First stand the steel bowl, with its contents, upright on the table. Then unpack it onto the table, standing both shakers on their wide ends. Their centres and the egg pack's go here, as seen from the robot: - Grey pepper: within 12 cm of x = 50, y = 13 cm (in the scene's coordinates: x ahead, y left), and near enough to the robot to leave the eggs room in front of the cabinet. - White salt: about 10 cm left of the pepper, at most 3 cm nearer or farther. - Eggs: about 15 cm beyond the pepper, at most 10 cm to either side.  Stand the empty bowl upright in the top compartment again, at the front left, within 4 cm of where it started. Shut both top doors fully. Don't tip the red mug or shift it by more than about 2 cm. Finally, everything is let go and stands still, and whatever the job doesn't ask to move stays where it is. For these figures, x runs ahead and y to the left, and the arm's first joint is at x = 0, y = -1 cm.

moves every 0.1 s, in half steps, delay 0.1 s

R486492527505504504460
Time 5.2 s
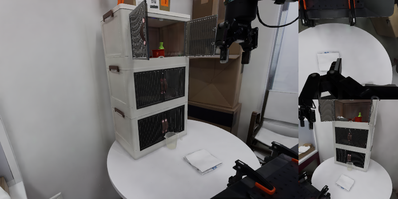C517 R564512356496599490409493459087e635434266

R473484552510510508460
R461478575513514513460
R457472587514516515460
R452470595512518516467
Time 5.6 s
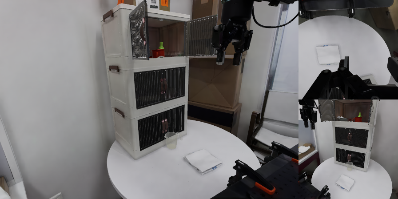C517 R560511362492600496408491461060e634432267

R452468595510518517476
R451468596510520517486
R452466597510520517500
R452468597509518515500
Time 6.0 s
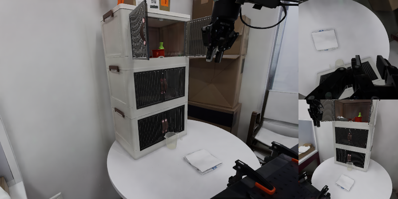C517 R554508375484599505406486467032e630429272

R452466597510518517500
R450468598510518517500
R452468597510518517500
R453468599509518518500
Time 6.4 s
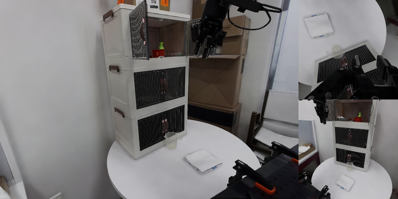C517 R547504387476596513406481473032e626425278

R451468600510518520500
R451468600510518520500
R451468600510518520500
R452468602510518520500
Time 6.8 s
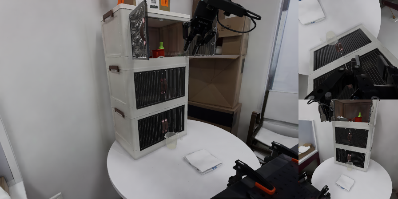C517 R540500400469593522406473479032e621422285

R454468601510516520500
R452468602510516520500
R452468602508516521500
R451468600508516521500
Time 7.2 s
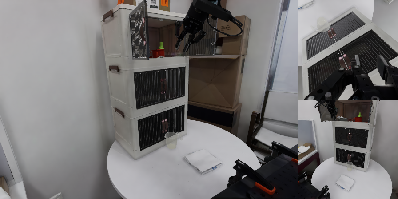C517 R534496412462588530408465484032e617420293

R449468601508516521500
R448466602508516521500
R447468601509514523500
R445466602509514523500
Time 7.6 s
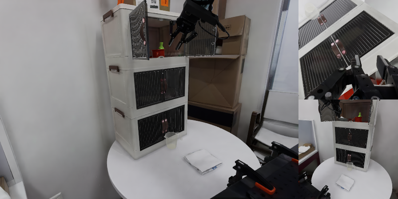C517 R528493425456582537410457489032e613419302

R445468602509514523500
R449468597510512520500
R460476576508508516500
R464478569507504515500
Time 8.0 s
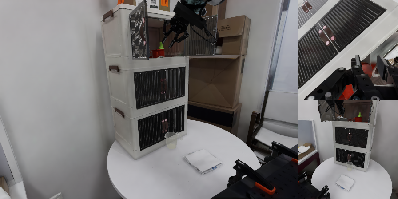C517 R521489437451576544415448494032e608419310

R469478561507504512500
R472476557507504512500
R475478551508502509500
R476480545507502507500
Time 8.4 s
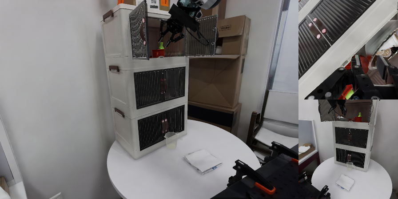C517 R517488444448572547418444495032e605420316

R480482540506502506500
R482482536506502506500
R483484534506500506500
R485484533506500506500
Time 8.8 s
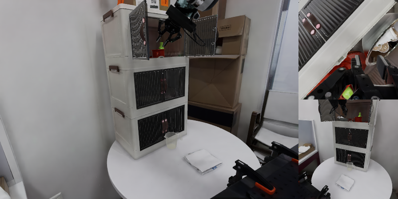C517 R515487448447570549419442496032e603420319

R487484532506500506500
R489486528505500504500
R490488522
R493488519
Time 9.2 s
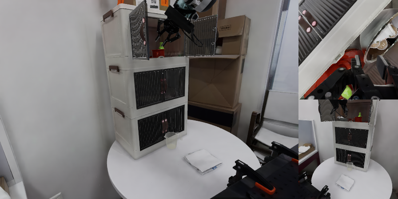C517 R514486450446568550420440496032e602421320

R493488516
R495488515
R496490512
R496494509
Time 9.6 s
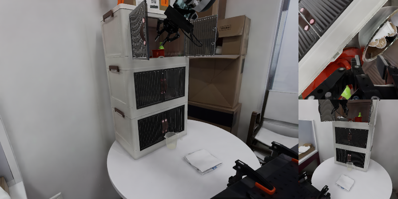C517 R514485451446567550420440495032e602421321

R498498504
hold
hold
hold
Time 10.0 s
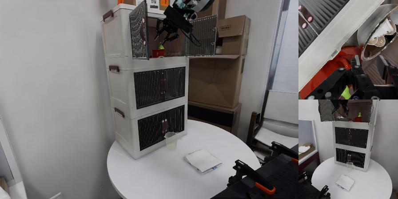C517 R513485452446567551421439494032e601421322

hold
R484510519
R465520542
R453528557
R445544564
R444552562
R454546551
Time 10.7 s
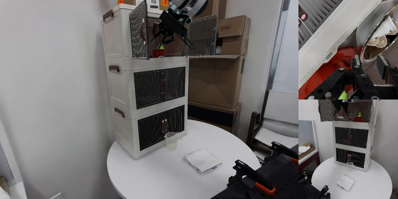C517 R508489458446567550420440495032e597424328

R459540544
R465530535
R470524528
R473520521
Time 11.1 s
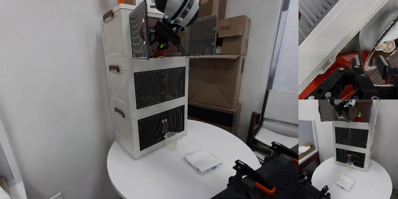C517 R503496464446568550420440495032e591427336

R477516516
R482510513
R486508511
R486508511
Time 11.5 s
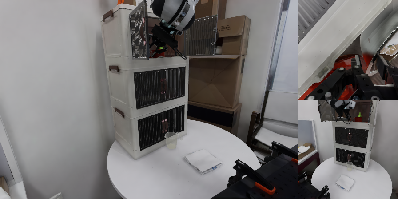C517 R500499466446567550420440495032e589429339

R486508511
R485510509
R486510508
R490506506
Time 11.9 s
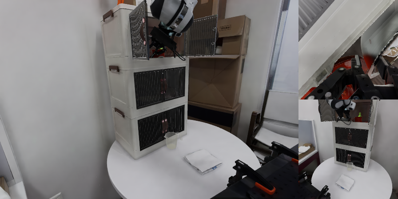C517 R499501468446567551420440495032e588431341

R491500505
R495496503
R496496500
R496496500
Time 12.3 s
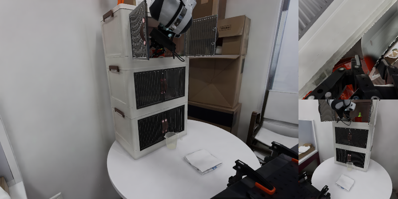C517 R498502468446567551420440495032e587431342

R496498500
hold
hold
hold
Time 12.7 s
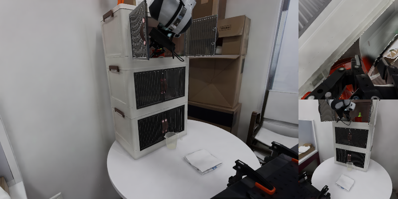C517 R497501468446567551420440494032e587431342

hold
hold
hold
hold
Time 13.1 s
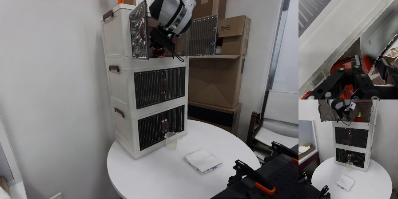C517 R498501469446567551421439495032e587431342

hold
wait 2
R502500499500500500468
R502500499500500500468
R502500499500500500470
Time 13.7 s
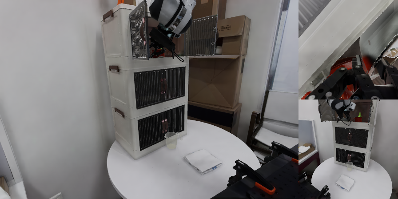C517 R498501469446567551421439495025e587431342

R502500499500500500480
R502500499500500500489
R502500499500500500490
R502500499500500500490
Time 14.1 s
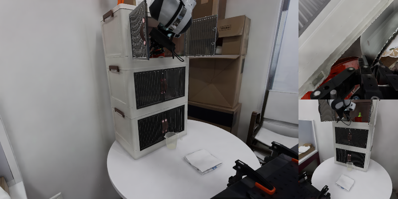C517 R498501469446567551421439495010e587431342

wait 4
R503488501
R504476500501500502490
R510464501
R515454502
R520444502
R522438498
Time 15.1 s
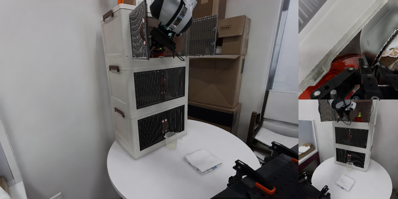C517 R499499470446566552421439495010e588431342

R517448494
R514460492
R508472490
R505480490
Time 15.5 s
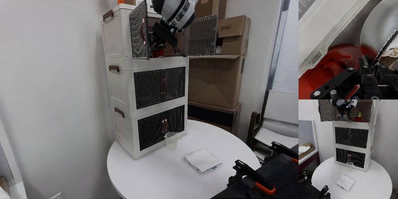C517 R501494470445565552421438494010e590430340

R505484492
R501490495
R500494496
R498500497
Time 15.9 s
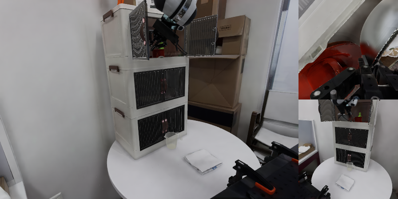C517 R502492470445566551421439494010e590429339

R496502498
R499504498
hold
hold
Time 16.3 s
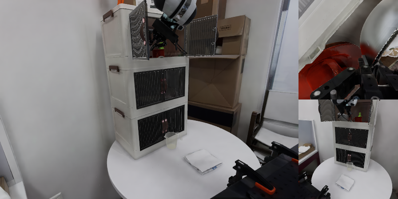C517 R501492469445566551421439494010e590429339

hold
hold
hold
hold
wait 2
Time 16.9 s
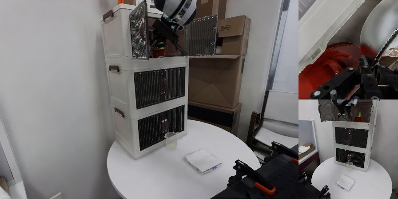C517 R501492469445566551421439495010e591429339

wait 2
R513488499
R528478499498500501490
R544470495
R554464486
R565464472499498503490
R570466462
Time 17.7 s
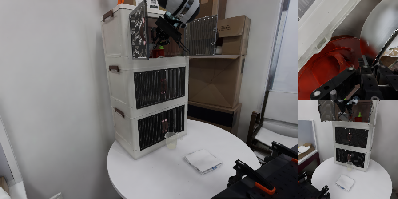C517 R506489470446566552421438496010e593428337

R573472446
R575476435
R577480423
R577484415
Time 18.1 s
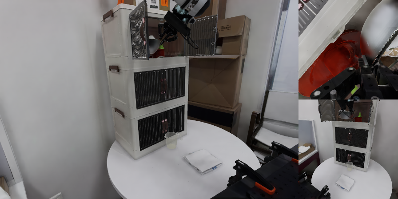C517 R516485466445565552422438496010e598424330

R563488426
R561490423
R563492422
R566492420497496499490
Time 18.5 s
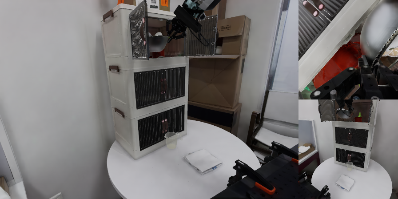C517 R525483457445566552422438496010e604421320

R571492417496496498490
R573490413496494498490
R575490415498494497490
R578500417500494496490
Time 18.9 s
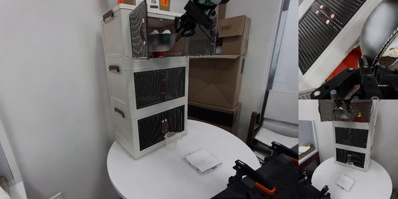C517 R534483447445567550422438498010e610419310

R582510419500494496490
R571514431500494496490
R567530445500494496490
R565544456500494496490
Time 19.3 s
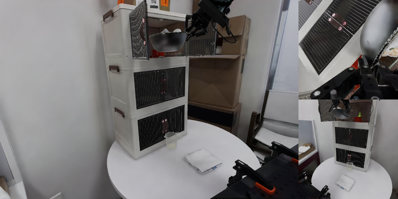C517 R545485437446568549421438498010e616419299

R556546466501494497490
R550556479502494499490
R544562487503494501490
R544568495504494502490
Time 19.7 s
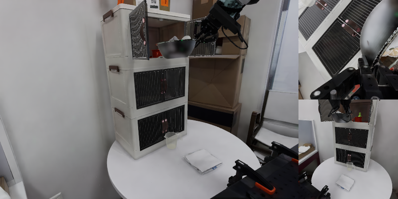C517 R554494433447570547420440499010e619420296

R542574500505494501490
R542578507506494499490
R541580513506496499490
R528556516506496499490
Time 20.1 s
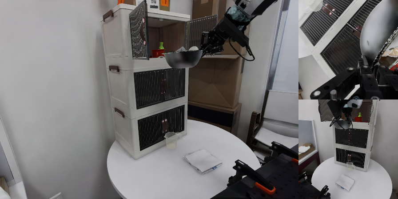C517 R561505431444570545421439497010e621420298

R529558520505496497490
R532560522506496499490
R538570524506496499490
R531556521505496497490
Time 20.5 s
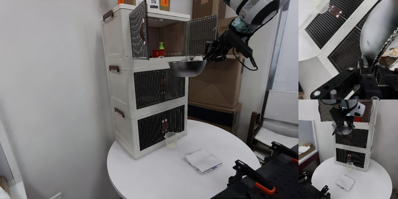C517 R566515432444569545421439496010e621420303

R532558522505496497490
R532560522504494500490
R537568526504492500490
R530554526504494500490
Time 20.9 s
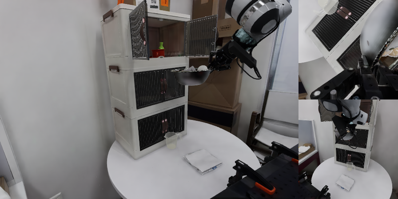C517 R572526432444570545421439495010e619420309

R532554534504492500490
R533556539505492501490
R540564543505492501490
R536552544507494500490
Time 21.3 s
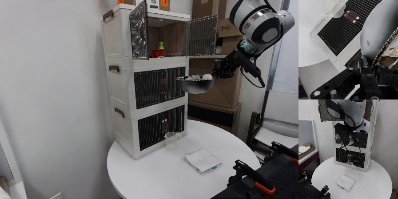C517 R577536432443570543421439493010e617420316

R540558546506494499490
R543560547506492499490
R548570548505492501490
R541556545505494501490
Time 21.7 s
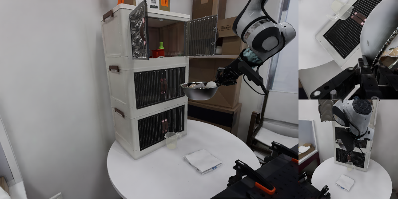C517 R583545434442570541421439491010e612421325

R544562546506494499490
R545566547506492499490
R550574547507492500490
R542562542505494501490
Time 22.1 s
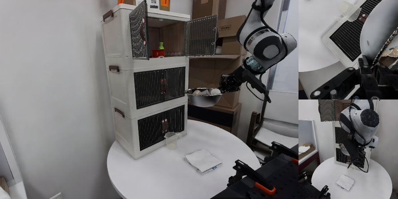C517 R589554437441570539421440489010e608424335

R545568543505494501490
R546570545505492501490
R550576547507492500490
R544564541507494500490
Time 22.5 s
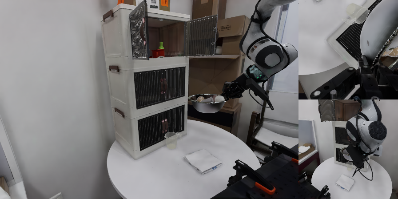C517 R595564439439570538422439487010e605429345

R546570540507494500490
R546572540505492501490
R549580543505492501490
R541566541505494501490
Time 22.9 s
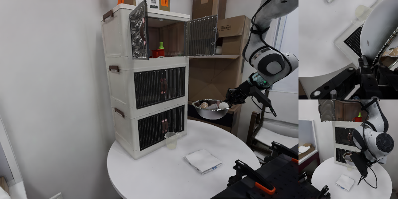C517 R602574441439570536422440485010e604436355

R541572541505494501490
R541576541507492503490
R544584541507492503490
R536570536507494503490
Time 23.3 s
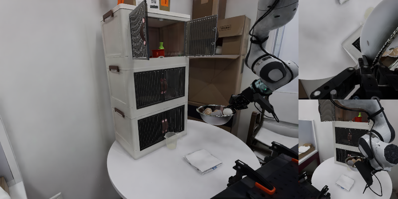C517 R609583444438571535422440483010e604444364

R539576537507494503490
R539578537507494503490
R546584540508492505490
R536570536506494506490
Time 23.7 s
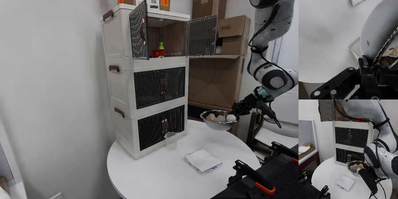C517 R615593446438571533422441481010e606453372

R535578535506494506490
R534584533506494506490
R534592533508494505490
R525574529508494505490
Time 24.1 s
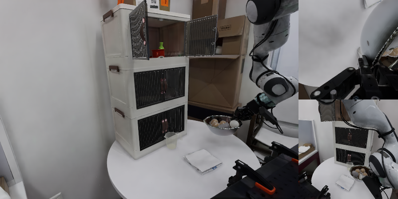C517 R621603449437571532422441480010e610462378

R518580526506496506490
R511586526506496506490
R508592525508496505490
R505596523509498506490
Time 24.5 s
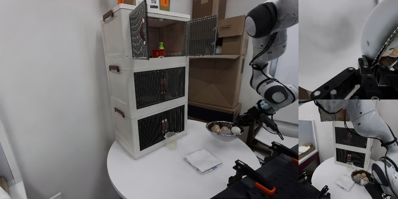C517 R624614450437572530422441479010e613472382

R503592520509498506490
R501580518506500506490
R501568518506500506490
R500550519508500505490
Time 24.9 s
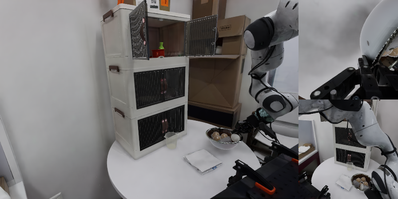C517 R625626450437571529423440478010e615482385

R500542519508500505490
R499534517508500505490
R500532516508500505490
R499532514508502505490
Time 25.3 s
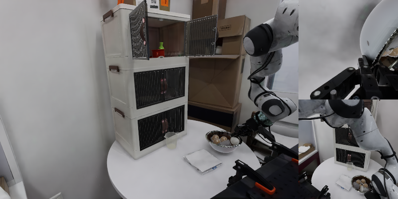C517 R625631451436571529423440477010e615487386

R499532514508502505490
R501532513508502505490
R501530513508502505490
R501524513508502505490
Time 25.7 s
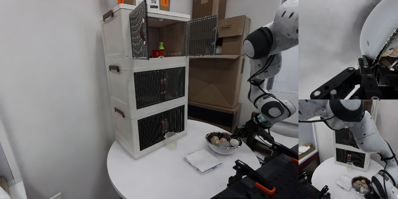C517 R625633451436571529423440477010e616489386

R500518512508502505490
R500514512508502505522
R498510513508502505522
R498510513508502505522
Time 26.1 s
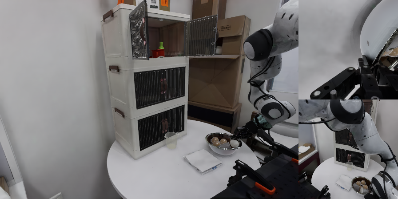C517 R625635451436571529423440478015e617491387

R499510510508502505513
R500512504507500503500
R503512501
R500510500
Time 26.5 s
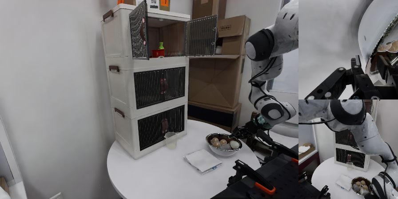C517 R625635452435569532424439477033e618491387

R498506501
R496502500
hold
hold
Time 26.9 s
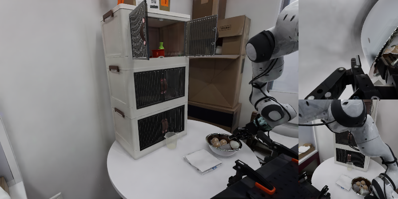C517 R625636453435569532424439476033e619493387

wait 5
R515480491
R529462482
R539432479
R540404473
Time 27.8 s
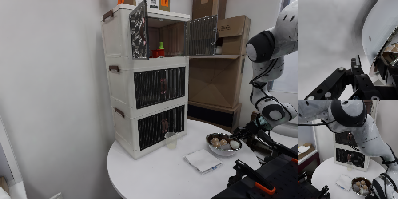C517 R627635453435569532424440476033e619492386

R530374472
R518356472
R505344474497500502511
R495342473494502501511
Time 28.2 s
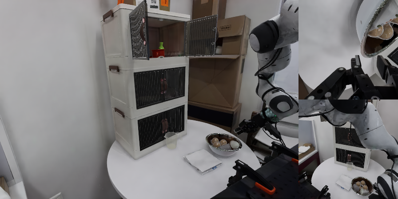C517 R633621452435569533424441474033e620482385

R490382471494502501509
R487424471494502501500
R487462468494502501500
R490484469491502501500
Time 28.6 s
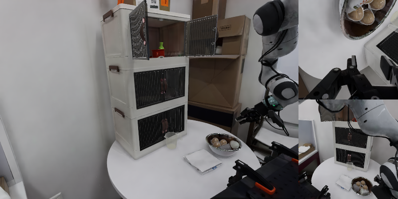C517 R633605452435568534424441473044e619469381

R495492473491502501500
R497490483495502499500
R501488495
R503490501
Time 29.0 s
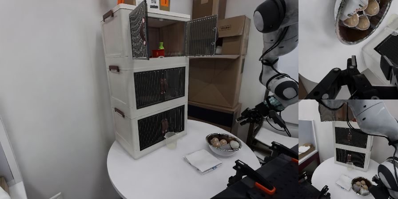C517 R632605449434568532425439475044e619467380

R504494502
R502500503
R501504502
R501506502
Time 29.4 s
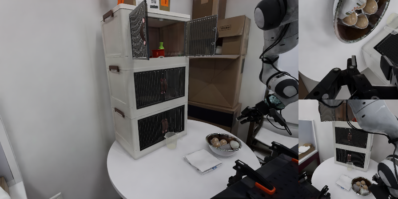C517 R632603449435569532424440476044e618465379

R501506502
R501504502
R501504502
R501504502
R501504502
R501504502
R501504502
R498506501500496500500e502508503
R488508500502488499500e502510503
R472512496503474498500e501514506
R453516496507458496500e499520510
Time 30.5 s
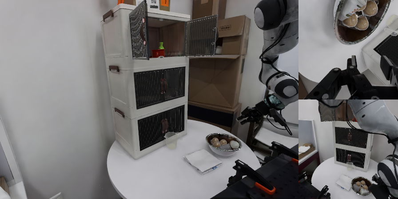C517 R631604448435570530424440475044e618465379

R439520495511442495500e498528513
R430526493516428495500e498536515
R426532486517416497500e498544520
R426534479520406497500e497552523
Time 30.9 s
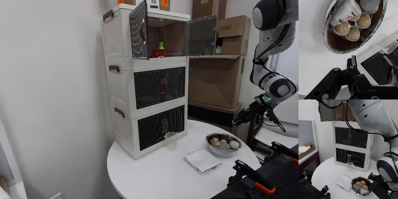C517 R623606445432572514432444453044e617467380

R431536474522398501500e497556523
R439536474523390503500e497560523
R449536475522386505500e497564523
R462534476521382508500e499566522
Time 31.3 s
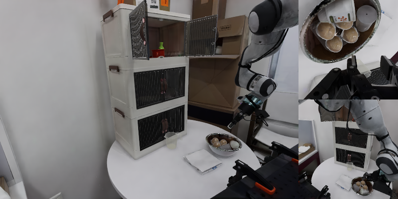C517 R612610440435574485464452420044e615471382

R477532481521382511500e501568521
R491530489519382512500e501568521
R503526498517386513500e503568520
R516524507516390514500e503568517
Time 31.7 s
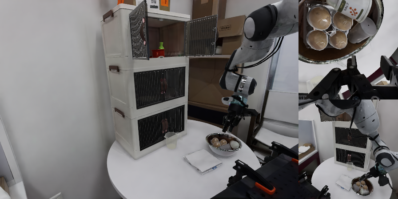C517 R608613437453577457517460410044e613477384

R525518518511394514500e505566516
R532514525508400514500e506566513
R534510533505408511500e506564513
R537508538502416511500e505562511
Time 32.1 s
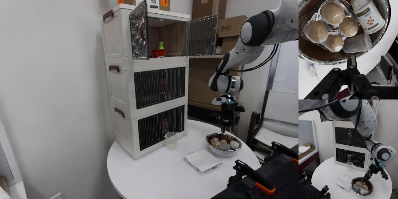C517 R610615439480581444563467430044e611483385

R536506539501426509500e503558510
R535504537498436508500e505554509
R530502533497448507500e507550507
R525502525494460506500e508544505
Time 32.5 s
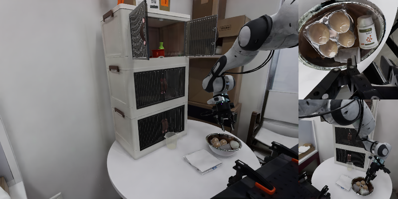C517 R615615445502582443585469457044e611487386

R517502516494474506500e508538505
R511504507493484507500e509532504
R507506500493492507500
R504506495493496507500
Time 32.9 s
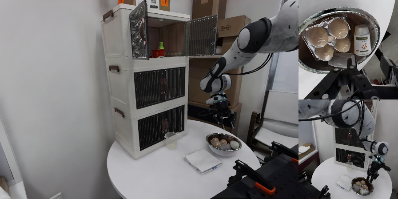C517 R617615448510583445589468469044e610490387

R503506493493498507500
R500504493493498507500
R500502493493498507500
R500504496494498506500
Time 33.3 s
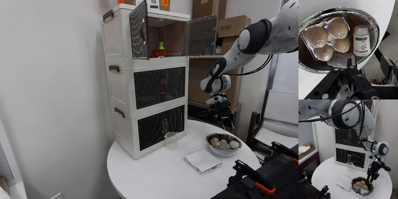C517 R618615448510582443590469470044e611491387

R502504499
hold
hold
hold
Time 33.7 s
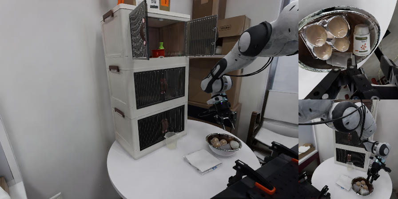C517 R618615448508581442591470471044e612493387

hold
hold
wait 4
R505522481500494500500
R510546466500486500500
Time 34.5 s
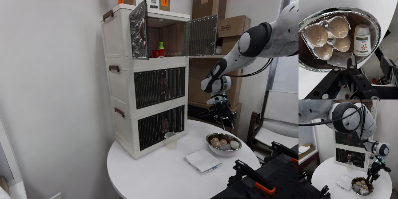C517 R618616448508581442591470471044e612494387

R512566455500482500500
R508558463500486500500
R504554465503492501500e521498499
R505546474503496501500e528498499
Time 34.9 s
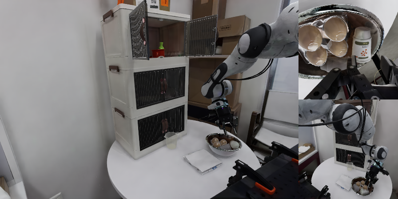C517 R620623443512580441593469478044e612495387

R504542476
R504538479
R502536480504504500500
R496528486506504499500
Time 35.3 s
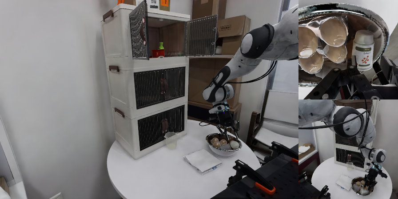C517 R621628439513580441594470481044e615496387

R495524489506504499500e525496499
R495522489506504499500e528496497
R497522488504504500500
R499524487504506500500
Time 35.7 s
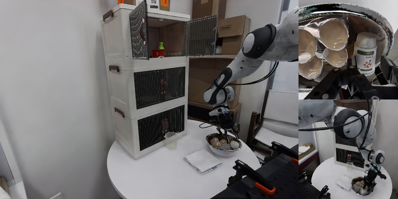C517 R621631438514580441594470482044e616497387

R497526488504506500500
R494522490504504500500
R495518491e515498498
R493514493e515496498
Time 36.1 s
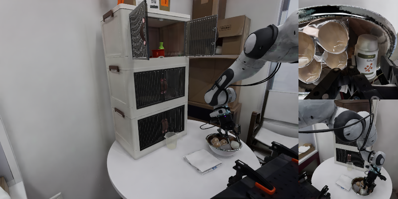C517 R621632437514580441594470481044e618498387

R494510494504504500500
R496508493504506500500
R494508494504506500500
R496508493
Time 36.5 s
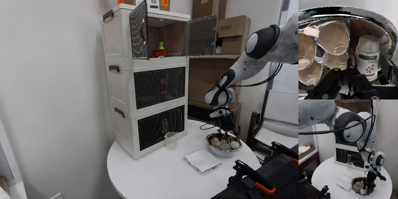C517 R621633437513580442593470480044e619498387

R497502495
R500498496
R502494499
R502494499
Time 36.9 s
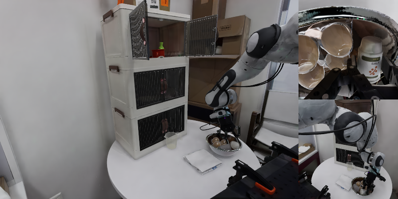C517 R621635436512581443593470478044e620498387

R502494499
R502494499
R502496499
hold
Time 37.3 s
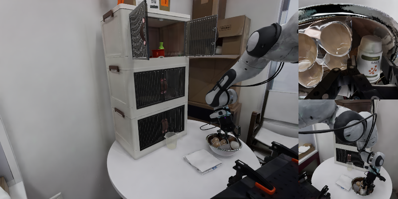C517 R621634436512581443593471478044e620497387

hold
hold
hold
R501500502500498500460
R501500502500498500460
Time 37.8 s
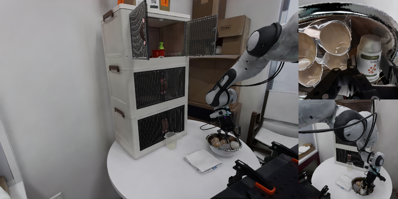C517 R621634436512581443593470478042e620497387

R499500503500500500460
R498500501500500500461
R498500501500500500461
R500500500500500500461
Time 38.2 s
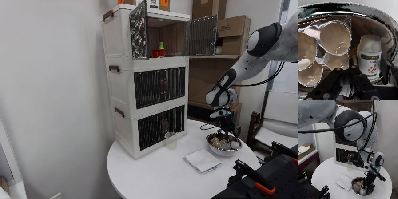C517 R621634436513581443593470478039e620497387

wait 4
R497482507
R497464514
R495438519
R492416521
R489400521
R486392520e509448492
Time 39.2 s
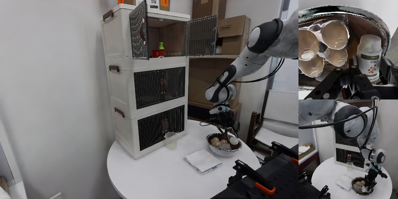C517 R621627440513582445593470478039e620493387

R489420509e510464494
R493452500
R501482490
R502498485
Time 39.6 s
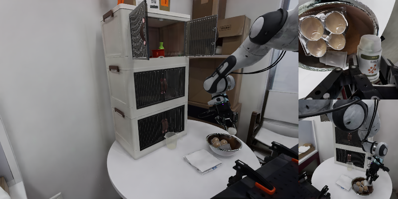C517 R619615444513582445593471479039e620487386

R502502485
R500500488
R499498494
hold
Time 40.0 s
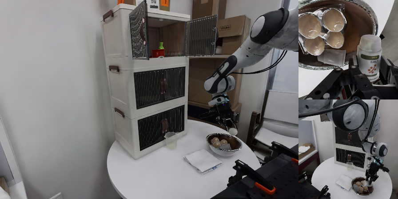C517 R619615443513581443593471479039e621487386

hold
hold
hold
hold
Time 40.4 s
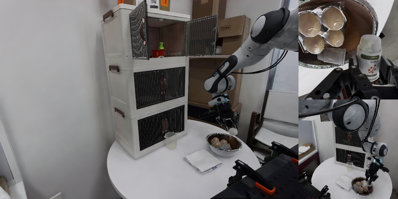C517 R619615442513581443593470478039e621486386

R477504489509500492490
R451506474518498487490
R429508461525498483490
R419502448529496478490
R420494441532496476490
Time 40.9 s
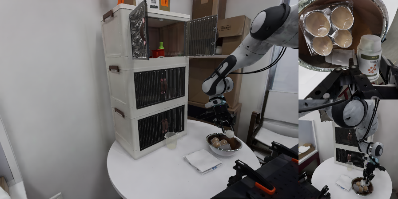C517 R612618440516584448591467475039e619483385

R426490440532496476490
R432488438533498477490
R437488440533498477490
R442490444534498479490
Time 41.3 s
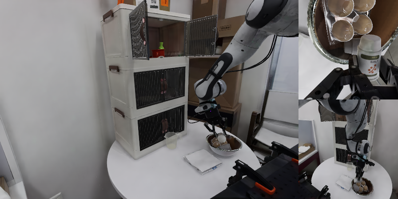C517 R598619433527588461587461471039e611473383

R441490445536500478490
R437492447537500480490
R438492451537500480490
R436492452538500482490
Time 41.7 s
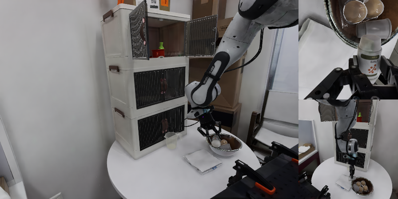C517 R586620425537590475583456465039e601467379

R433492456538500482490
R435492458537500484490
R433492459538498486490
R432492462538498486490
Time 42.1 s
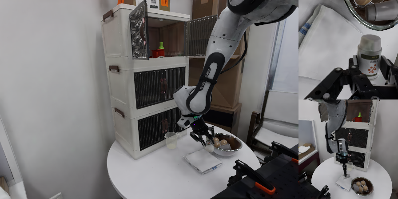C517 R575620417546588490578454458039e588464375

R433492463537500487490
R431492464538500489490
R431494464539498488490
R434494465539498488490
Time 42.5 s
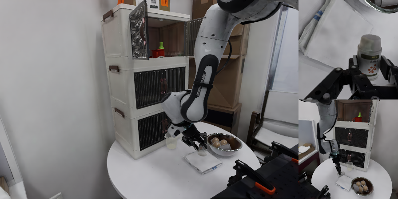C517 R562621410552585506576457451039e575463369

R433496463539498488490
R430500466539500488490
R432506469538500489490
R428510471538498489490
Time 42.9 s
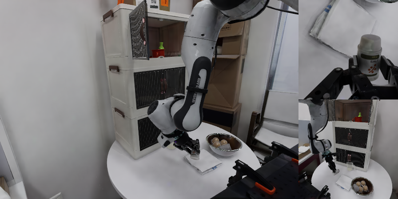C517 R549619400557579523574463443039e561464359

R424512476539498488490e412546432
R422514480540498489490e413552431
R419516479540496489490
R415516477540496489490
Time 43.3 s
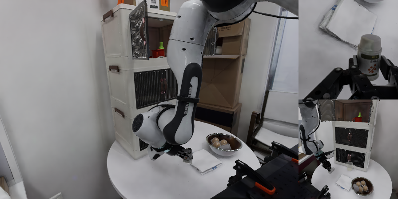C517 R540619394560571536573469439039e552468351

R415518477540496492490
R414518478540496492490
R413518476541496494490
R415518477540498492490
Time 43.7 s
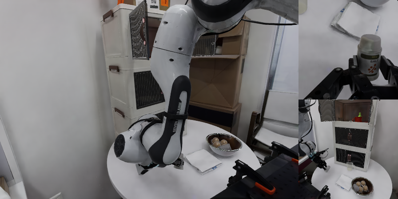C517 R528620387562561550574477436039e542475341

R413520473541498494490
R411520470541498494490
R413522469539498495490
R415536468536498494490
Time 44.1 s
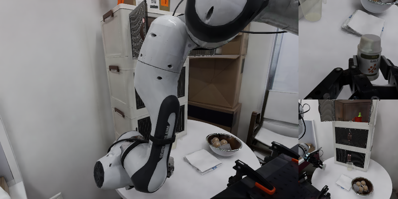C517 R516620381562548562575487435039e535486331

R420550469535498495490
R439550481527500498490
R461564493518502499490
R479568504512502500490
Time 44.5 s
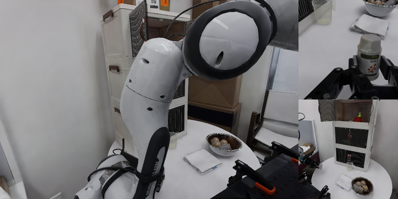C517 R506624376560537571577495437039e531500322

R487566510507504500490
R489560509504504500490
R490544506
R489536502
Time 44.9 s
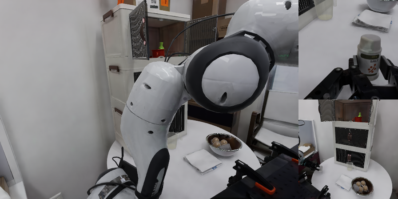C517 R505632376561535571577497436039e531511320

R489530502
R490528499
R490526499
R493526500
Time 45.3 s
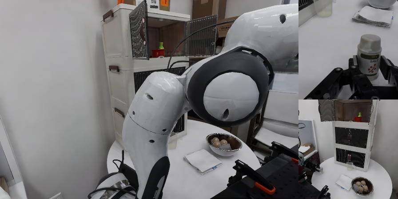C517 R504636376561535571576498435039e532517320

R493526500
R493524500
R493518500
R492512498
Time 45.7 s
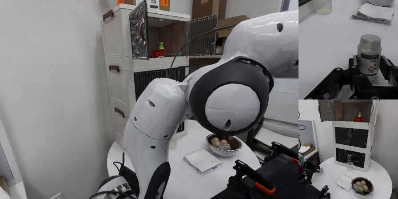C517 R505639376561535571576499435039e533520319

R490506499501500497521
R490504499501500497521
R493504500499500498521
R493504500498500497515
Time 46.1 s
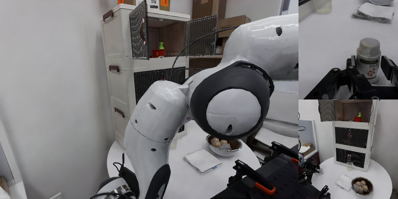C517 R504640376562535571576499435050e533522319

R496504500498498497506
R496504500
hold
hold
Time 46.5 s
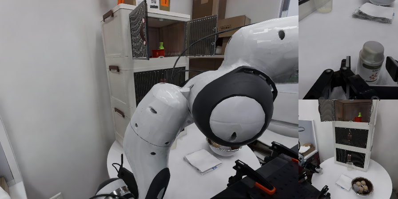C517 R503640376562534571576497435060e533523318

hold
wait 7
R489478486
R479456473
R472414466
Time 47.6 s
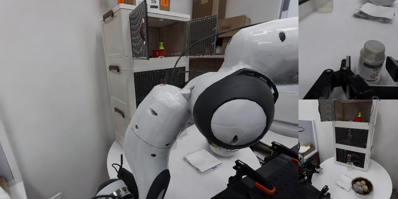C517 R503640376561534571576497436060e533522317

R472378461
R500372477496506505500
R531378493494512509500
R569412517489518513484
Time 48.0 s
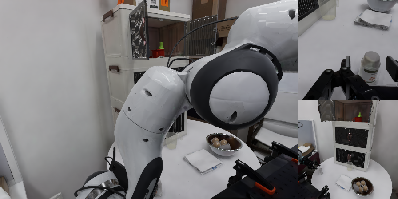C517 R497627373562535571576498435060e531513317

R595446533486522520484
R609474541484522524486
R590486525486516520500
R588486517487518522500
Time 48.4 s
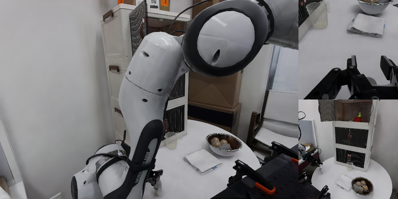C517 R507620380566542562569499428044e532496325

R583484513489518523500
R586484518488520526500
R570482511489516521500
R573482516489518521500
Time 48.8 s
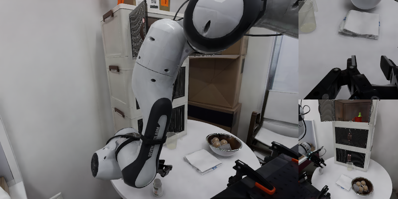C517 R517620386567551553562500422044e536486333

R578482520490520522500
R585484523489524523500
R569484517491518520500
R571482517491520520500
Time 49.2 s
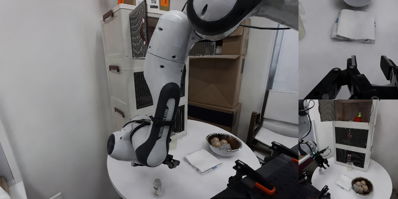C517 R527619392568559544554500416044e541479341

R573482519489522521500
R580484524489524523500
R563484515491518520500
R567484518490518518500
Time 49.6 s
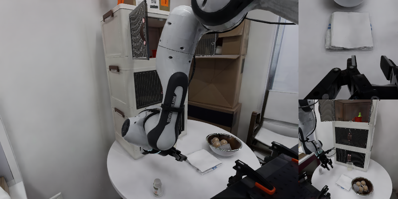C517 R537618398567566533544500410044e547473348

R570482518487520517500
R576482524485522518500
R559484516487516517500
R563484518487518517500
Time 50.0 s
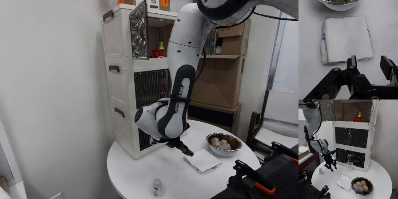C517 R548618404566572522533499406044e554469355

R565484519487520517500
R573484523485522518500
R557484517489516516500
R559484520489516516500
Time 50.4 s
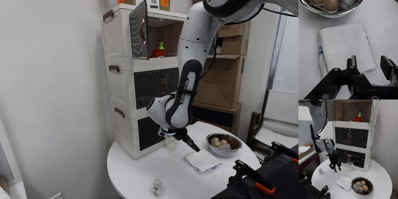C517 R558617410563577511523495403044e562466361

R562484521486520516500
R568484524484522517500
R551486518489516513500e545478517
R552488524489518513500
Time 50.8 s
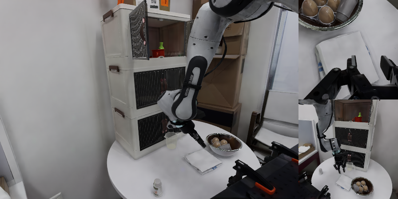C517 R568616415559580499512490401044e570465366

R553488529489520513500
R560488536488522514500
R547490530491516512500
R553490533490518511500
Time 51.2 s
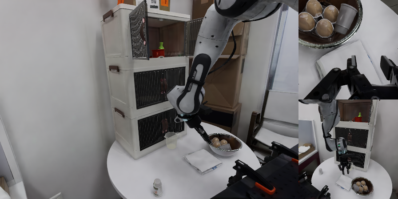C517 R577616421554583488502485401044e577464370

R556490534487520510500
R557490536485522509500
R545494531486518508500
R538500528488516507500
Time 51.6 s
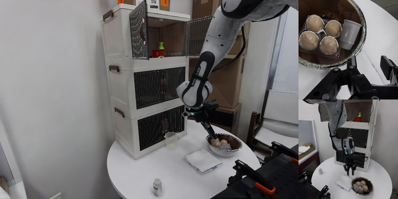C517 R587614426548585478492479403044e584465374

R530504522490514506500
R523506519490512506500
R519506516491510505500
R514506515490508503500
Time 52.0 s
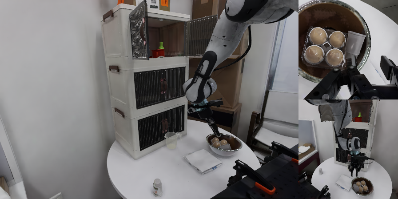C517 R594613431544585471485475404044e589466377

R511506510492508502500
R506506510493506504500
R505506509493506504500
R507504507493506504500
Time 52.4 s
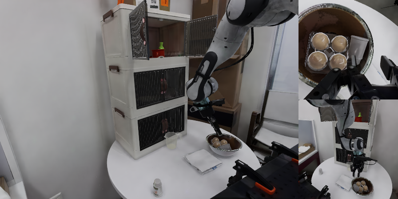C517 R597613433541585467481472406044e592468378

R510504508495506503500
R503504505495504503500
R498504501506524494500
R495504499516544483500
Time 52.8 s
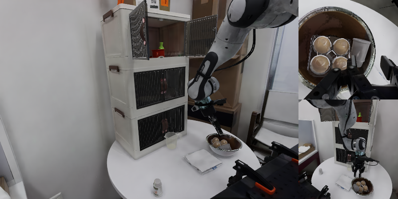C517 R599613434539585464478471407044e593470379

R495504499532574469500
R497504499543596455500
R497504499550610448500
R496504500556616445500
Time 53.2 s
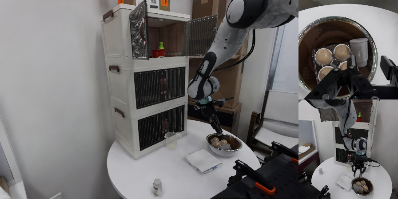C517 R599613433537585462443489419044e592470379

R497506502557618444500
R500506500557620444500
R501508497557620444500e437506477
R504508495559620443500e433508475
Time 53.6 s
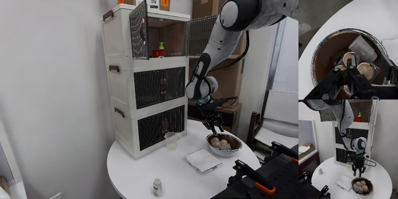C517 R597612434537585462409526468044e585470377

R506508494559620443500
R505506492558620441500
R506506491557620444500
R509506492557620444500
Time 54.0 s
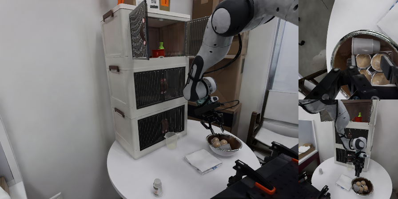C517 R596613434537585462421550534044e576472374

R511506491559622443500
R511506491558622441500
R511506491558622441500
R511506491556622442500
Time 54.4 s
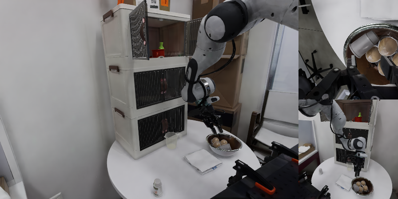C517 R595613434537585463473548583044e569474371

R513506490549606449500
R513504487543594455500e451532474
R515502486525562468500e464524480
R515500486514536480500
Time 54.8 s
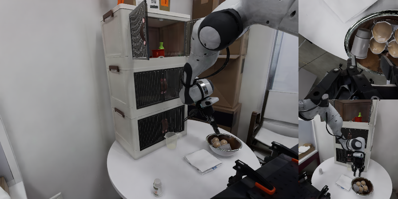C517 R595614435537586465529525592044e562478367

R513500487506518487500
R512500488502512492500
R512498488501508495500
R510498489500506496500
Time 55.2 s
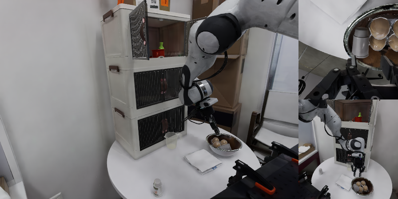C517 R596614435539585465539520590044e560480366

R507498489500504496500
R505500490
R502500492
R501500495
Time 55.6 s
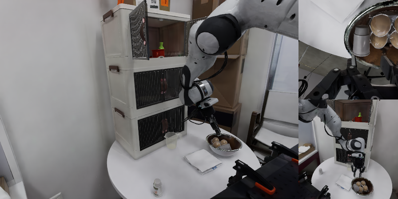C517 R596614434539585464541519589044e560480366

hold
hold
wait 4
R511526491499496503500
R519550481500492504500
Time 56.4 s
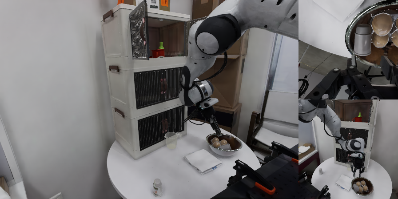C517 R597614433540584464541519589044e559480366

R524568478501490506500
R517562482501490506500
R515560486501492506500
R510552494501494506500
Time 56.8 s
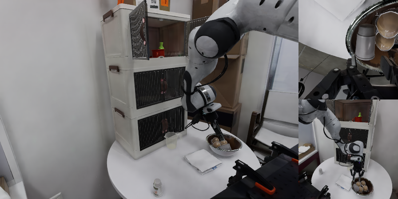C517 R600621430541584465539518590044e559483366

R509548495500496507500
R507546496501496509500
R504542500501496509500
R502532503501496509500
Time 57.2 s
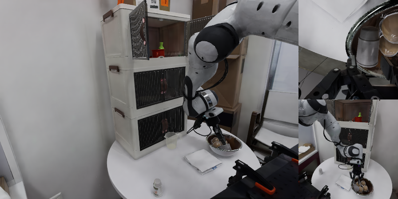C517 R602626427542584465539518590044e559486367

R499528503500496507500
R498528504500498507500
R498530504501498509500
R498532504502498508500
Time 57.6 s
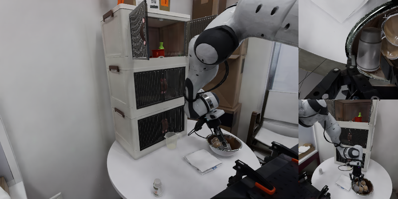C517 R604629426542584465539518590044e559488367

R500532504502496508500
R499526505500496507500
R497522507500496507500
R494518506500498507500
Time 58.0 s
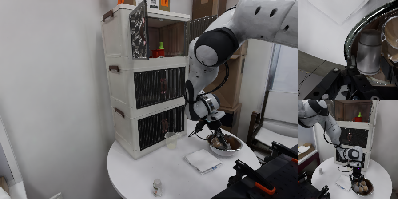C517 R604631426542584466538518591044e559489368

R493518507500498507500
R493518507500498507500
R493518507500498507500
R494516509500498507500
R495510508
R498506508
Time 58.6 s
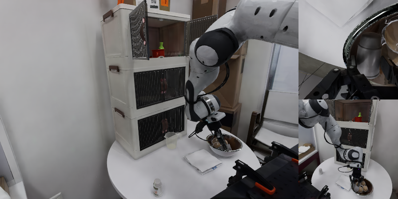C517 R604632426540585465537519591044e560489368

R498502504
hold
hold
hold
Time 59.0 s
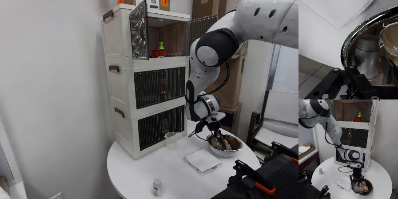C517 R604633427539585466537520591044e561490369

hold
hold
R502498499502500499460
R502498499502500499460
R502498499502500499460
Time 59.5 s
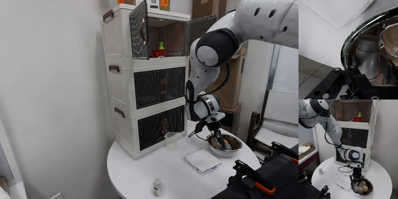C517 R603633427539586466537520591038e561490369

R501498497500500500465
R501498497500500500465
R501498497499500498465
hold
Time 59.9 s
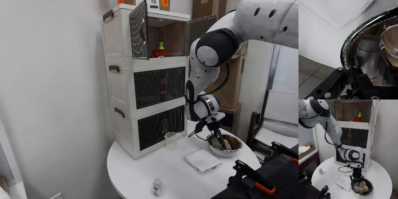C517 R603633427539586466537519591035e561490369

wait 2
R503498498
R499478503
R496460505
R489434509
R482412509
R474392507
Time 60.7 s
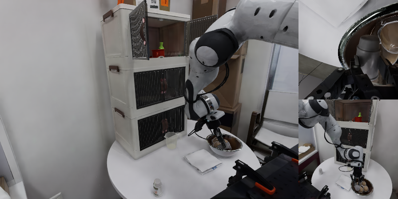C517 R603630429541585467536518592035e560488368

R473380505
R481404495
R488434488
R499464482
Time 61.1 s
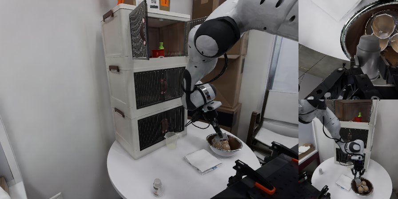C517 R599617433540586468536517592035e558481365

R505480481
R506484482
R503484486
R498484489
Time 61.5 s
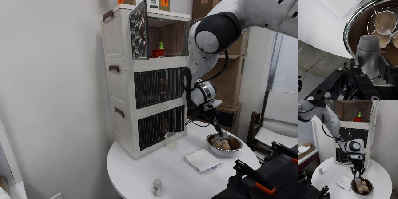C517 R600616432540585467537518591035e559479365

R494486494
R493490497
R495496499
R496502498
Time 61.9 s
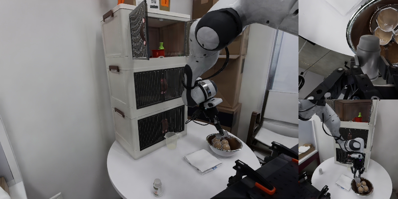C517 R600613431540585466536519591035e559477364

R499506498
R500506500
R502506503
R503504505
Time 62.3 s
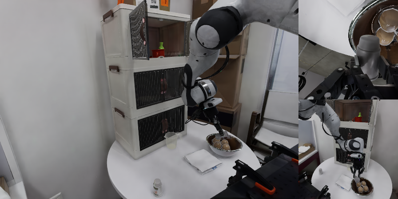C517 R599613430540585465536520591035e559476364

R503504505
R501504506
R499504505
R499502505
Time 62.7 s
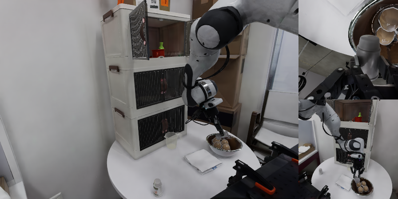C517 R600613430539585465537520591035e559476364

R499502505
R500502507
R500502507
R500502507
R500502504
R502502503
hold
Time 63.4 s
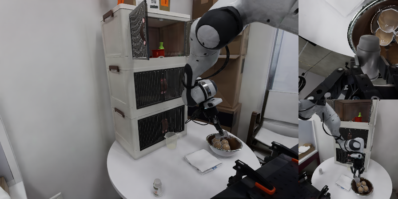C517 R599613430539585466537520591035e560476364

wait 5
R477506486498496515490
R452510471494494532490
R429512457491494547490
R417504445490494557490
R414494440491494562490
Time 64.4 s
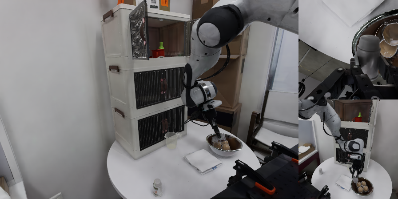C517 R593617428531588464532526591035e562475366

R414486435490494565490
R413484434492492564490
R414484433495492564490
R414488433496492563490
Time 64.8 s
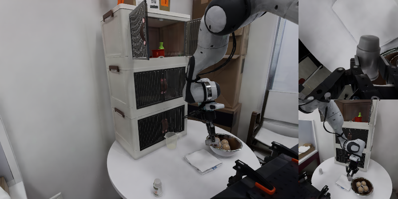C517 R581619422506592460520538590035e570469369

R415488430498492562490
R418490431501492560490
R421490431503494559490
R422490430506494560490
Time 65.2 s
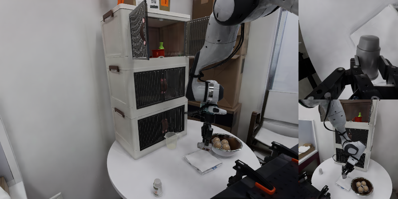C517 R568620415480589459504543590034e578465371

R423490432508494559490
R426492433509494558490e544486511
R427492434511496557490
R428494432513496555490
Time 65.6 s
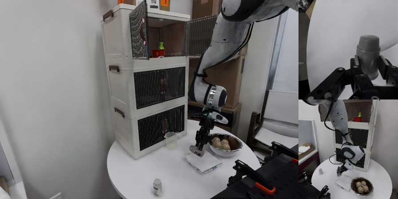C517 R556620408456581460490539591034e585465374

R425496431513496555490
R427500430513498555490
R428504432513500555490
R429508433513500555490
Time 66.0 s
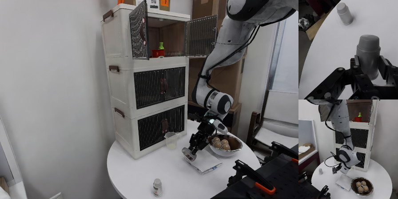C517 R544620400436569465479528594034e591466377

R427512434514502554490
R425512435517504555490
R424514436519506554490
R435528444517506548490
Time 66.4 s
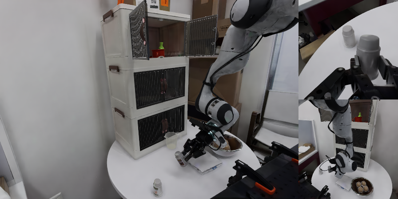C517 R532620393420551469473514595034e597474381

R443544453514506543490
R462562469510506529490
R478572483506504517490
R488572488503504510490
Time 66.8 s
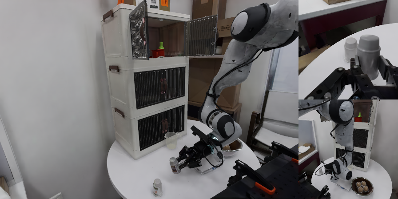C517 R525625386411537473472503596034e601484385

R493562493501504506490
R495546491
R498540489
R500534488
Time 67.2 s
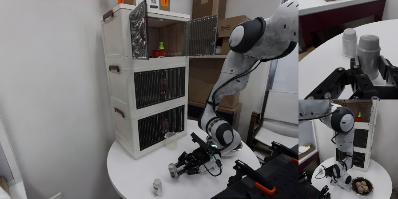C517 R524632387410535475473501596034e601493386

R501532486
R502532485
R503532482
R503532482
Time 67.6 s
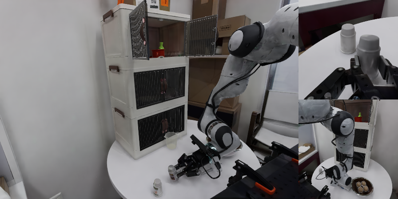C517 R523635388410535475474501597034e601497387

R505528481
R505524481
R505518481
R505514481501498502526
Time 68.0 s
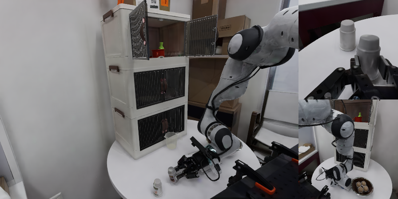C517 R523638388409535476474501597034e601499387

R506512480501498502526
R506510480500498500526
R506510480500498500519
R505508485499500498510
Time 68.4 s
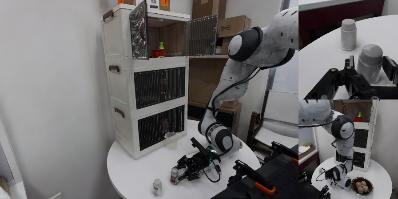C517 R523638387409534475474500597055e601500387

R501504490
R498500497
hold
R500496500
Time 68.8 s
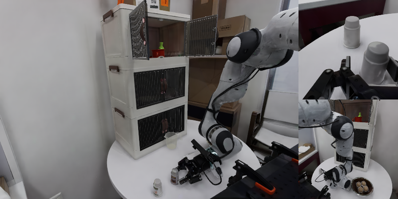C517 R524640385409534475474501597060e600501387

R503496501
R504496502
R504494502
R501494502
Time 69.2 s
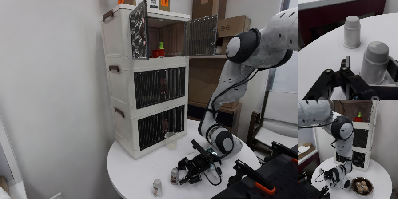C517 R524640385409534475474501597060e599501387

R501494502
R500494500
R502496499
R501496497
hold
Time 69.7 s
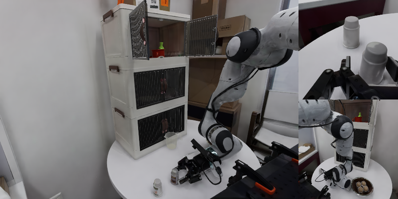C517 R524640386409534475474501597060e599501387

hold
hold
hold
hold
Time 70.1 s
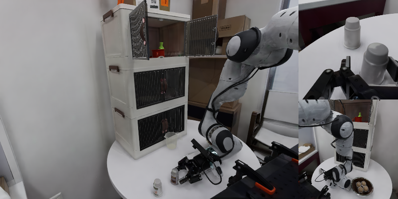C517 R524639385409534475474501597060e600499387

hold
R518478506
R535456511
R543414513
R548378513
R552374515506494499489
R557384517513488494489
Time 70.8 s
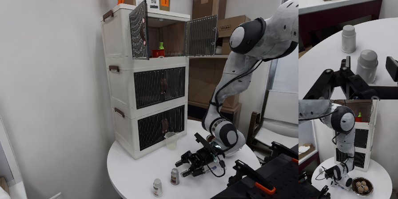C517 R528630388409535477476500597059e602491386

R566420523526480489492
R573452531534474486500
R577480535541472482500
R580496538544470480500
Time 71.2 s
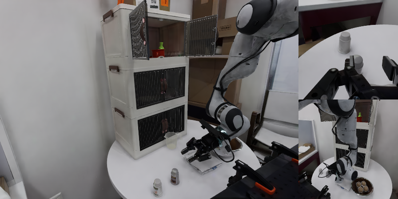C517 R538618394412541476469489595050e605476383

R579504541546468479500
R577504542546466479500
R576504545545464477500
R576504547545462477500
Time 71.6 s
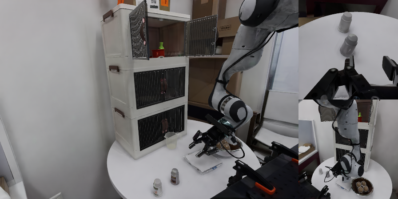C517 R550617401419554477456472585050e605469381

R575504550543460478500
R576504552543460478500
R576506555540458478500
R576506559540458478500
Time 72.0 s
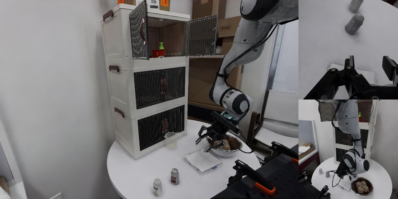C517 R561617408429566477440460570050e604465379

R575508562540456478500
R575508565539456479500
R575508565536454478500
R576508566535454476500
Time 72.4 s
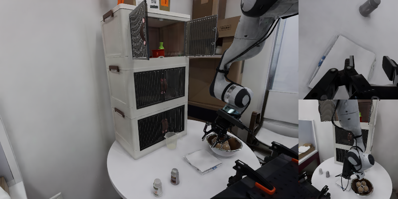C517 R573617415440577478425455549050e604462377

R577510568535452476500
R575508569533450477500
R575508569530450477500
R576508571529448475500
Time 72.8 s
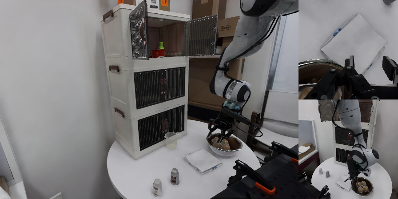C517 R585617423453586480413458524050e603461377

R577508573528448476500
R577510573527448474500
R577510573525446475500
R577514573522446475500
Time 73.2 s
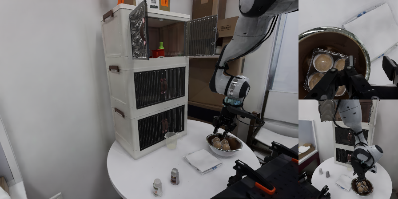C517 R596616431467593482406466499050e602461376

R573516570520448476500
R565520568517452478500
R556524562514458480500
R537526550509468485500
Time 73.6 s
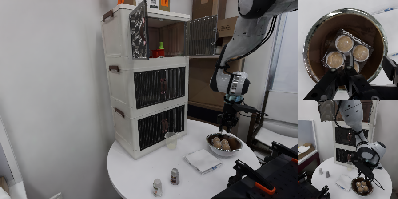C517 R607614438479597485406476476050e601461377

R532526544509472485500
R528524542508474486500
R528522542508476486500
R527522540509478488500
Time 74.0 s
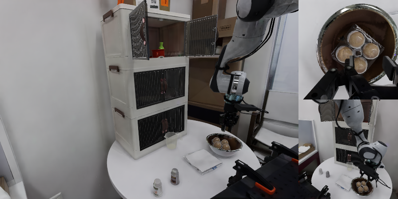C517 R611615442485598486408481465050e600463377

R524522539507480489500
R523522538507480489500
R523520538507480489500
R521520539507480489500
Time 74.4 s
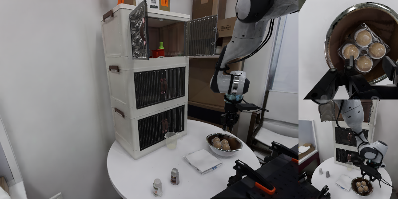C517 R614615444488599488410484460050e600463378

R516520535505484490500
R512520530504486491500
R508522528503488493500
R507522526503490493500
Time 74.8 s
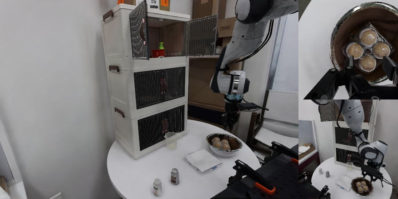C517 R616615445491599489411487456050e600464378

R507520526503490493500
R507520526503490493500
R505518523501492495500
R503514517502494496500
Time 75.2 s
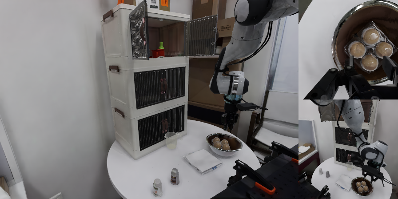C517 R616616447492599489412488454050e599465378

R501508509
R502502503
hold
R501494497
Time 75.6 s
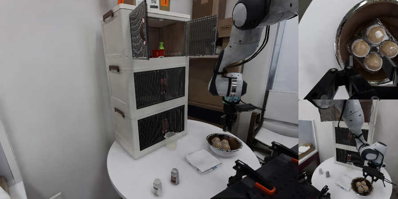C517 R617618449494599490413490452050e599468379

R501494497
R498496497
R498496497
R498496497
R498496497
R498496497
R498496497
R496524493499504503500
R495552491499506503500
R494572490500510504500
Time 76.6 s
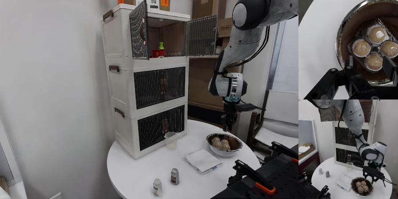C517 R617618448494599490413490452050e599468380

R493584493500508504500
R493580500502508503500
R492570510502506503500
R491558515
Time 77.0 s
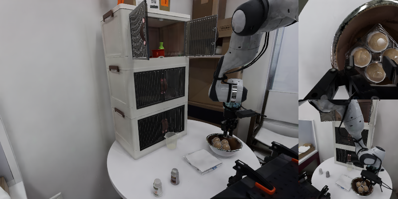C517 R616627445494599489412489454050e600473382

R492548517
R493538516
R493534516
R492534514
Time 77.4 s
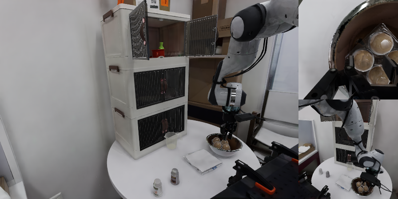C517 R616632445494599489412489454050e600477383

R492536514
R493538511
R493536511
R495532510
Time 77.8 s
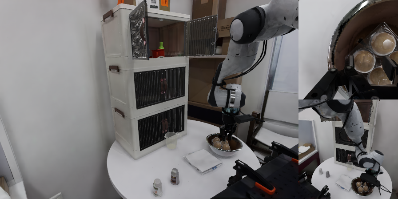C517 R616634446494599489412489454050e600479384

R494526513
R494520513
R494518513
R495518510
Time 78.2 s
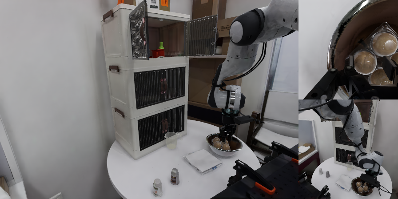C517 R616635446494599489412489454050e600480384

R495518510
R498516508
R499512505
R499508503
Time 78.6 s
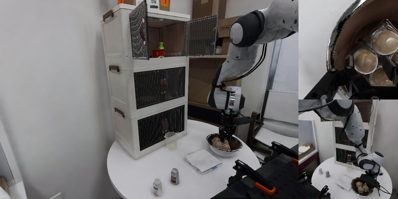C517 R615637447492599490411489456050e601482384

hold
hold
R498496501
R500496500
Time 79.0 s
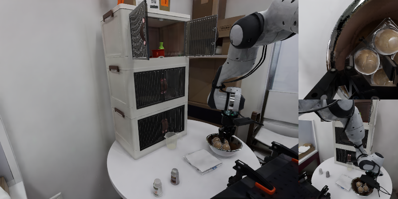C517 R615638447492599490411488456050e601483385

R499496498
R501496497
R501496497
R501496497
R501496497
R501496497
R501496497499500498460
R501496497499500498460
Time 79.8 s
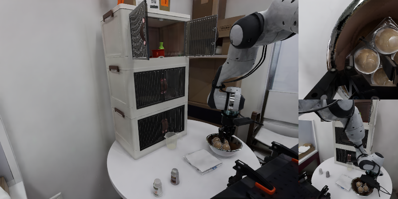C517 R615638447492599490411488456049e601483385

R501496497499500498460
R501496497499500498461
R501496497499500498461
R501496497499500498461
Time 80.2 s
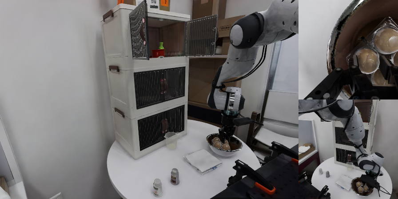C517 R615638447492599490411488456039e601483385

R501496497
R501496497
R500498496
R500498496
R501478495
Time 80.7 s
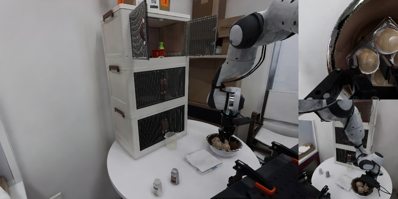C517 R615638448493599490411489455039e600482385

R504458495
R507424493
R506396491
R506374487
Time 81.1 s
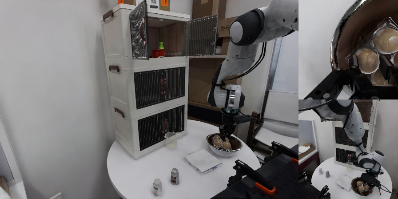C517 R616633448493599491411490455039e600479383

R506362482
R504398479
R500436477
R498474478
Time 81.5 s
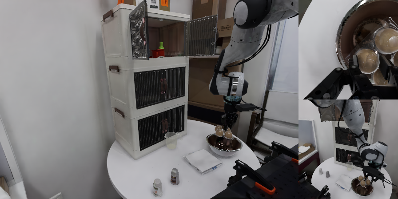C517 R617616449492599492411489455039e600466379

R500496481
R500504488
R501502495
hold
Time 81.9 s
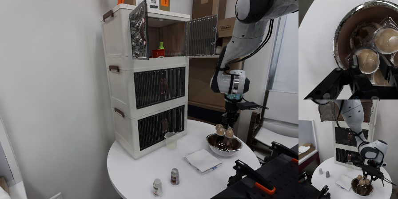C517 R617614446492599490411489455039e600463377

hold
hold
hold
R471494494503506498490
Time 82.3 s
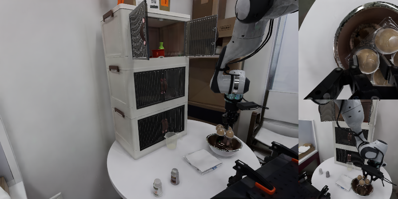C517 R617614446493599490411489456039e599463377

R442488486506512491490
R418484477509518488490
R431486479510514489490
R432484473512516488490
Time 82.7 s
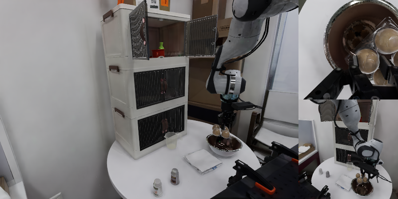C517 R609613445496600491409492460039e595462376

R437482473512520488490
R431478472513522487490
R450482479511518491490
R442482477511518491490
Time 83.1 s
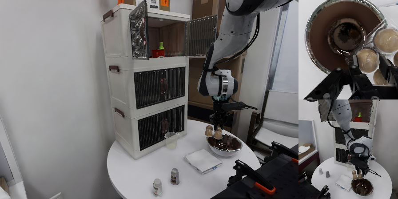C517 R598611441501600495405500467039e586459371

R439484476512520493490
R431484474514524492490
R446488481512518493490
R443490479511518495490
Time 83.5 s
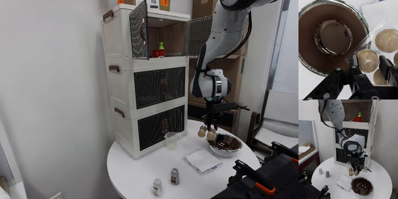C517 R587610437505600498403505476039e578457366

R438492479511520495490
R430492477511522495490
R447492486510518497490
R441494484509518499490
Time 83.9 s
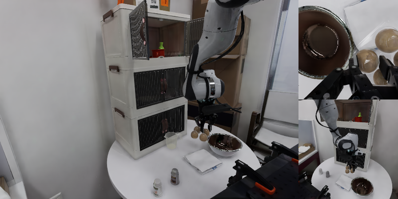C517 R576609433508600500401508485039e571456361

R438498484510520501490
R430500482510522501490
R448500487508518502490
R442506486508518502490
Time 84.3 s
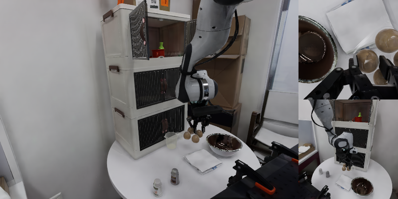C517 R565609429508600501401508494039e565456356

R438510486508520505490e461514475
R430514484506522506490
R445514491505516504490
R441522492505516504490
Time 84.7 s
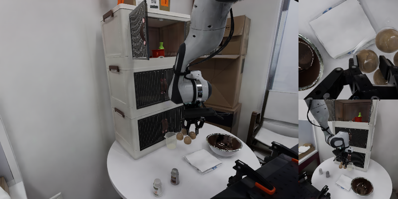C517 R554608425506600502400506503039e561456352

R436528495504518507490
R423532493502522511490
R436530499502518508490
R431534498501518509490
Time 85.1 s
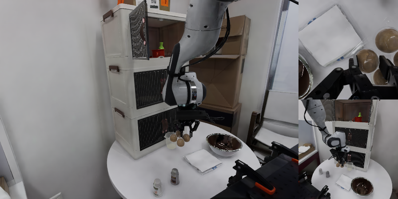C517 R545610421503600501401503512039e558457350

R425538496500520512490
R412544490498522515490
R431538498498516513490
R430542496497516514490
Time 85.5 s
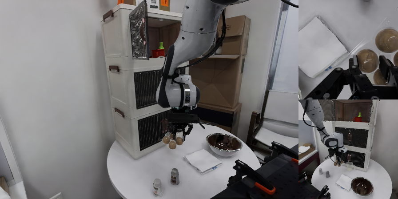C517 R534612418498600500402498520039e556459349

R425544496495520515490
R413548492494522518490
R431542498495518515490
R433552498495518515490
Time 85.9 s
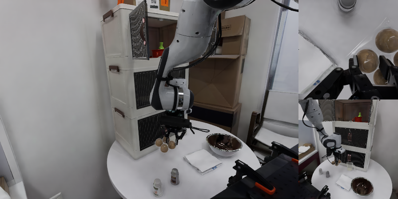C517 R524615414492600498404493528039e554462349

R432560499494520518490
R434562500496518516490
R453574508498514513490
R472580515500510507490
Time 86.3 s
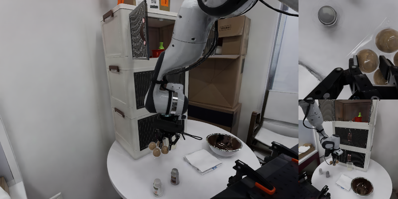C517 R515620411485599495407488535039e553467351

R484580519503508505490
R489576521503506505490
R489560521505504504490
R491552520505504504490
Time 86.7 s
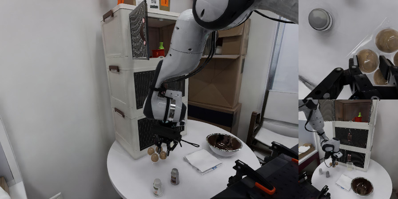C517 R513628411484599494408487538039e551473354

R491544520505502504490
R492542517505502504490
R493542516503502505490
R495544515503502505490
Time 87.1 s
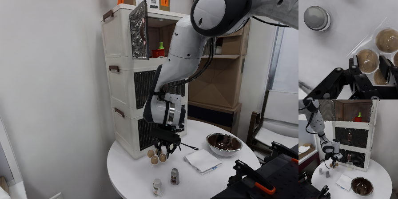C517 R512632411484599494408488538039e551477355

R495544515505502504490
R496540516505502504490
R495534515505502504490
R495528515505502504490
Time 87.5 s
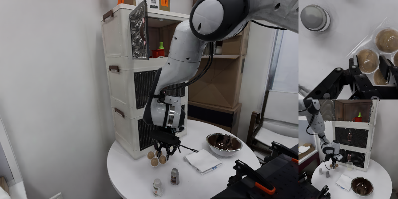C517 R512635411484599494409488539039e550479356

R495524515505502504516
R497522514505500504516
R497522514505500504516
R499520510502500503511
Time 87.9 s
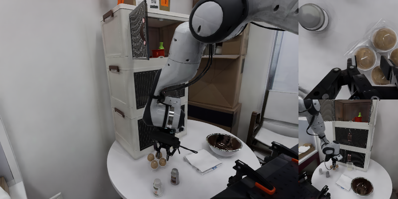C517 R512636412483598495409487539048e550480356

R500516507
R500510504
R499504503
hold
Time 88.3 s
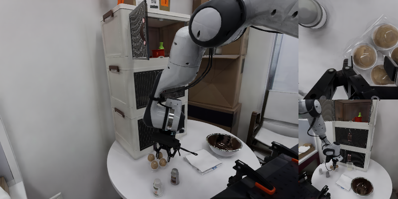C517 R512639413482598495409485539055e551483358

R499496498
R499496498
R501496497
R501496497
R501496497
R501496497
R501496497
R501496497
R501496497
R501496497
R501496497
R501496497
R501496497
R502496499
R503496498
R503498498
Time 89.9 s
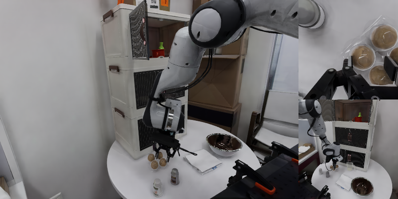C517 R511638413482598496409485539055e551482357

R503498498
R505498497
R505498497
R505460497
R504422500
R523400503499498503500
R540392501497496507500
R568414503495494510500
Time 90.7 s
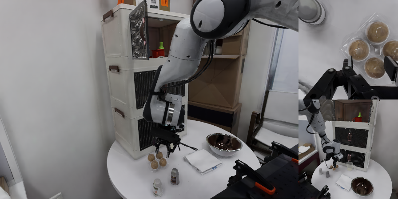C517 R512630415482598497409484539055e552476356

R588438505491490512500
R598458508491490515500
R570474504492492514500
R561478505493490516500
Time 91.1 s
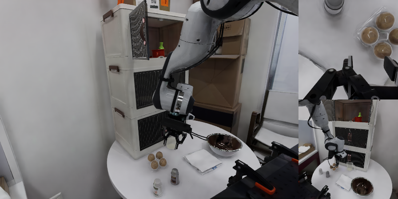C517 R525621417478598494409482537055e560466359

R558476507496488516500
R566474509497488518500
R549478508498492515500
R554478512499492517500
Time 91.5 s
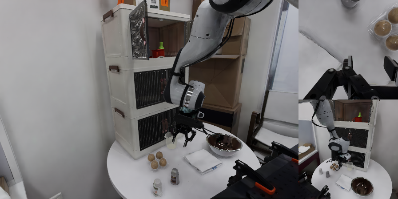C517 R537618419474596491408478533055e568462363

R558476514500490516500
R569476517501490518500
R552480513500492516500
R557480517503492517500
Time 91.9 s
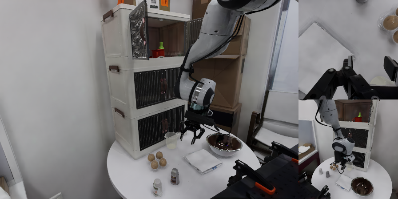C517 R547616421469595490409473530055e576459366

R561482519504492518500
R571482520506490517500
R553484517505492516500
R559484520507494515500
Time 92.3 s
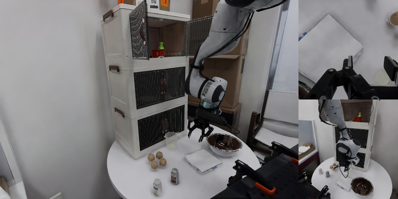C517 R558614423464593490409467527055e583457369

R563484523509492515500
R573486523510492517500
R557488521509494515500
R564490524511494514500
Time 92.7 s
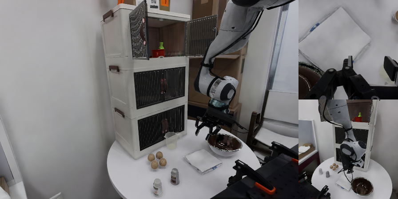C517 R569613425459591492411462523055e590456371

R568490527514492515500
R578492528517492516500
R560492525514494512500
R565496526517494513500
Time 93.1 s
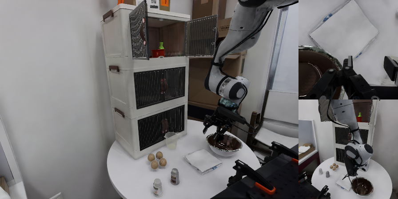C517 R580613427454589495412456519055e598456373

R569498528519492512500
R580500531523492514500
R563500527517494513500
R570504530519494512500
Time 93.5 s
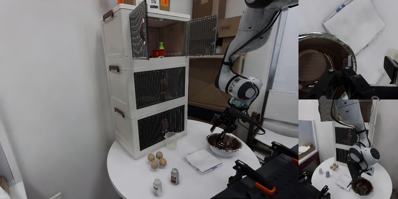C517 R591612429450586500414450512055e605456374

R573508535523492511500
R581512540526492512500
R563514539522494510500
R572522541523494511500
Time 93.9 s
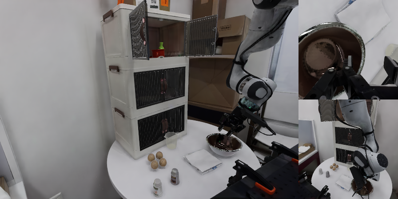C517 R601611431446584507417445505055e612456374

R575528543527492509500
R586532546530492510500
R570530542524494509500
R575532543527494509500
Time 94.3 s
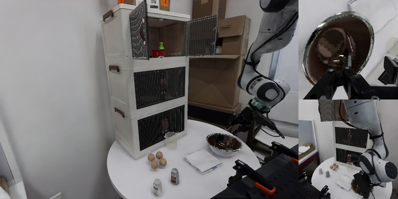C517 R612612433442580514419442497054e620458375

R579534545530492510500
R583536548531492509500
R573534542527494507500
R567534541525496506500
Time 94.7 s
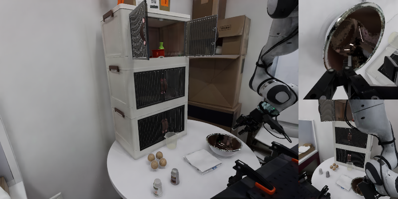C517 R623614436438575522422439488054e627462376

R556532538524494504500
R551530537522494505500
R545528536519496505500
R541528533516496504500
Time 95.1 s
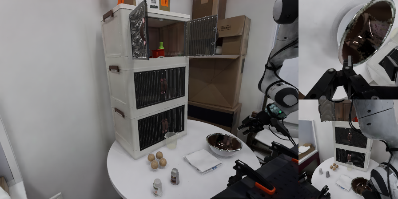C517 R630615438436572527423439481054e633466376

R537526529515496502500
R534526529514496503500
R530524526514498503500
R530524526513498502500
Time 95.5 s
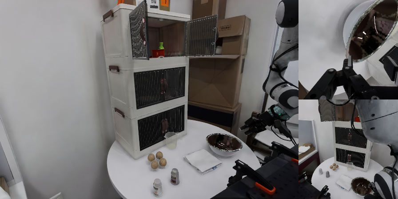C517 R634616440434569530425439477054e636469376

R532524525513498502500
R526524524511498503500e528536504
R521522522508498502500
R514522519508498502500
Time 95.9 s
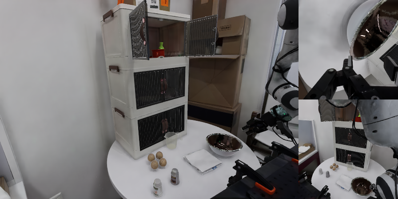C517 R637617441434568532425439475054e638470376

R510520520507498500500
R507518519505498501500
R507518519505498501500
R508518516
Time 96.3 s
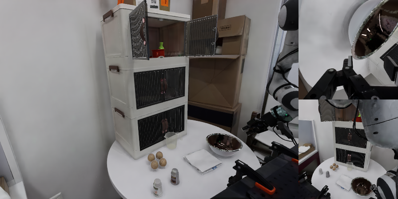C517 R637617441434568532425439474054e639471377

R509514511
R506508506
hold
hold
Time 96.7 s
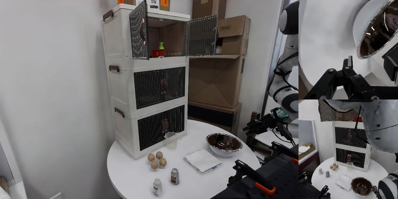C517 R639620443433567533426439473054e641474377

R497494499
R496496498
R497496495
R499496494
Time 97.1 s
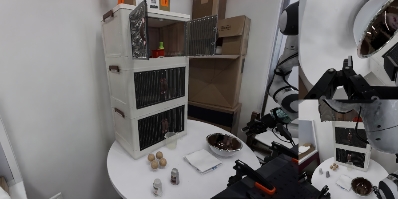C517 R638620444433566533426439472054e641475377

R499496494
R499496494
R500496496
R500496496
R482518509
R466540521
R462546523
R461562528
R467568534
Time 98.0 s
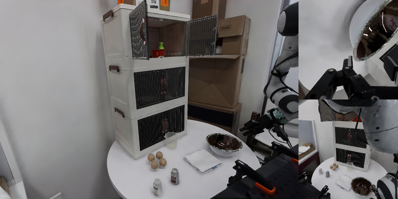C517 R634622444432566532427438471054e640476378

R475566536501506497500
R480562536501506497500
R485556533501506497500
R488550531500506496500
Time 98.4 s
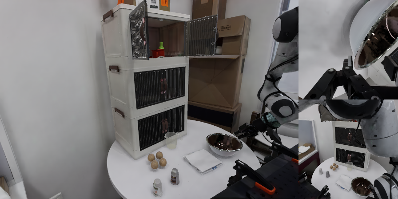C517 R628628446431565531428438471054e639481380

R492544529501506495500
R494538525500506496500
R493534523501506497500
R493534523501506497500
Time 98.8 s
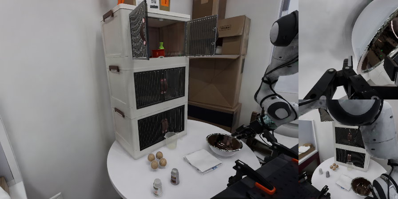C517 R626631448431566531427438470054e638485381

R492534521501508497500
R492534521500508496500
R495530519500506496500
R500526519500506496500
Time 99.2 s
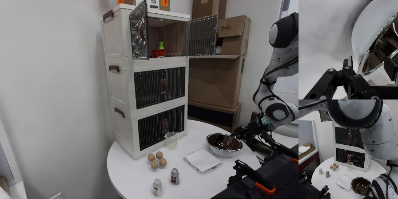C517 R624633449431566531427438471054e637486382

R503524517501506497500
R505522516501506497500
R505522516501506497500
R505522516501506497500
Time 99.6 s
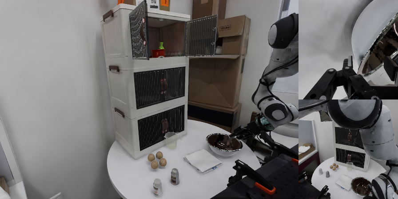C517 R624633449431566531427438471054e637487382

R503520512501506497500
R501516509
R500508504
hold
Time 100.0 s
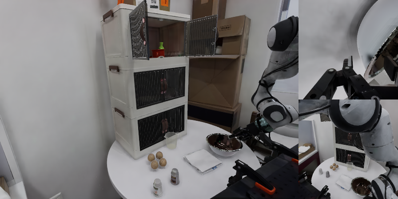C517 R624636450433566533426439473054e637489382

hold
R503496501
R502496499
R501496497
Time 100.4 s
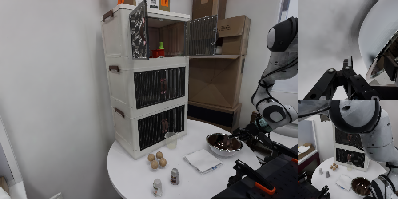C517 R624636451433567533426439473054e636489383

R501496497
R501496497
R501496497
R501496497
R501496497
R501496497500500500460
R501496497500500500460
R501496497500500500460
R501496497500500500460
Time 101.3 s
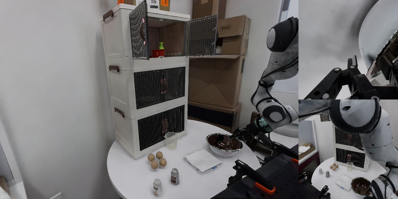C517 R624636451433567533426439473037e636489383

R501496497500500500467
R501496497500500500477
R501496497500500500487
R498496497500500500490
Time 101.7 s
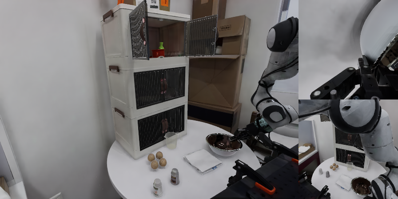C517 R624636451433567533425439473010e636489383

R498496497500498500490
R499496498500498500490
R499496498
R499496498
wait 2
R497476499
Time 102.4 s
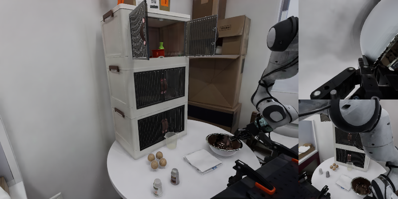C517 R624636451434567533425439473010e636488382

R497452499
R497414499502500499490
R497382499
R490360495
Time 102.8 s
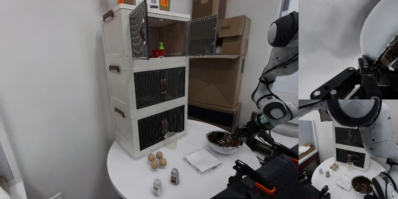C517 R625630452434567534425440472010e636483381

R481350488500500500490
R463350478498504501490
R448352468497506502490
R430358463496510500490
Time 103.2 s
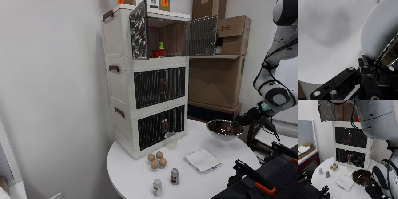C517 R623609452434566537425441470010e633466376

R420360462496512500490
R414362463495516499490
R411362465495516499490
R414360466496518500490
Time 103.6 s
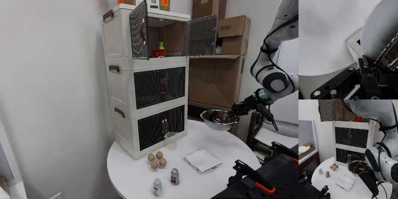C517 R612590448435566539424441473010e626448366

R416358467496518500490
R420358469497518499490
R423358470497518499490
R422358472498518501490
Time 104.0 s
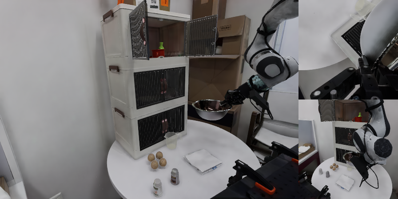C517 R599571443438566542422441478010e618434352

R423358474498518501490
R424358476498518501490
R424358476498520501490
R425356478499520503490
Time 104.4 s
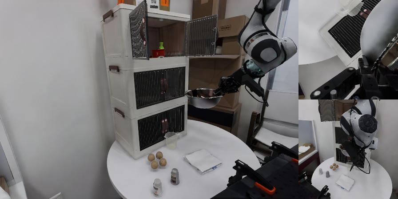C517 R587553438441567545421441483010e613424333

R424356479499520503490
R426354479499518503490
R427352481501516502490
R430350482501514502490
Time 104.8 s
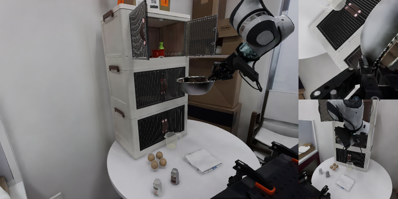C517 R575534434444567549420441489010e609420314

R431348483501514502490
R433344487499514503490
R434342488499512503490
R435340490501512502490
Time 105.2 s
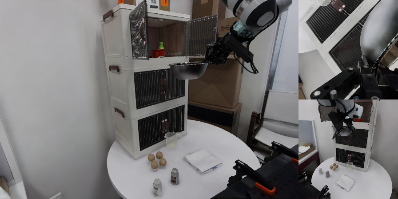C517 R565514431446567551419441492010e608420297

R436338492501512502490
R434336496499510503490
R433332501499510503490
R451374509499506505490
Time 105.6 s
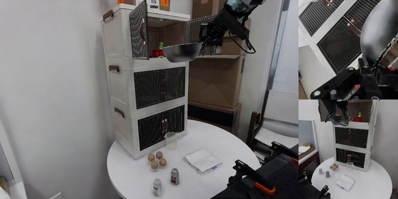C517 R556493427449567554418442495010e606422283

R469418514499506505490
R485456518496504505490
R490476522495502503490
R487478522
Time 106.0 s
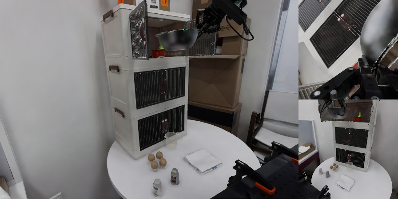C517 R553483426450566556419442496010e605424277

R486476523
R485476521
R486480520
R491488515
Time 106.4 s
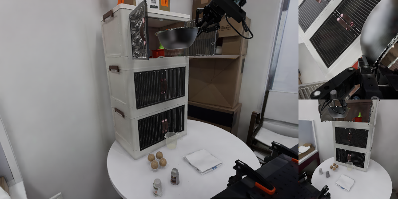C517 R552481427450567555419441497010e604424278

R495496508
hold
hold
R501500497
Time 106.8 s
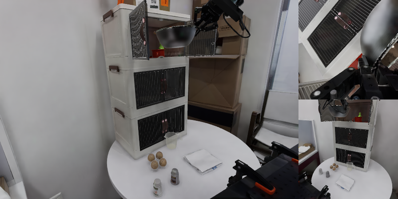C517 R551480429449567554420440498010e603423280

R501500495
R501500495
R501500495
R501500495
R502500496
R502500496
R502500496
R480500517
R458502539503498501490
R447504556
R436504576505498504490
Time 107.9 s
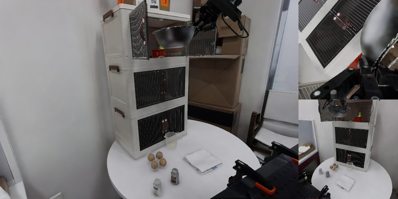C517 R549480429449567554419441496010e603423282

R431508591505498504490
R434508592504498507490
R430508597504498507490
R429506599506498506490
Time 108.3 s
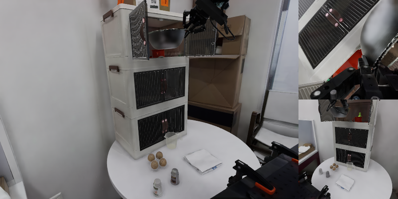C517 R540481437448566554420441494010e602421293

R433506594506498506490
R432506595505496504490
R430508597505496504490
R438508590505498504490
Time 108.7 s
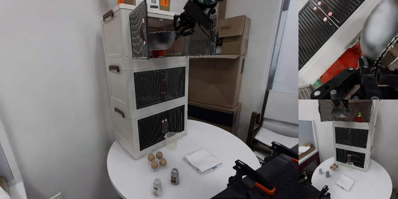C517 R531481447446564554421440491010e602420306

R435510589
R430512589
R425514585
R422518583
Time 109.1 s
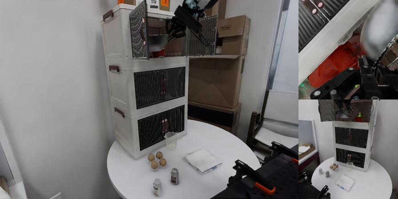C517 R522482456445564554420441489010e601421319

R421522574499504505490
R420526565
R422530557498502504490
R424532551497502502490
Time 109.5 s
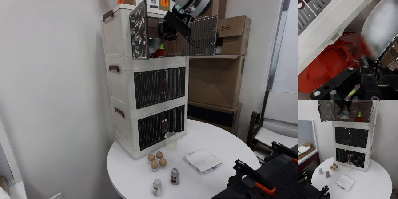C517 R513485464446564554420441490010e601424331

R430534547
R431536544497502502490
R435540540
R439542535
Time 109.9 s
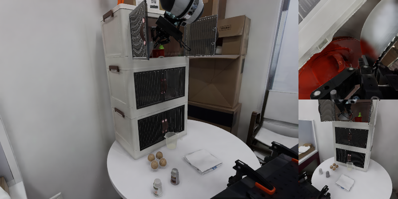C517 R505489468447566553419442492010e598427339

R452534529
R458534523
R466530521
R468530517
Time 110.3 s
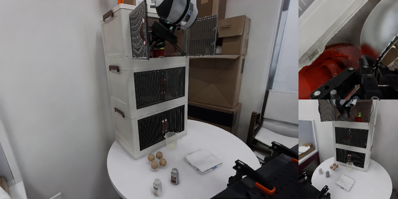C517 R500494470447567552419442492010e596430344

R473526517
R476524515
R478526514
R481526514
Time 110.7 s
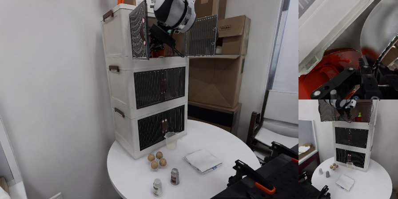C517 R498497470446567552419441492010e595431346

R481528511
R482526513
R483522510
R485518509
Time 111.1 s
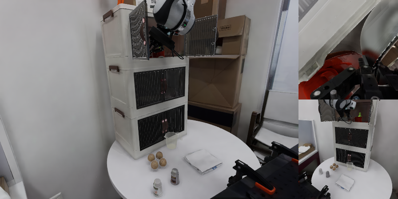C517 R497499471446567552420441493010e594432347

R485514509501502502522
R487512510501502502522
R487510510501502502522
R486512508501502502513
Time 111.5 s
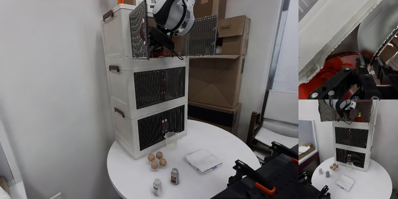C517 R497499471446566552420441493023e594433347

R488514507
R490514506
R496510505
R499504503
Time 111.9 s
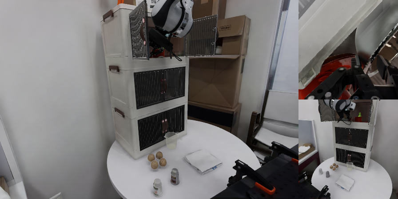C517 R495501472446566553420440493032e593433348

hold
hold
hold
hold
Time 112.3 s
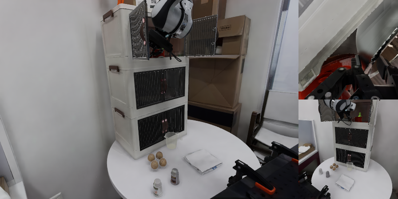C517 R495501472446566553420440493032e592434349

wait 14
R502502496
R502504496
R501504497
R502502499
hold
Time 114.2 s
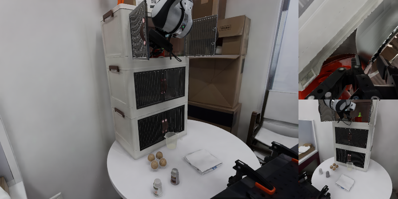C517 R495501472446566553420440493032e592434349

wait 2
R517478485
R531454470
R548436452
R559426436
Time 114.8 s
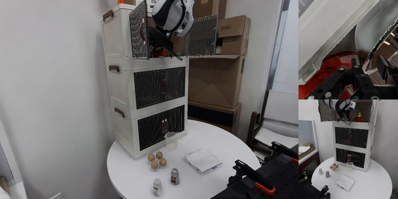C517 R497498471447566553420440493032e594432346

R563436422499498498468
R566448415501496497468
R564460412502496496471
R550476432502496496480
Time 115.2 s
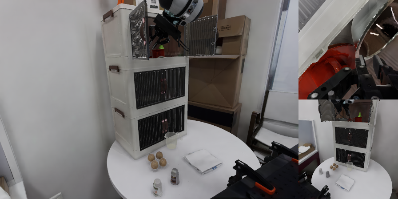C517 R505487461446566553421439495015e598425334

R549478435502496496490
R551476434
R555470429
R545474442
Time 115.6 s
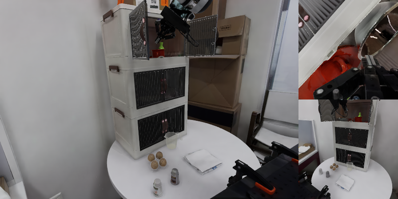C517 R512484452447566553420440495000e600421321

R543470436504498495500
R543468432506496491500
R543468429506496491500
R541462421509496485500
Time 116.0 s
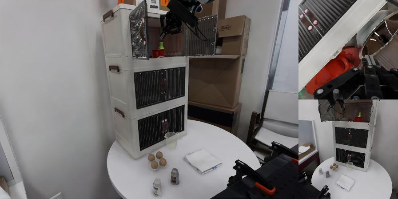C517 R517480442448567553419442494000e602420308

R540460415512498481500
R532464422514498480500
R524466420517500473500
R517466417518500468500
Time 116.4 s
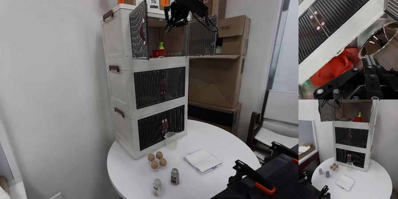C517 R522474431452568555415449489000e603421293

R513470429516500469500
R511468425519500465500
R511464423520500464500
R510466435520500467500
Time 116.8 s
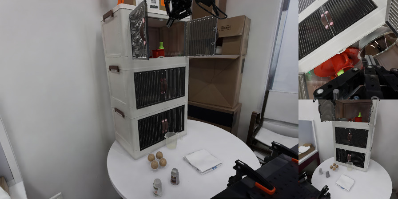C517 R523471419463571560408464485000e601425278

R507464430520500467500
R505462427520500464500
R502464438519500470500
R487464436518500472500
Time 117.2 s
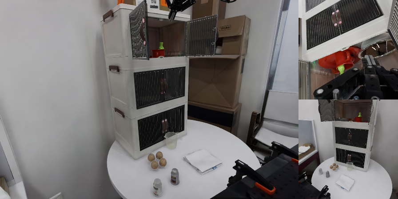C517 R524467407474571566403481482000e599432264

R471468433518500472500
R468472447514500477500
R451474450511500484500
R434474453509498488500
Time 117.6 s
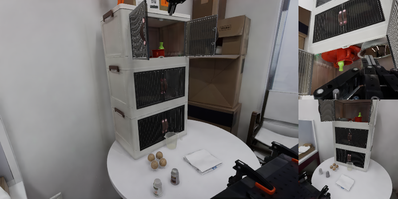C517 R522465397483569571402494482000e597439254

R423472458508498490500
R408474460505498492500
R399474461504498495500e464502510
R393476462e463498516
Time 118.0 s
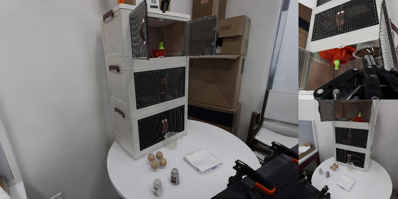C517 R514464389486567573402499482000e594444250

R412476474
R408478476
R401478476
R396478475
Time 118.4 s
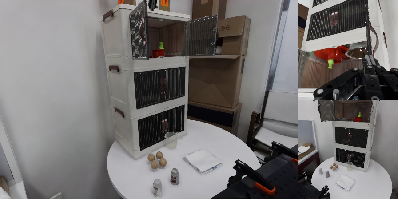C517 R504464384488566574401500483000e591445250

R394480503498494501500
R398480532498494501500
R420482568496492500500
R434482592494492501500
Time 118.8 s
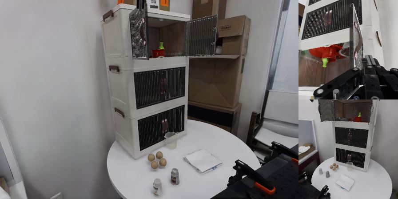C517 R495464383490565575401502485000e585445252

R445478590495490503500
R473476575496484505500
R499474557496480505500
R514476538496480505500
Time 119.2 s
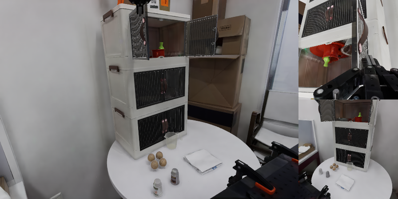C517 R495464395492566574401502487000e579442259

R530480538498476504500
R538486540498472504500
R540490543499470503500
R537494553498468504500
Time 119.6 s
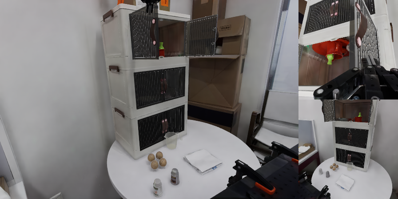C517 R505462402489567574401502483000e583438262

R533496562498466504500
R526496566498466504500
R518496576499466505500
R511496583499466505500
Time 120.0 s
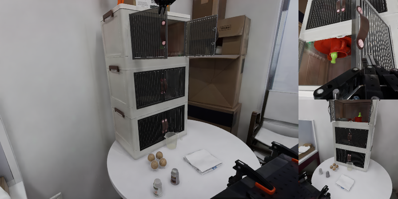C517 R516462410483567572403503475000e590433266

R504496584499468505500
R495494592499468505500
R487492597500468507500
R480488599500468507500
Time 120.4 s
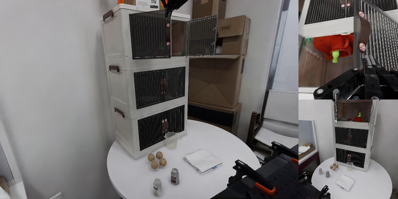C517 R522464422476568569406503465000e594427276

R469482606500468507500
R461480613501470506500
R458478593502474508500
R453480592502476508500
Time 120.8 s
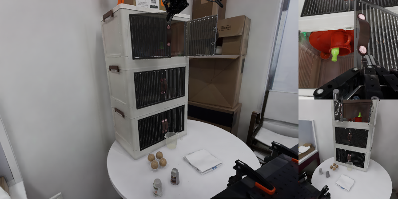C517 R524464434470569566410502457000e597422288

R452478590504476507500
R455476572504480507500
R456476574506482506500
R458476573505482504500
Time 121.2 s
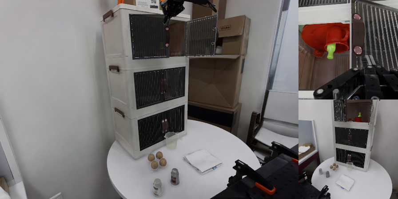C517 R521465442465569563413500451000e599420299

R460476573505482504500
R466478563505486504500
R468478559505486504500
R468478555507488503500
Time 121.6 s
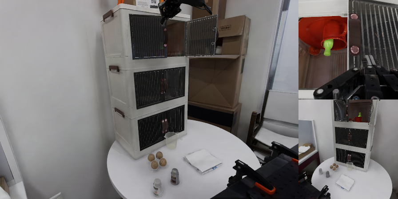C517 R519465447462569561415500447000e600420307

R468478552507488503500
R469478549505488504500
R468480548505488504500
R470480547505488504500
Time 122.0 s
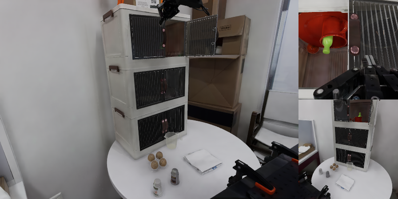C517 R517464451461569561416500446000e600420311

R470480547505488504500
R474480542505490504500
R477480535505490504500
R479480531505492504500
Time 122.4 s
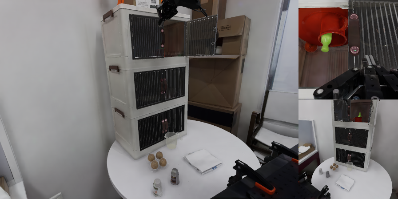C517 R516464453459569560417499444000e600420314

R479480527505492501500
R481480526505492501500
R481482526505492504500
R484484524504494502500
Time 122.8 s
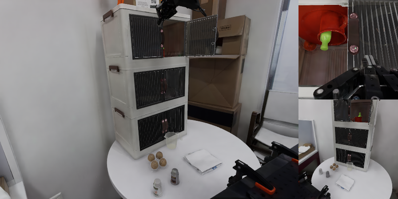C517 R515463454459568560418500443000e600420316

R490490518502496503500
R493494511
R494494509
R494494509
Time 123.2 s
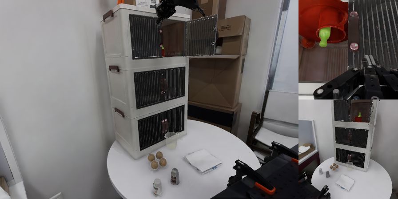C517 R514463456458568560419500442000e600421318

R494494509
R494494509
R494494509
R494494509
R494494509
R494494509
R494494509
R494494509
R513492487
R535490465502496503500
R553488444
R580490432503494501500
R599496423501492497500
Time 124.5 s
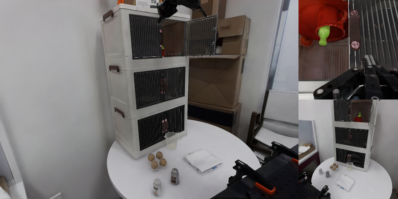C517 R517461455454566558421498439000e601420315

R606500421500490496500
R612502430501486497500
R612506434499484498500
R612508438500482500500
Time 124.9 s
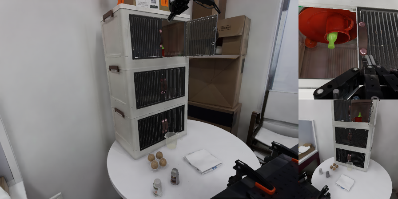C517 R530460449451567556425500433000e602419305

R583508447498486501500
R579506449499486503500
R580506447499484503500
R591506445499480503500
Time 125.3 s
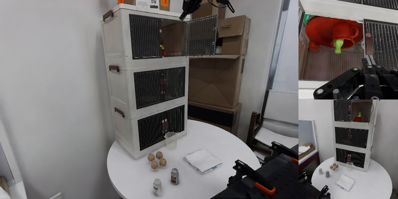C517 R543460447447567551431501427000e605419300

R573504451498486504500
R574502452499486505500
R575502450499484505500
R585504448499480505500
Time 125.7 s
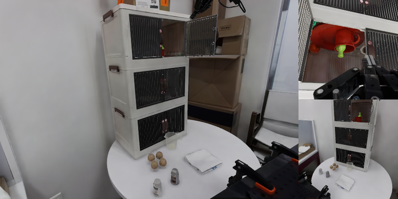C517 R555461444444568547438502422000e608420297

R566502455499486505500
R567500464500486507500
R568500470500486507500
R576500475500486507500
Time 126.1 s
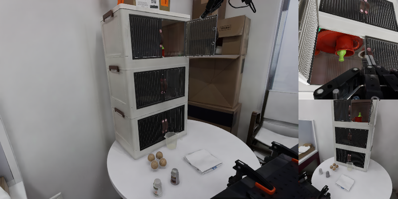C517 R567462442440569542444502417000e610420296

R584496491500488507500
R585492509500490507500
R579490522500492507500
R577494538499494505500
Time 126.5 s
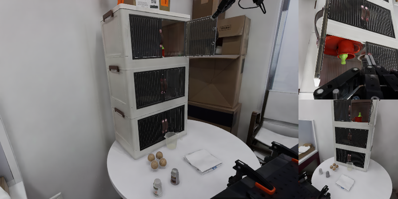C517 R580462442438568539449502414000e612419298

R574496549497496507500
R574496556497498507500
R551494541497498507500
R550492544499498505500
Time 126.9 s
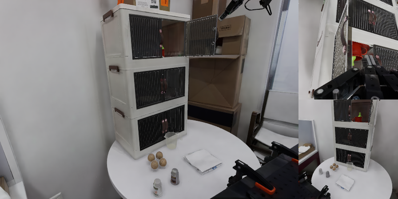C517 R591463449437568538450502414000e614419306

R552490548499498505500
R560488552499498505500
R544488565499498505500
R522490575500498507500
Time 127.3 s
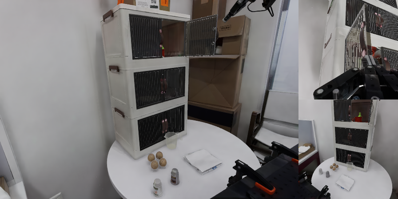C517 R600463456438569537450502413000e615420315

R478490572500496507500
R445492567499496505500
R432490553499496505500
R420486518499502505500
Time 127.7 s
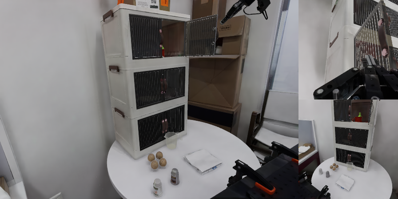C517 R598464466437569536452502412000e616421325

R419482486500508507500
R434480472500510507500
R435484448499516505500
R436488429499520505500
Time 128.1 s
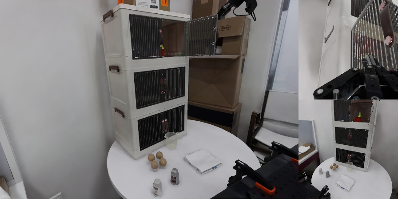C517 R587463469436568536453502412000e614422326

R434492418499522505500
R426496414498524504500
R422498414498526504500
R424502422497526502500
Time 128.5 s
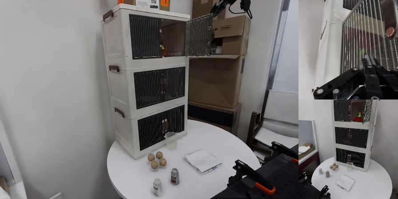C517 R576461463438567540447501415000e612420318

R422506430497526502500
R421506440497526502500
R425508450497524502500
R423508462497524502500
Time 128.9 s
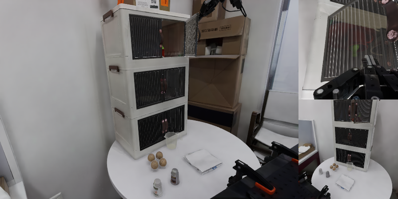C517 R562461457441567545440501420000e610419310

R423506474498526501500
R427506481498526501500
R427506491498526501500
R425506504497526502500
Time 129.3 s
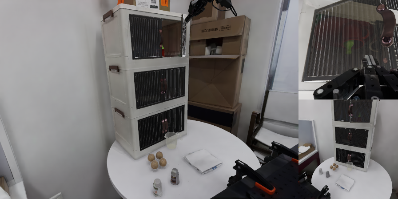C517 R548461455446567551433501426000e607419308

R446506507498522504500
R450506519498520504500
R455500530498518504500
R455498537499518503500
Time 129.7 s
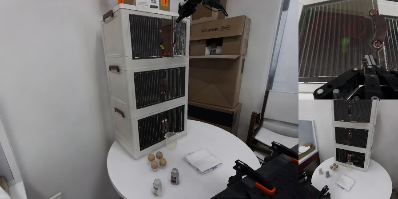C517 R538462456450568554427501432000e605419310

R457496540500518504500
R463496539499516505500
R477496528499512505500
R484494524498512504500
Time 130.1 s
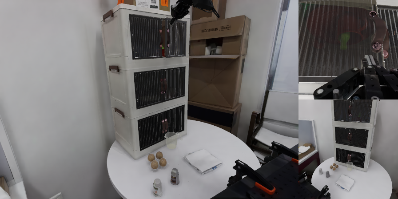C517 R531463461453567557424501436000e604420316

R489492521499510503500
R487492517499510503500
R486492516500510504500
R488494514500510504500
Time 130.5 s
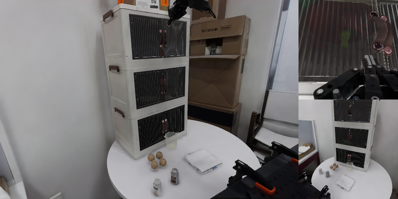C517 R529463464455568558422501437000e603421320

R488494514500510504500
R488496514499510503500
R492494510499508503500
R493494507500506504500
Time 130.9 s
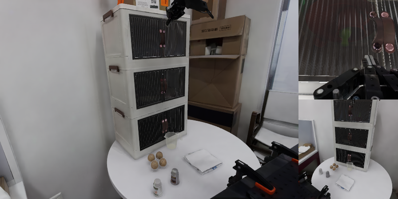C517 R527463466456568559421502439000e603421322

R493494507499506505500
R493494507499504505500
R493494507499504505500
R493494507500504504500
R493494507500504504500
R493494507500504504500
R493494507500504504500
R493494507500504504500
R493494507500504504500
R493494507500504504500
R493494507500504504500
R507492489500504504500
R521488469500504504500
R538482447500504504540
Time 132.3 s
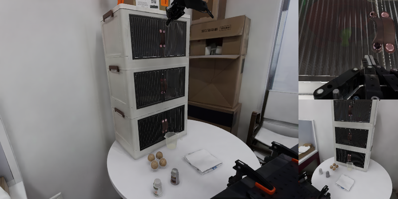C517 R527463466456568559420501440000e603421321

R553476426499504503540
R563474408500504500540
R566476401497504499540
R564482405497504499540
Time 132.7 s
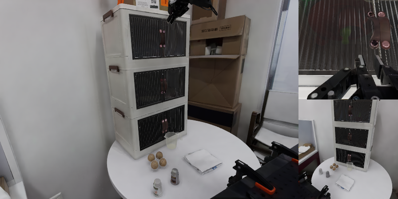C517 R531459461455566560420500440025e603420315

R552492424497504499540
R545498432497504499540
R539502441498502501539
R537502445498502501531
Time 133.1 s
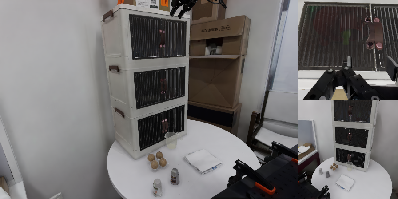C517 R536455454456567560420501441061e604419306

R533500447497502502522
R530500449497502502513
R528500450
R526500451
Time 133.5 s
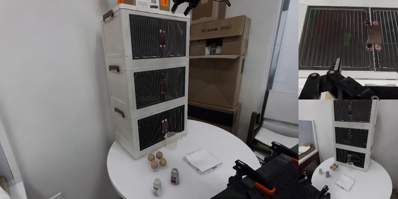C517 R539455451457567561419501441087e605419302

R526500451
R524500455
R520502460
R518504464
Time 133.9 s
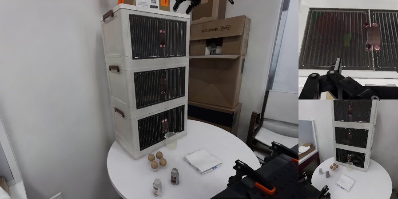C517 R540454449457567561419502441087e605419299

R515506467
R513506468
R514504473
R509502480
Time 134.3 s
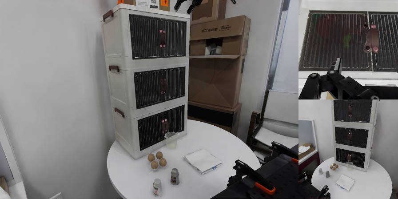C517 R542454446457567560419500441087e605420297

R504502488
R500502496
hold
R499500505
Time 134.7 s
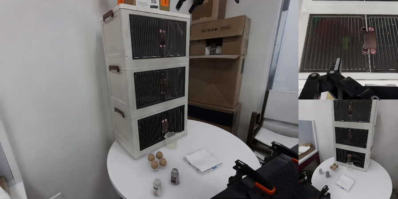C517 R543454443456567560419500441087e606420294

R498500508
R498500508
R498500508
R498500508
R498500508
R497498507
R497498507
R499496505
R499494505
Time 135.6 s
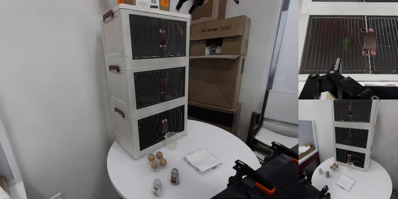C517 R543455444456567560419500441087e606420294

R499494505
R499494505
R499498503
hold
hold
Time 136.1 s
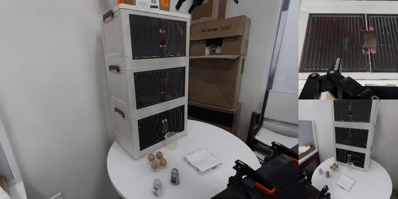C517 R542454444456567560419499441087e606420295

hold
hold
hold
hold
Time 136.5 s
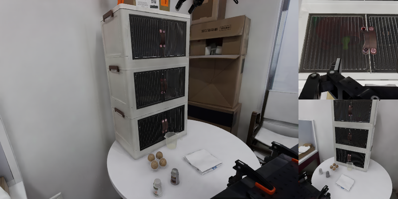C517 R542454444456567560419499441087e606420295

hold
hold
hold
hold
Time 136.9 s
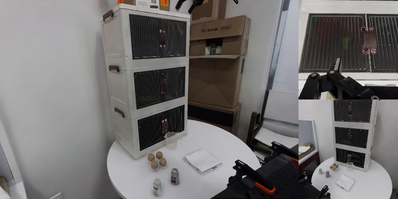C517 R542454444456567560419499441087e606420295

hold
hold
hold
hold
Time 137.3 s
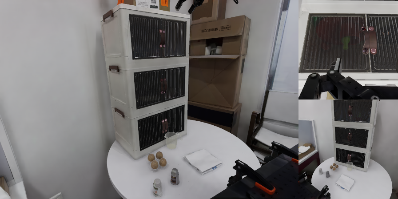C517 R542454444456567560419499441087e606420295

done
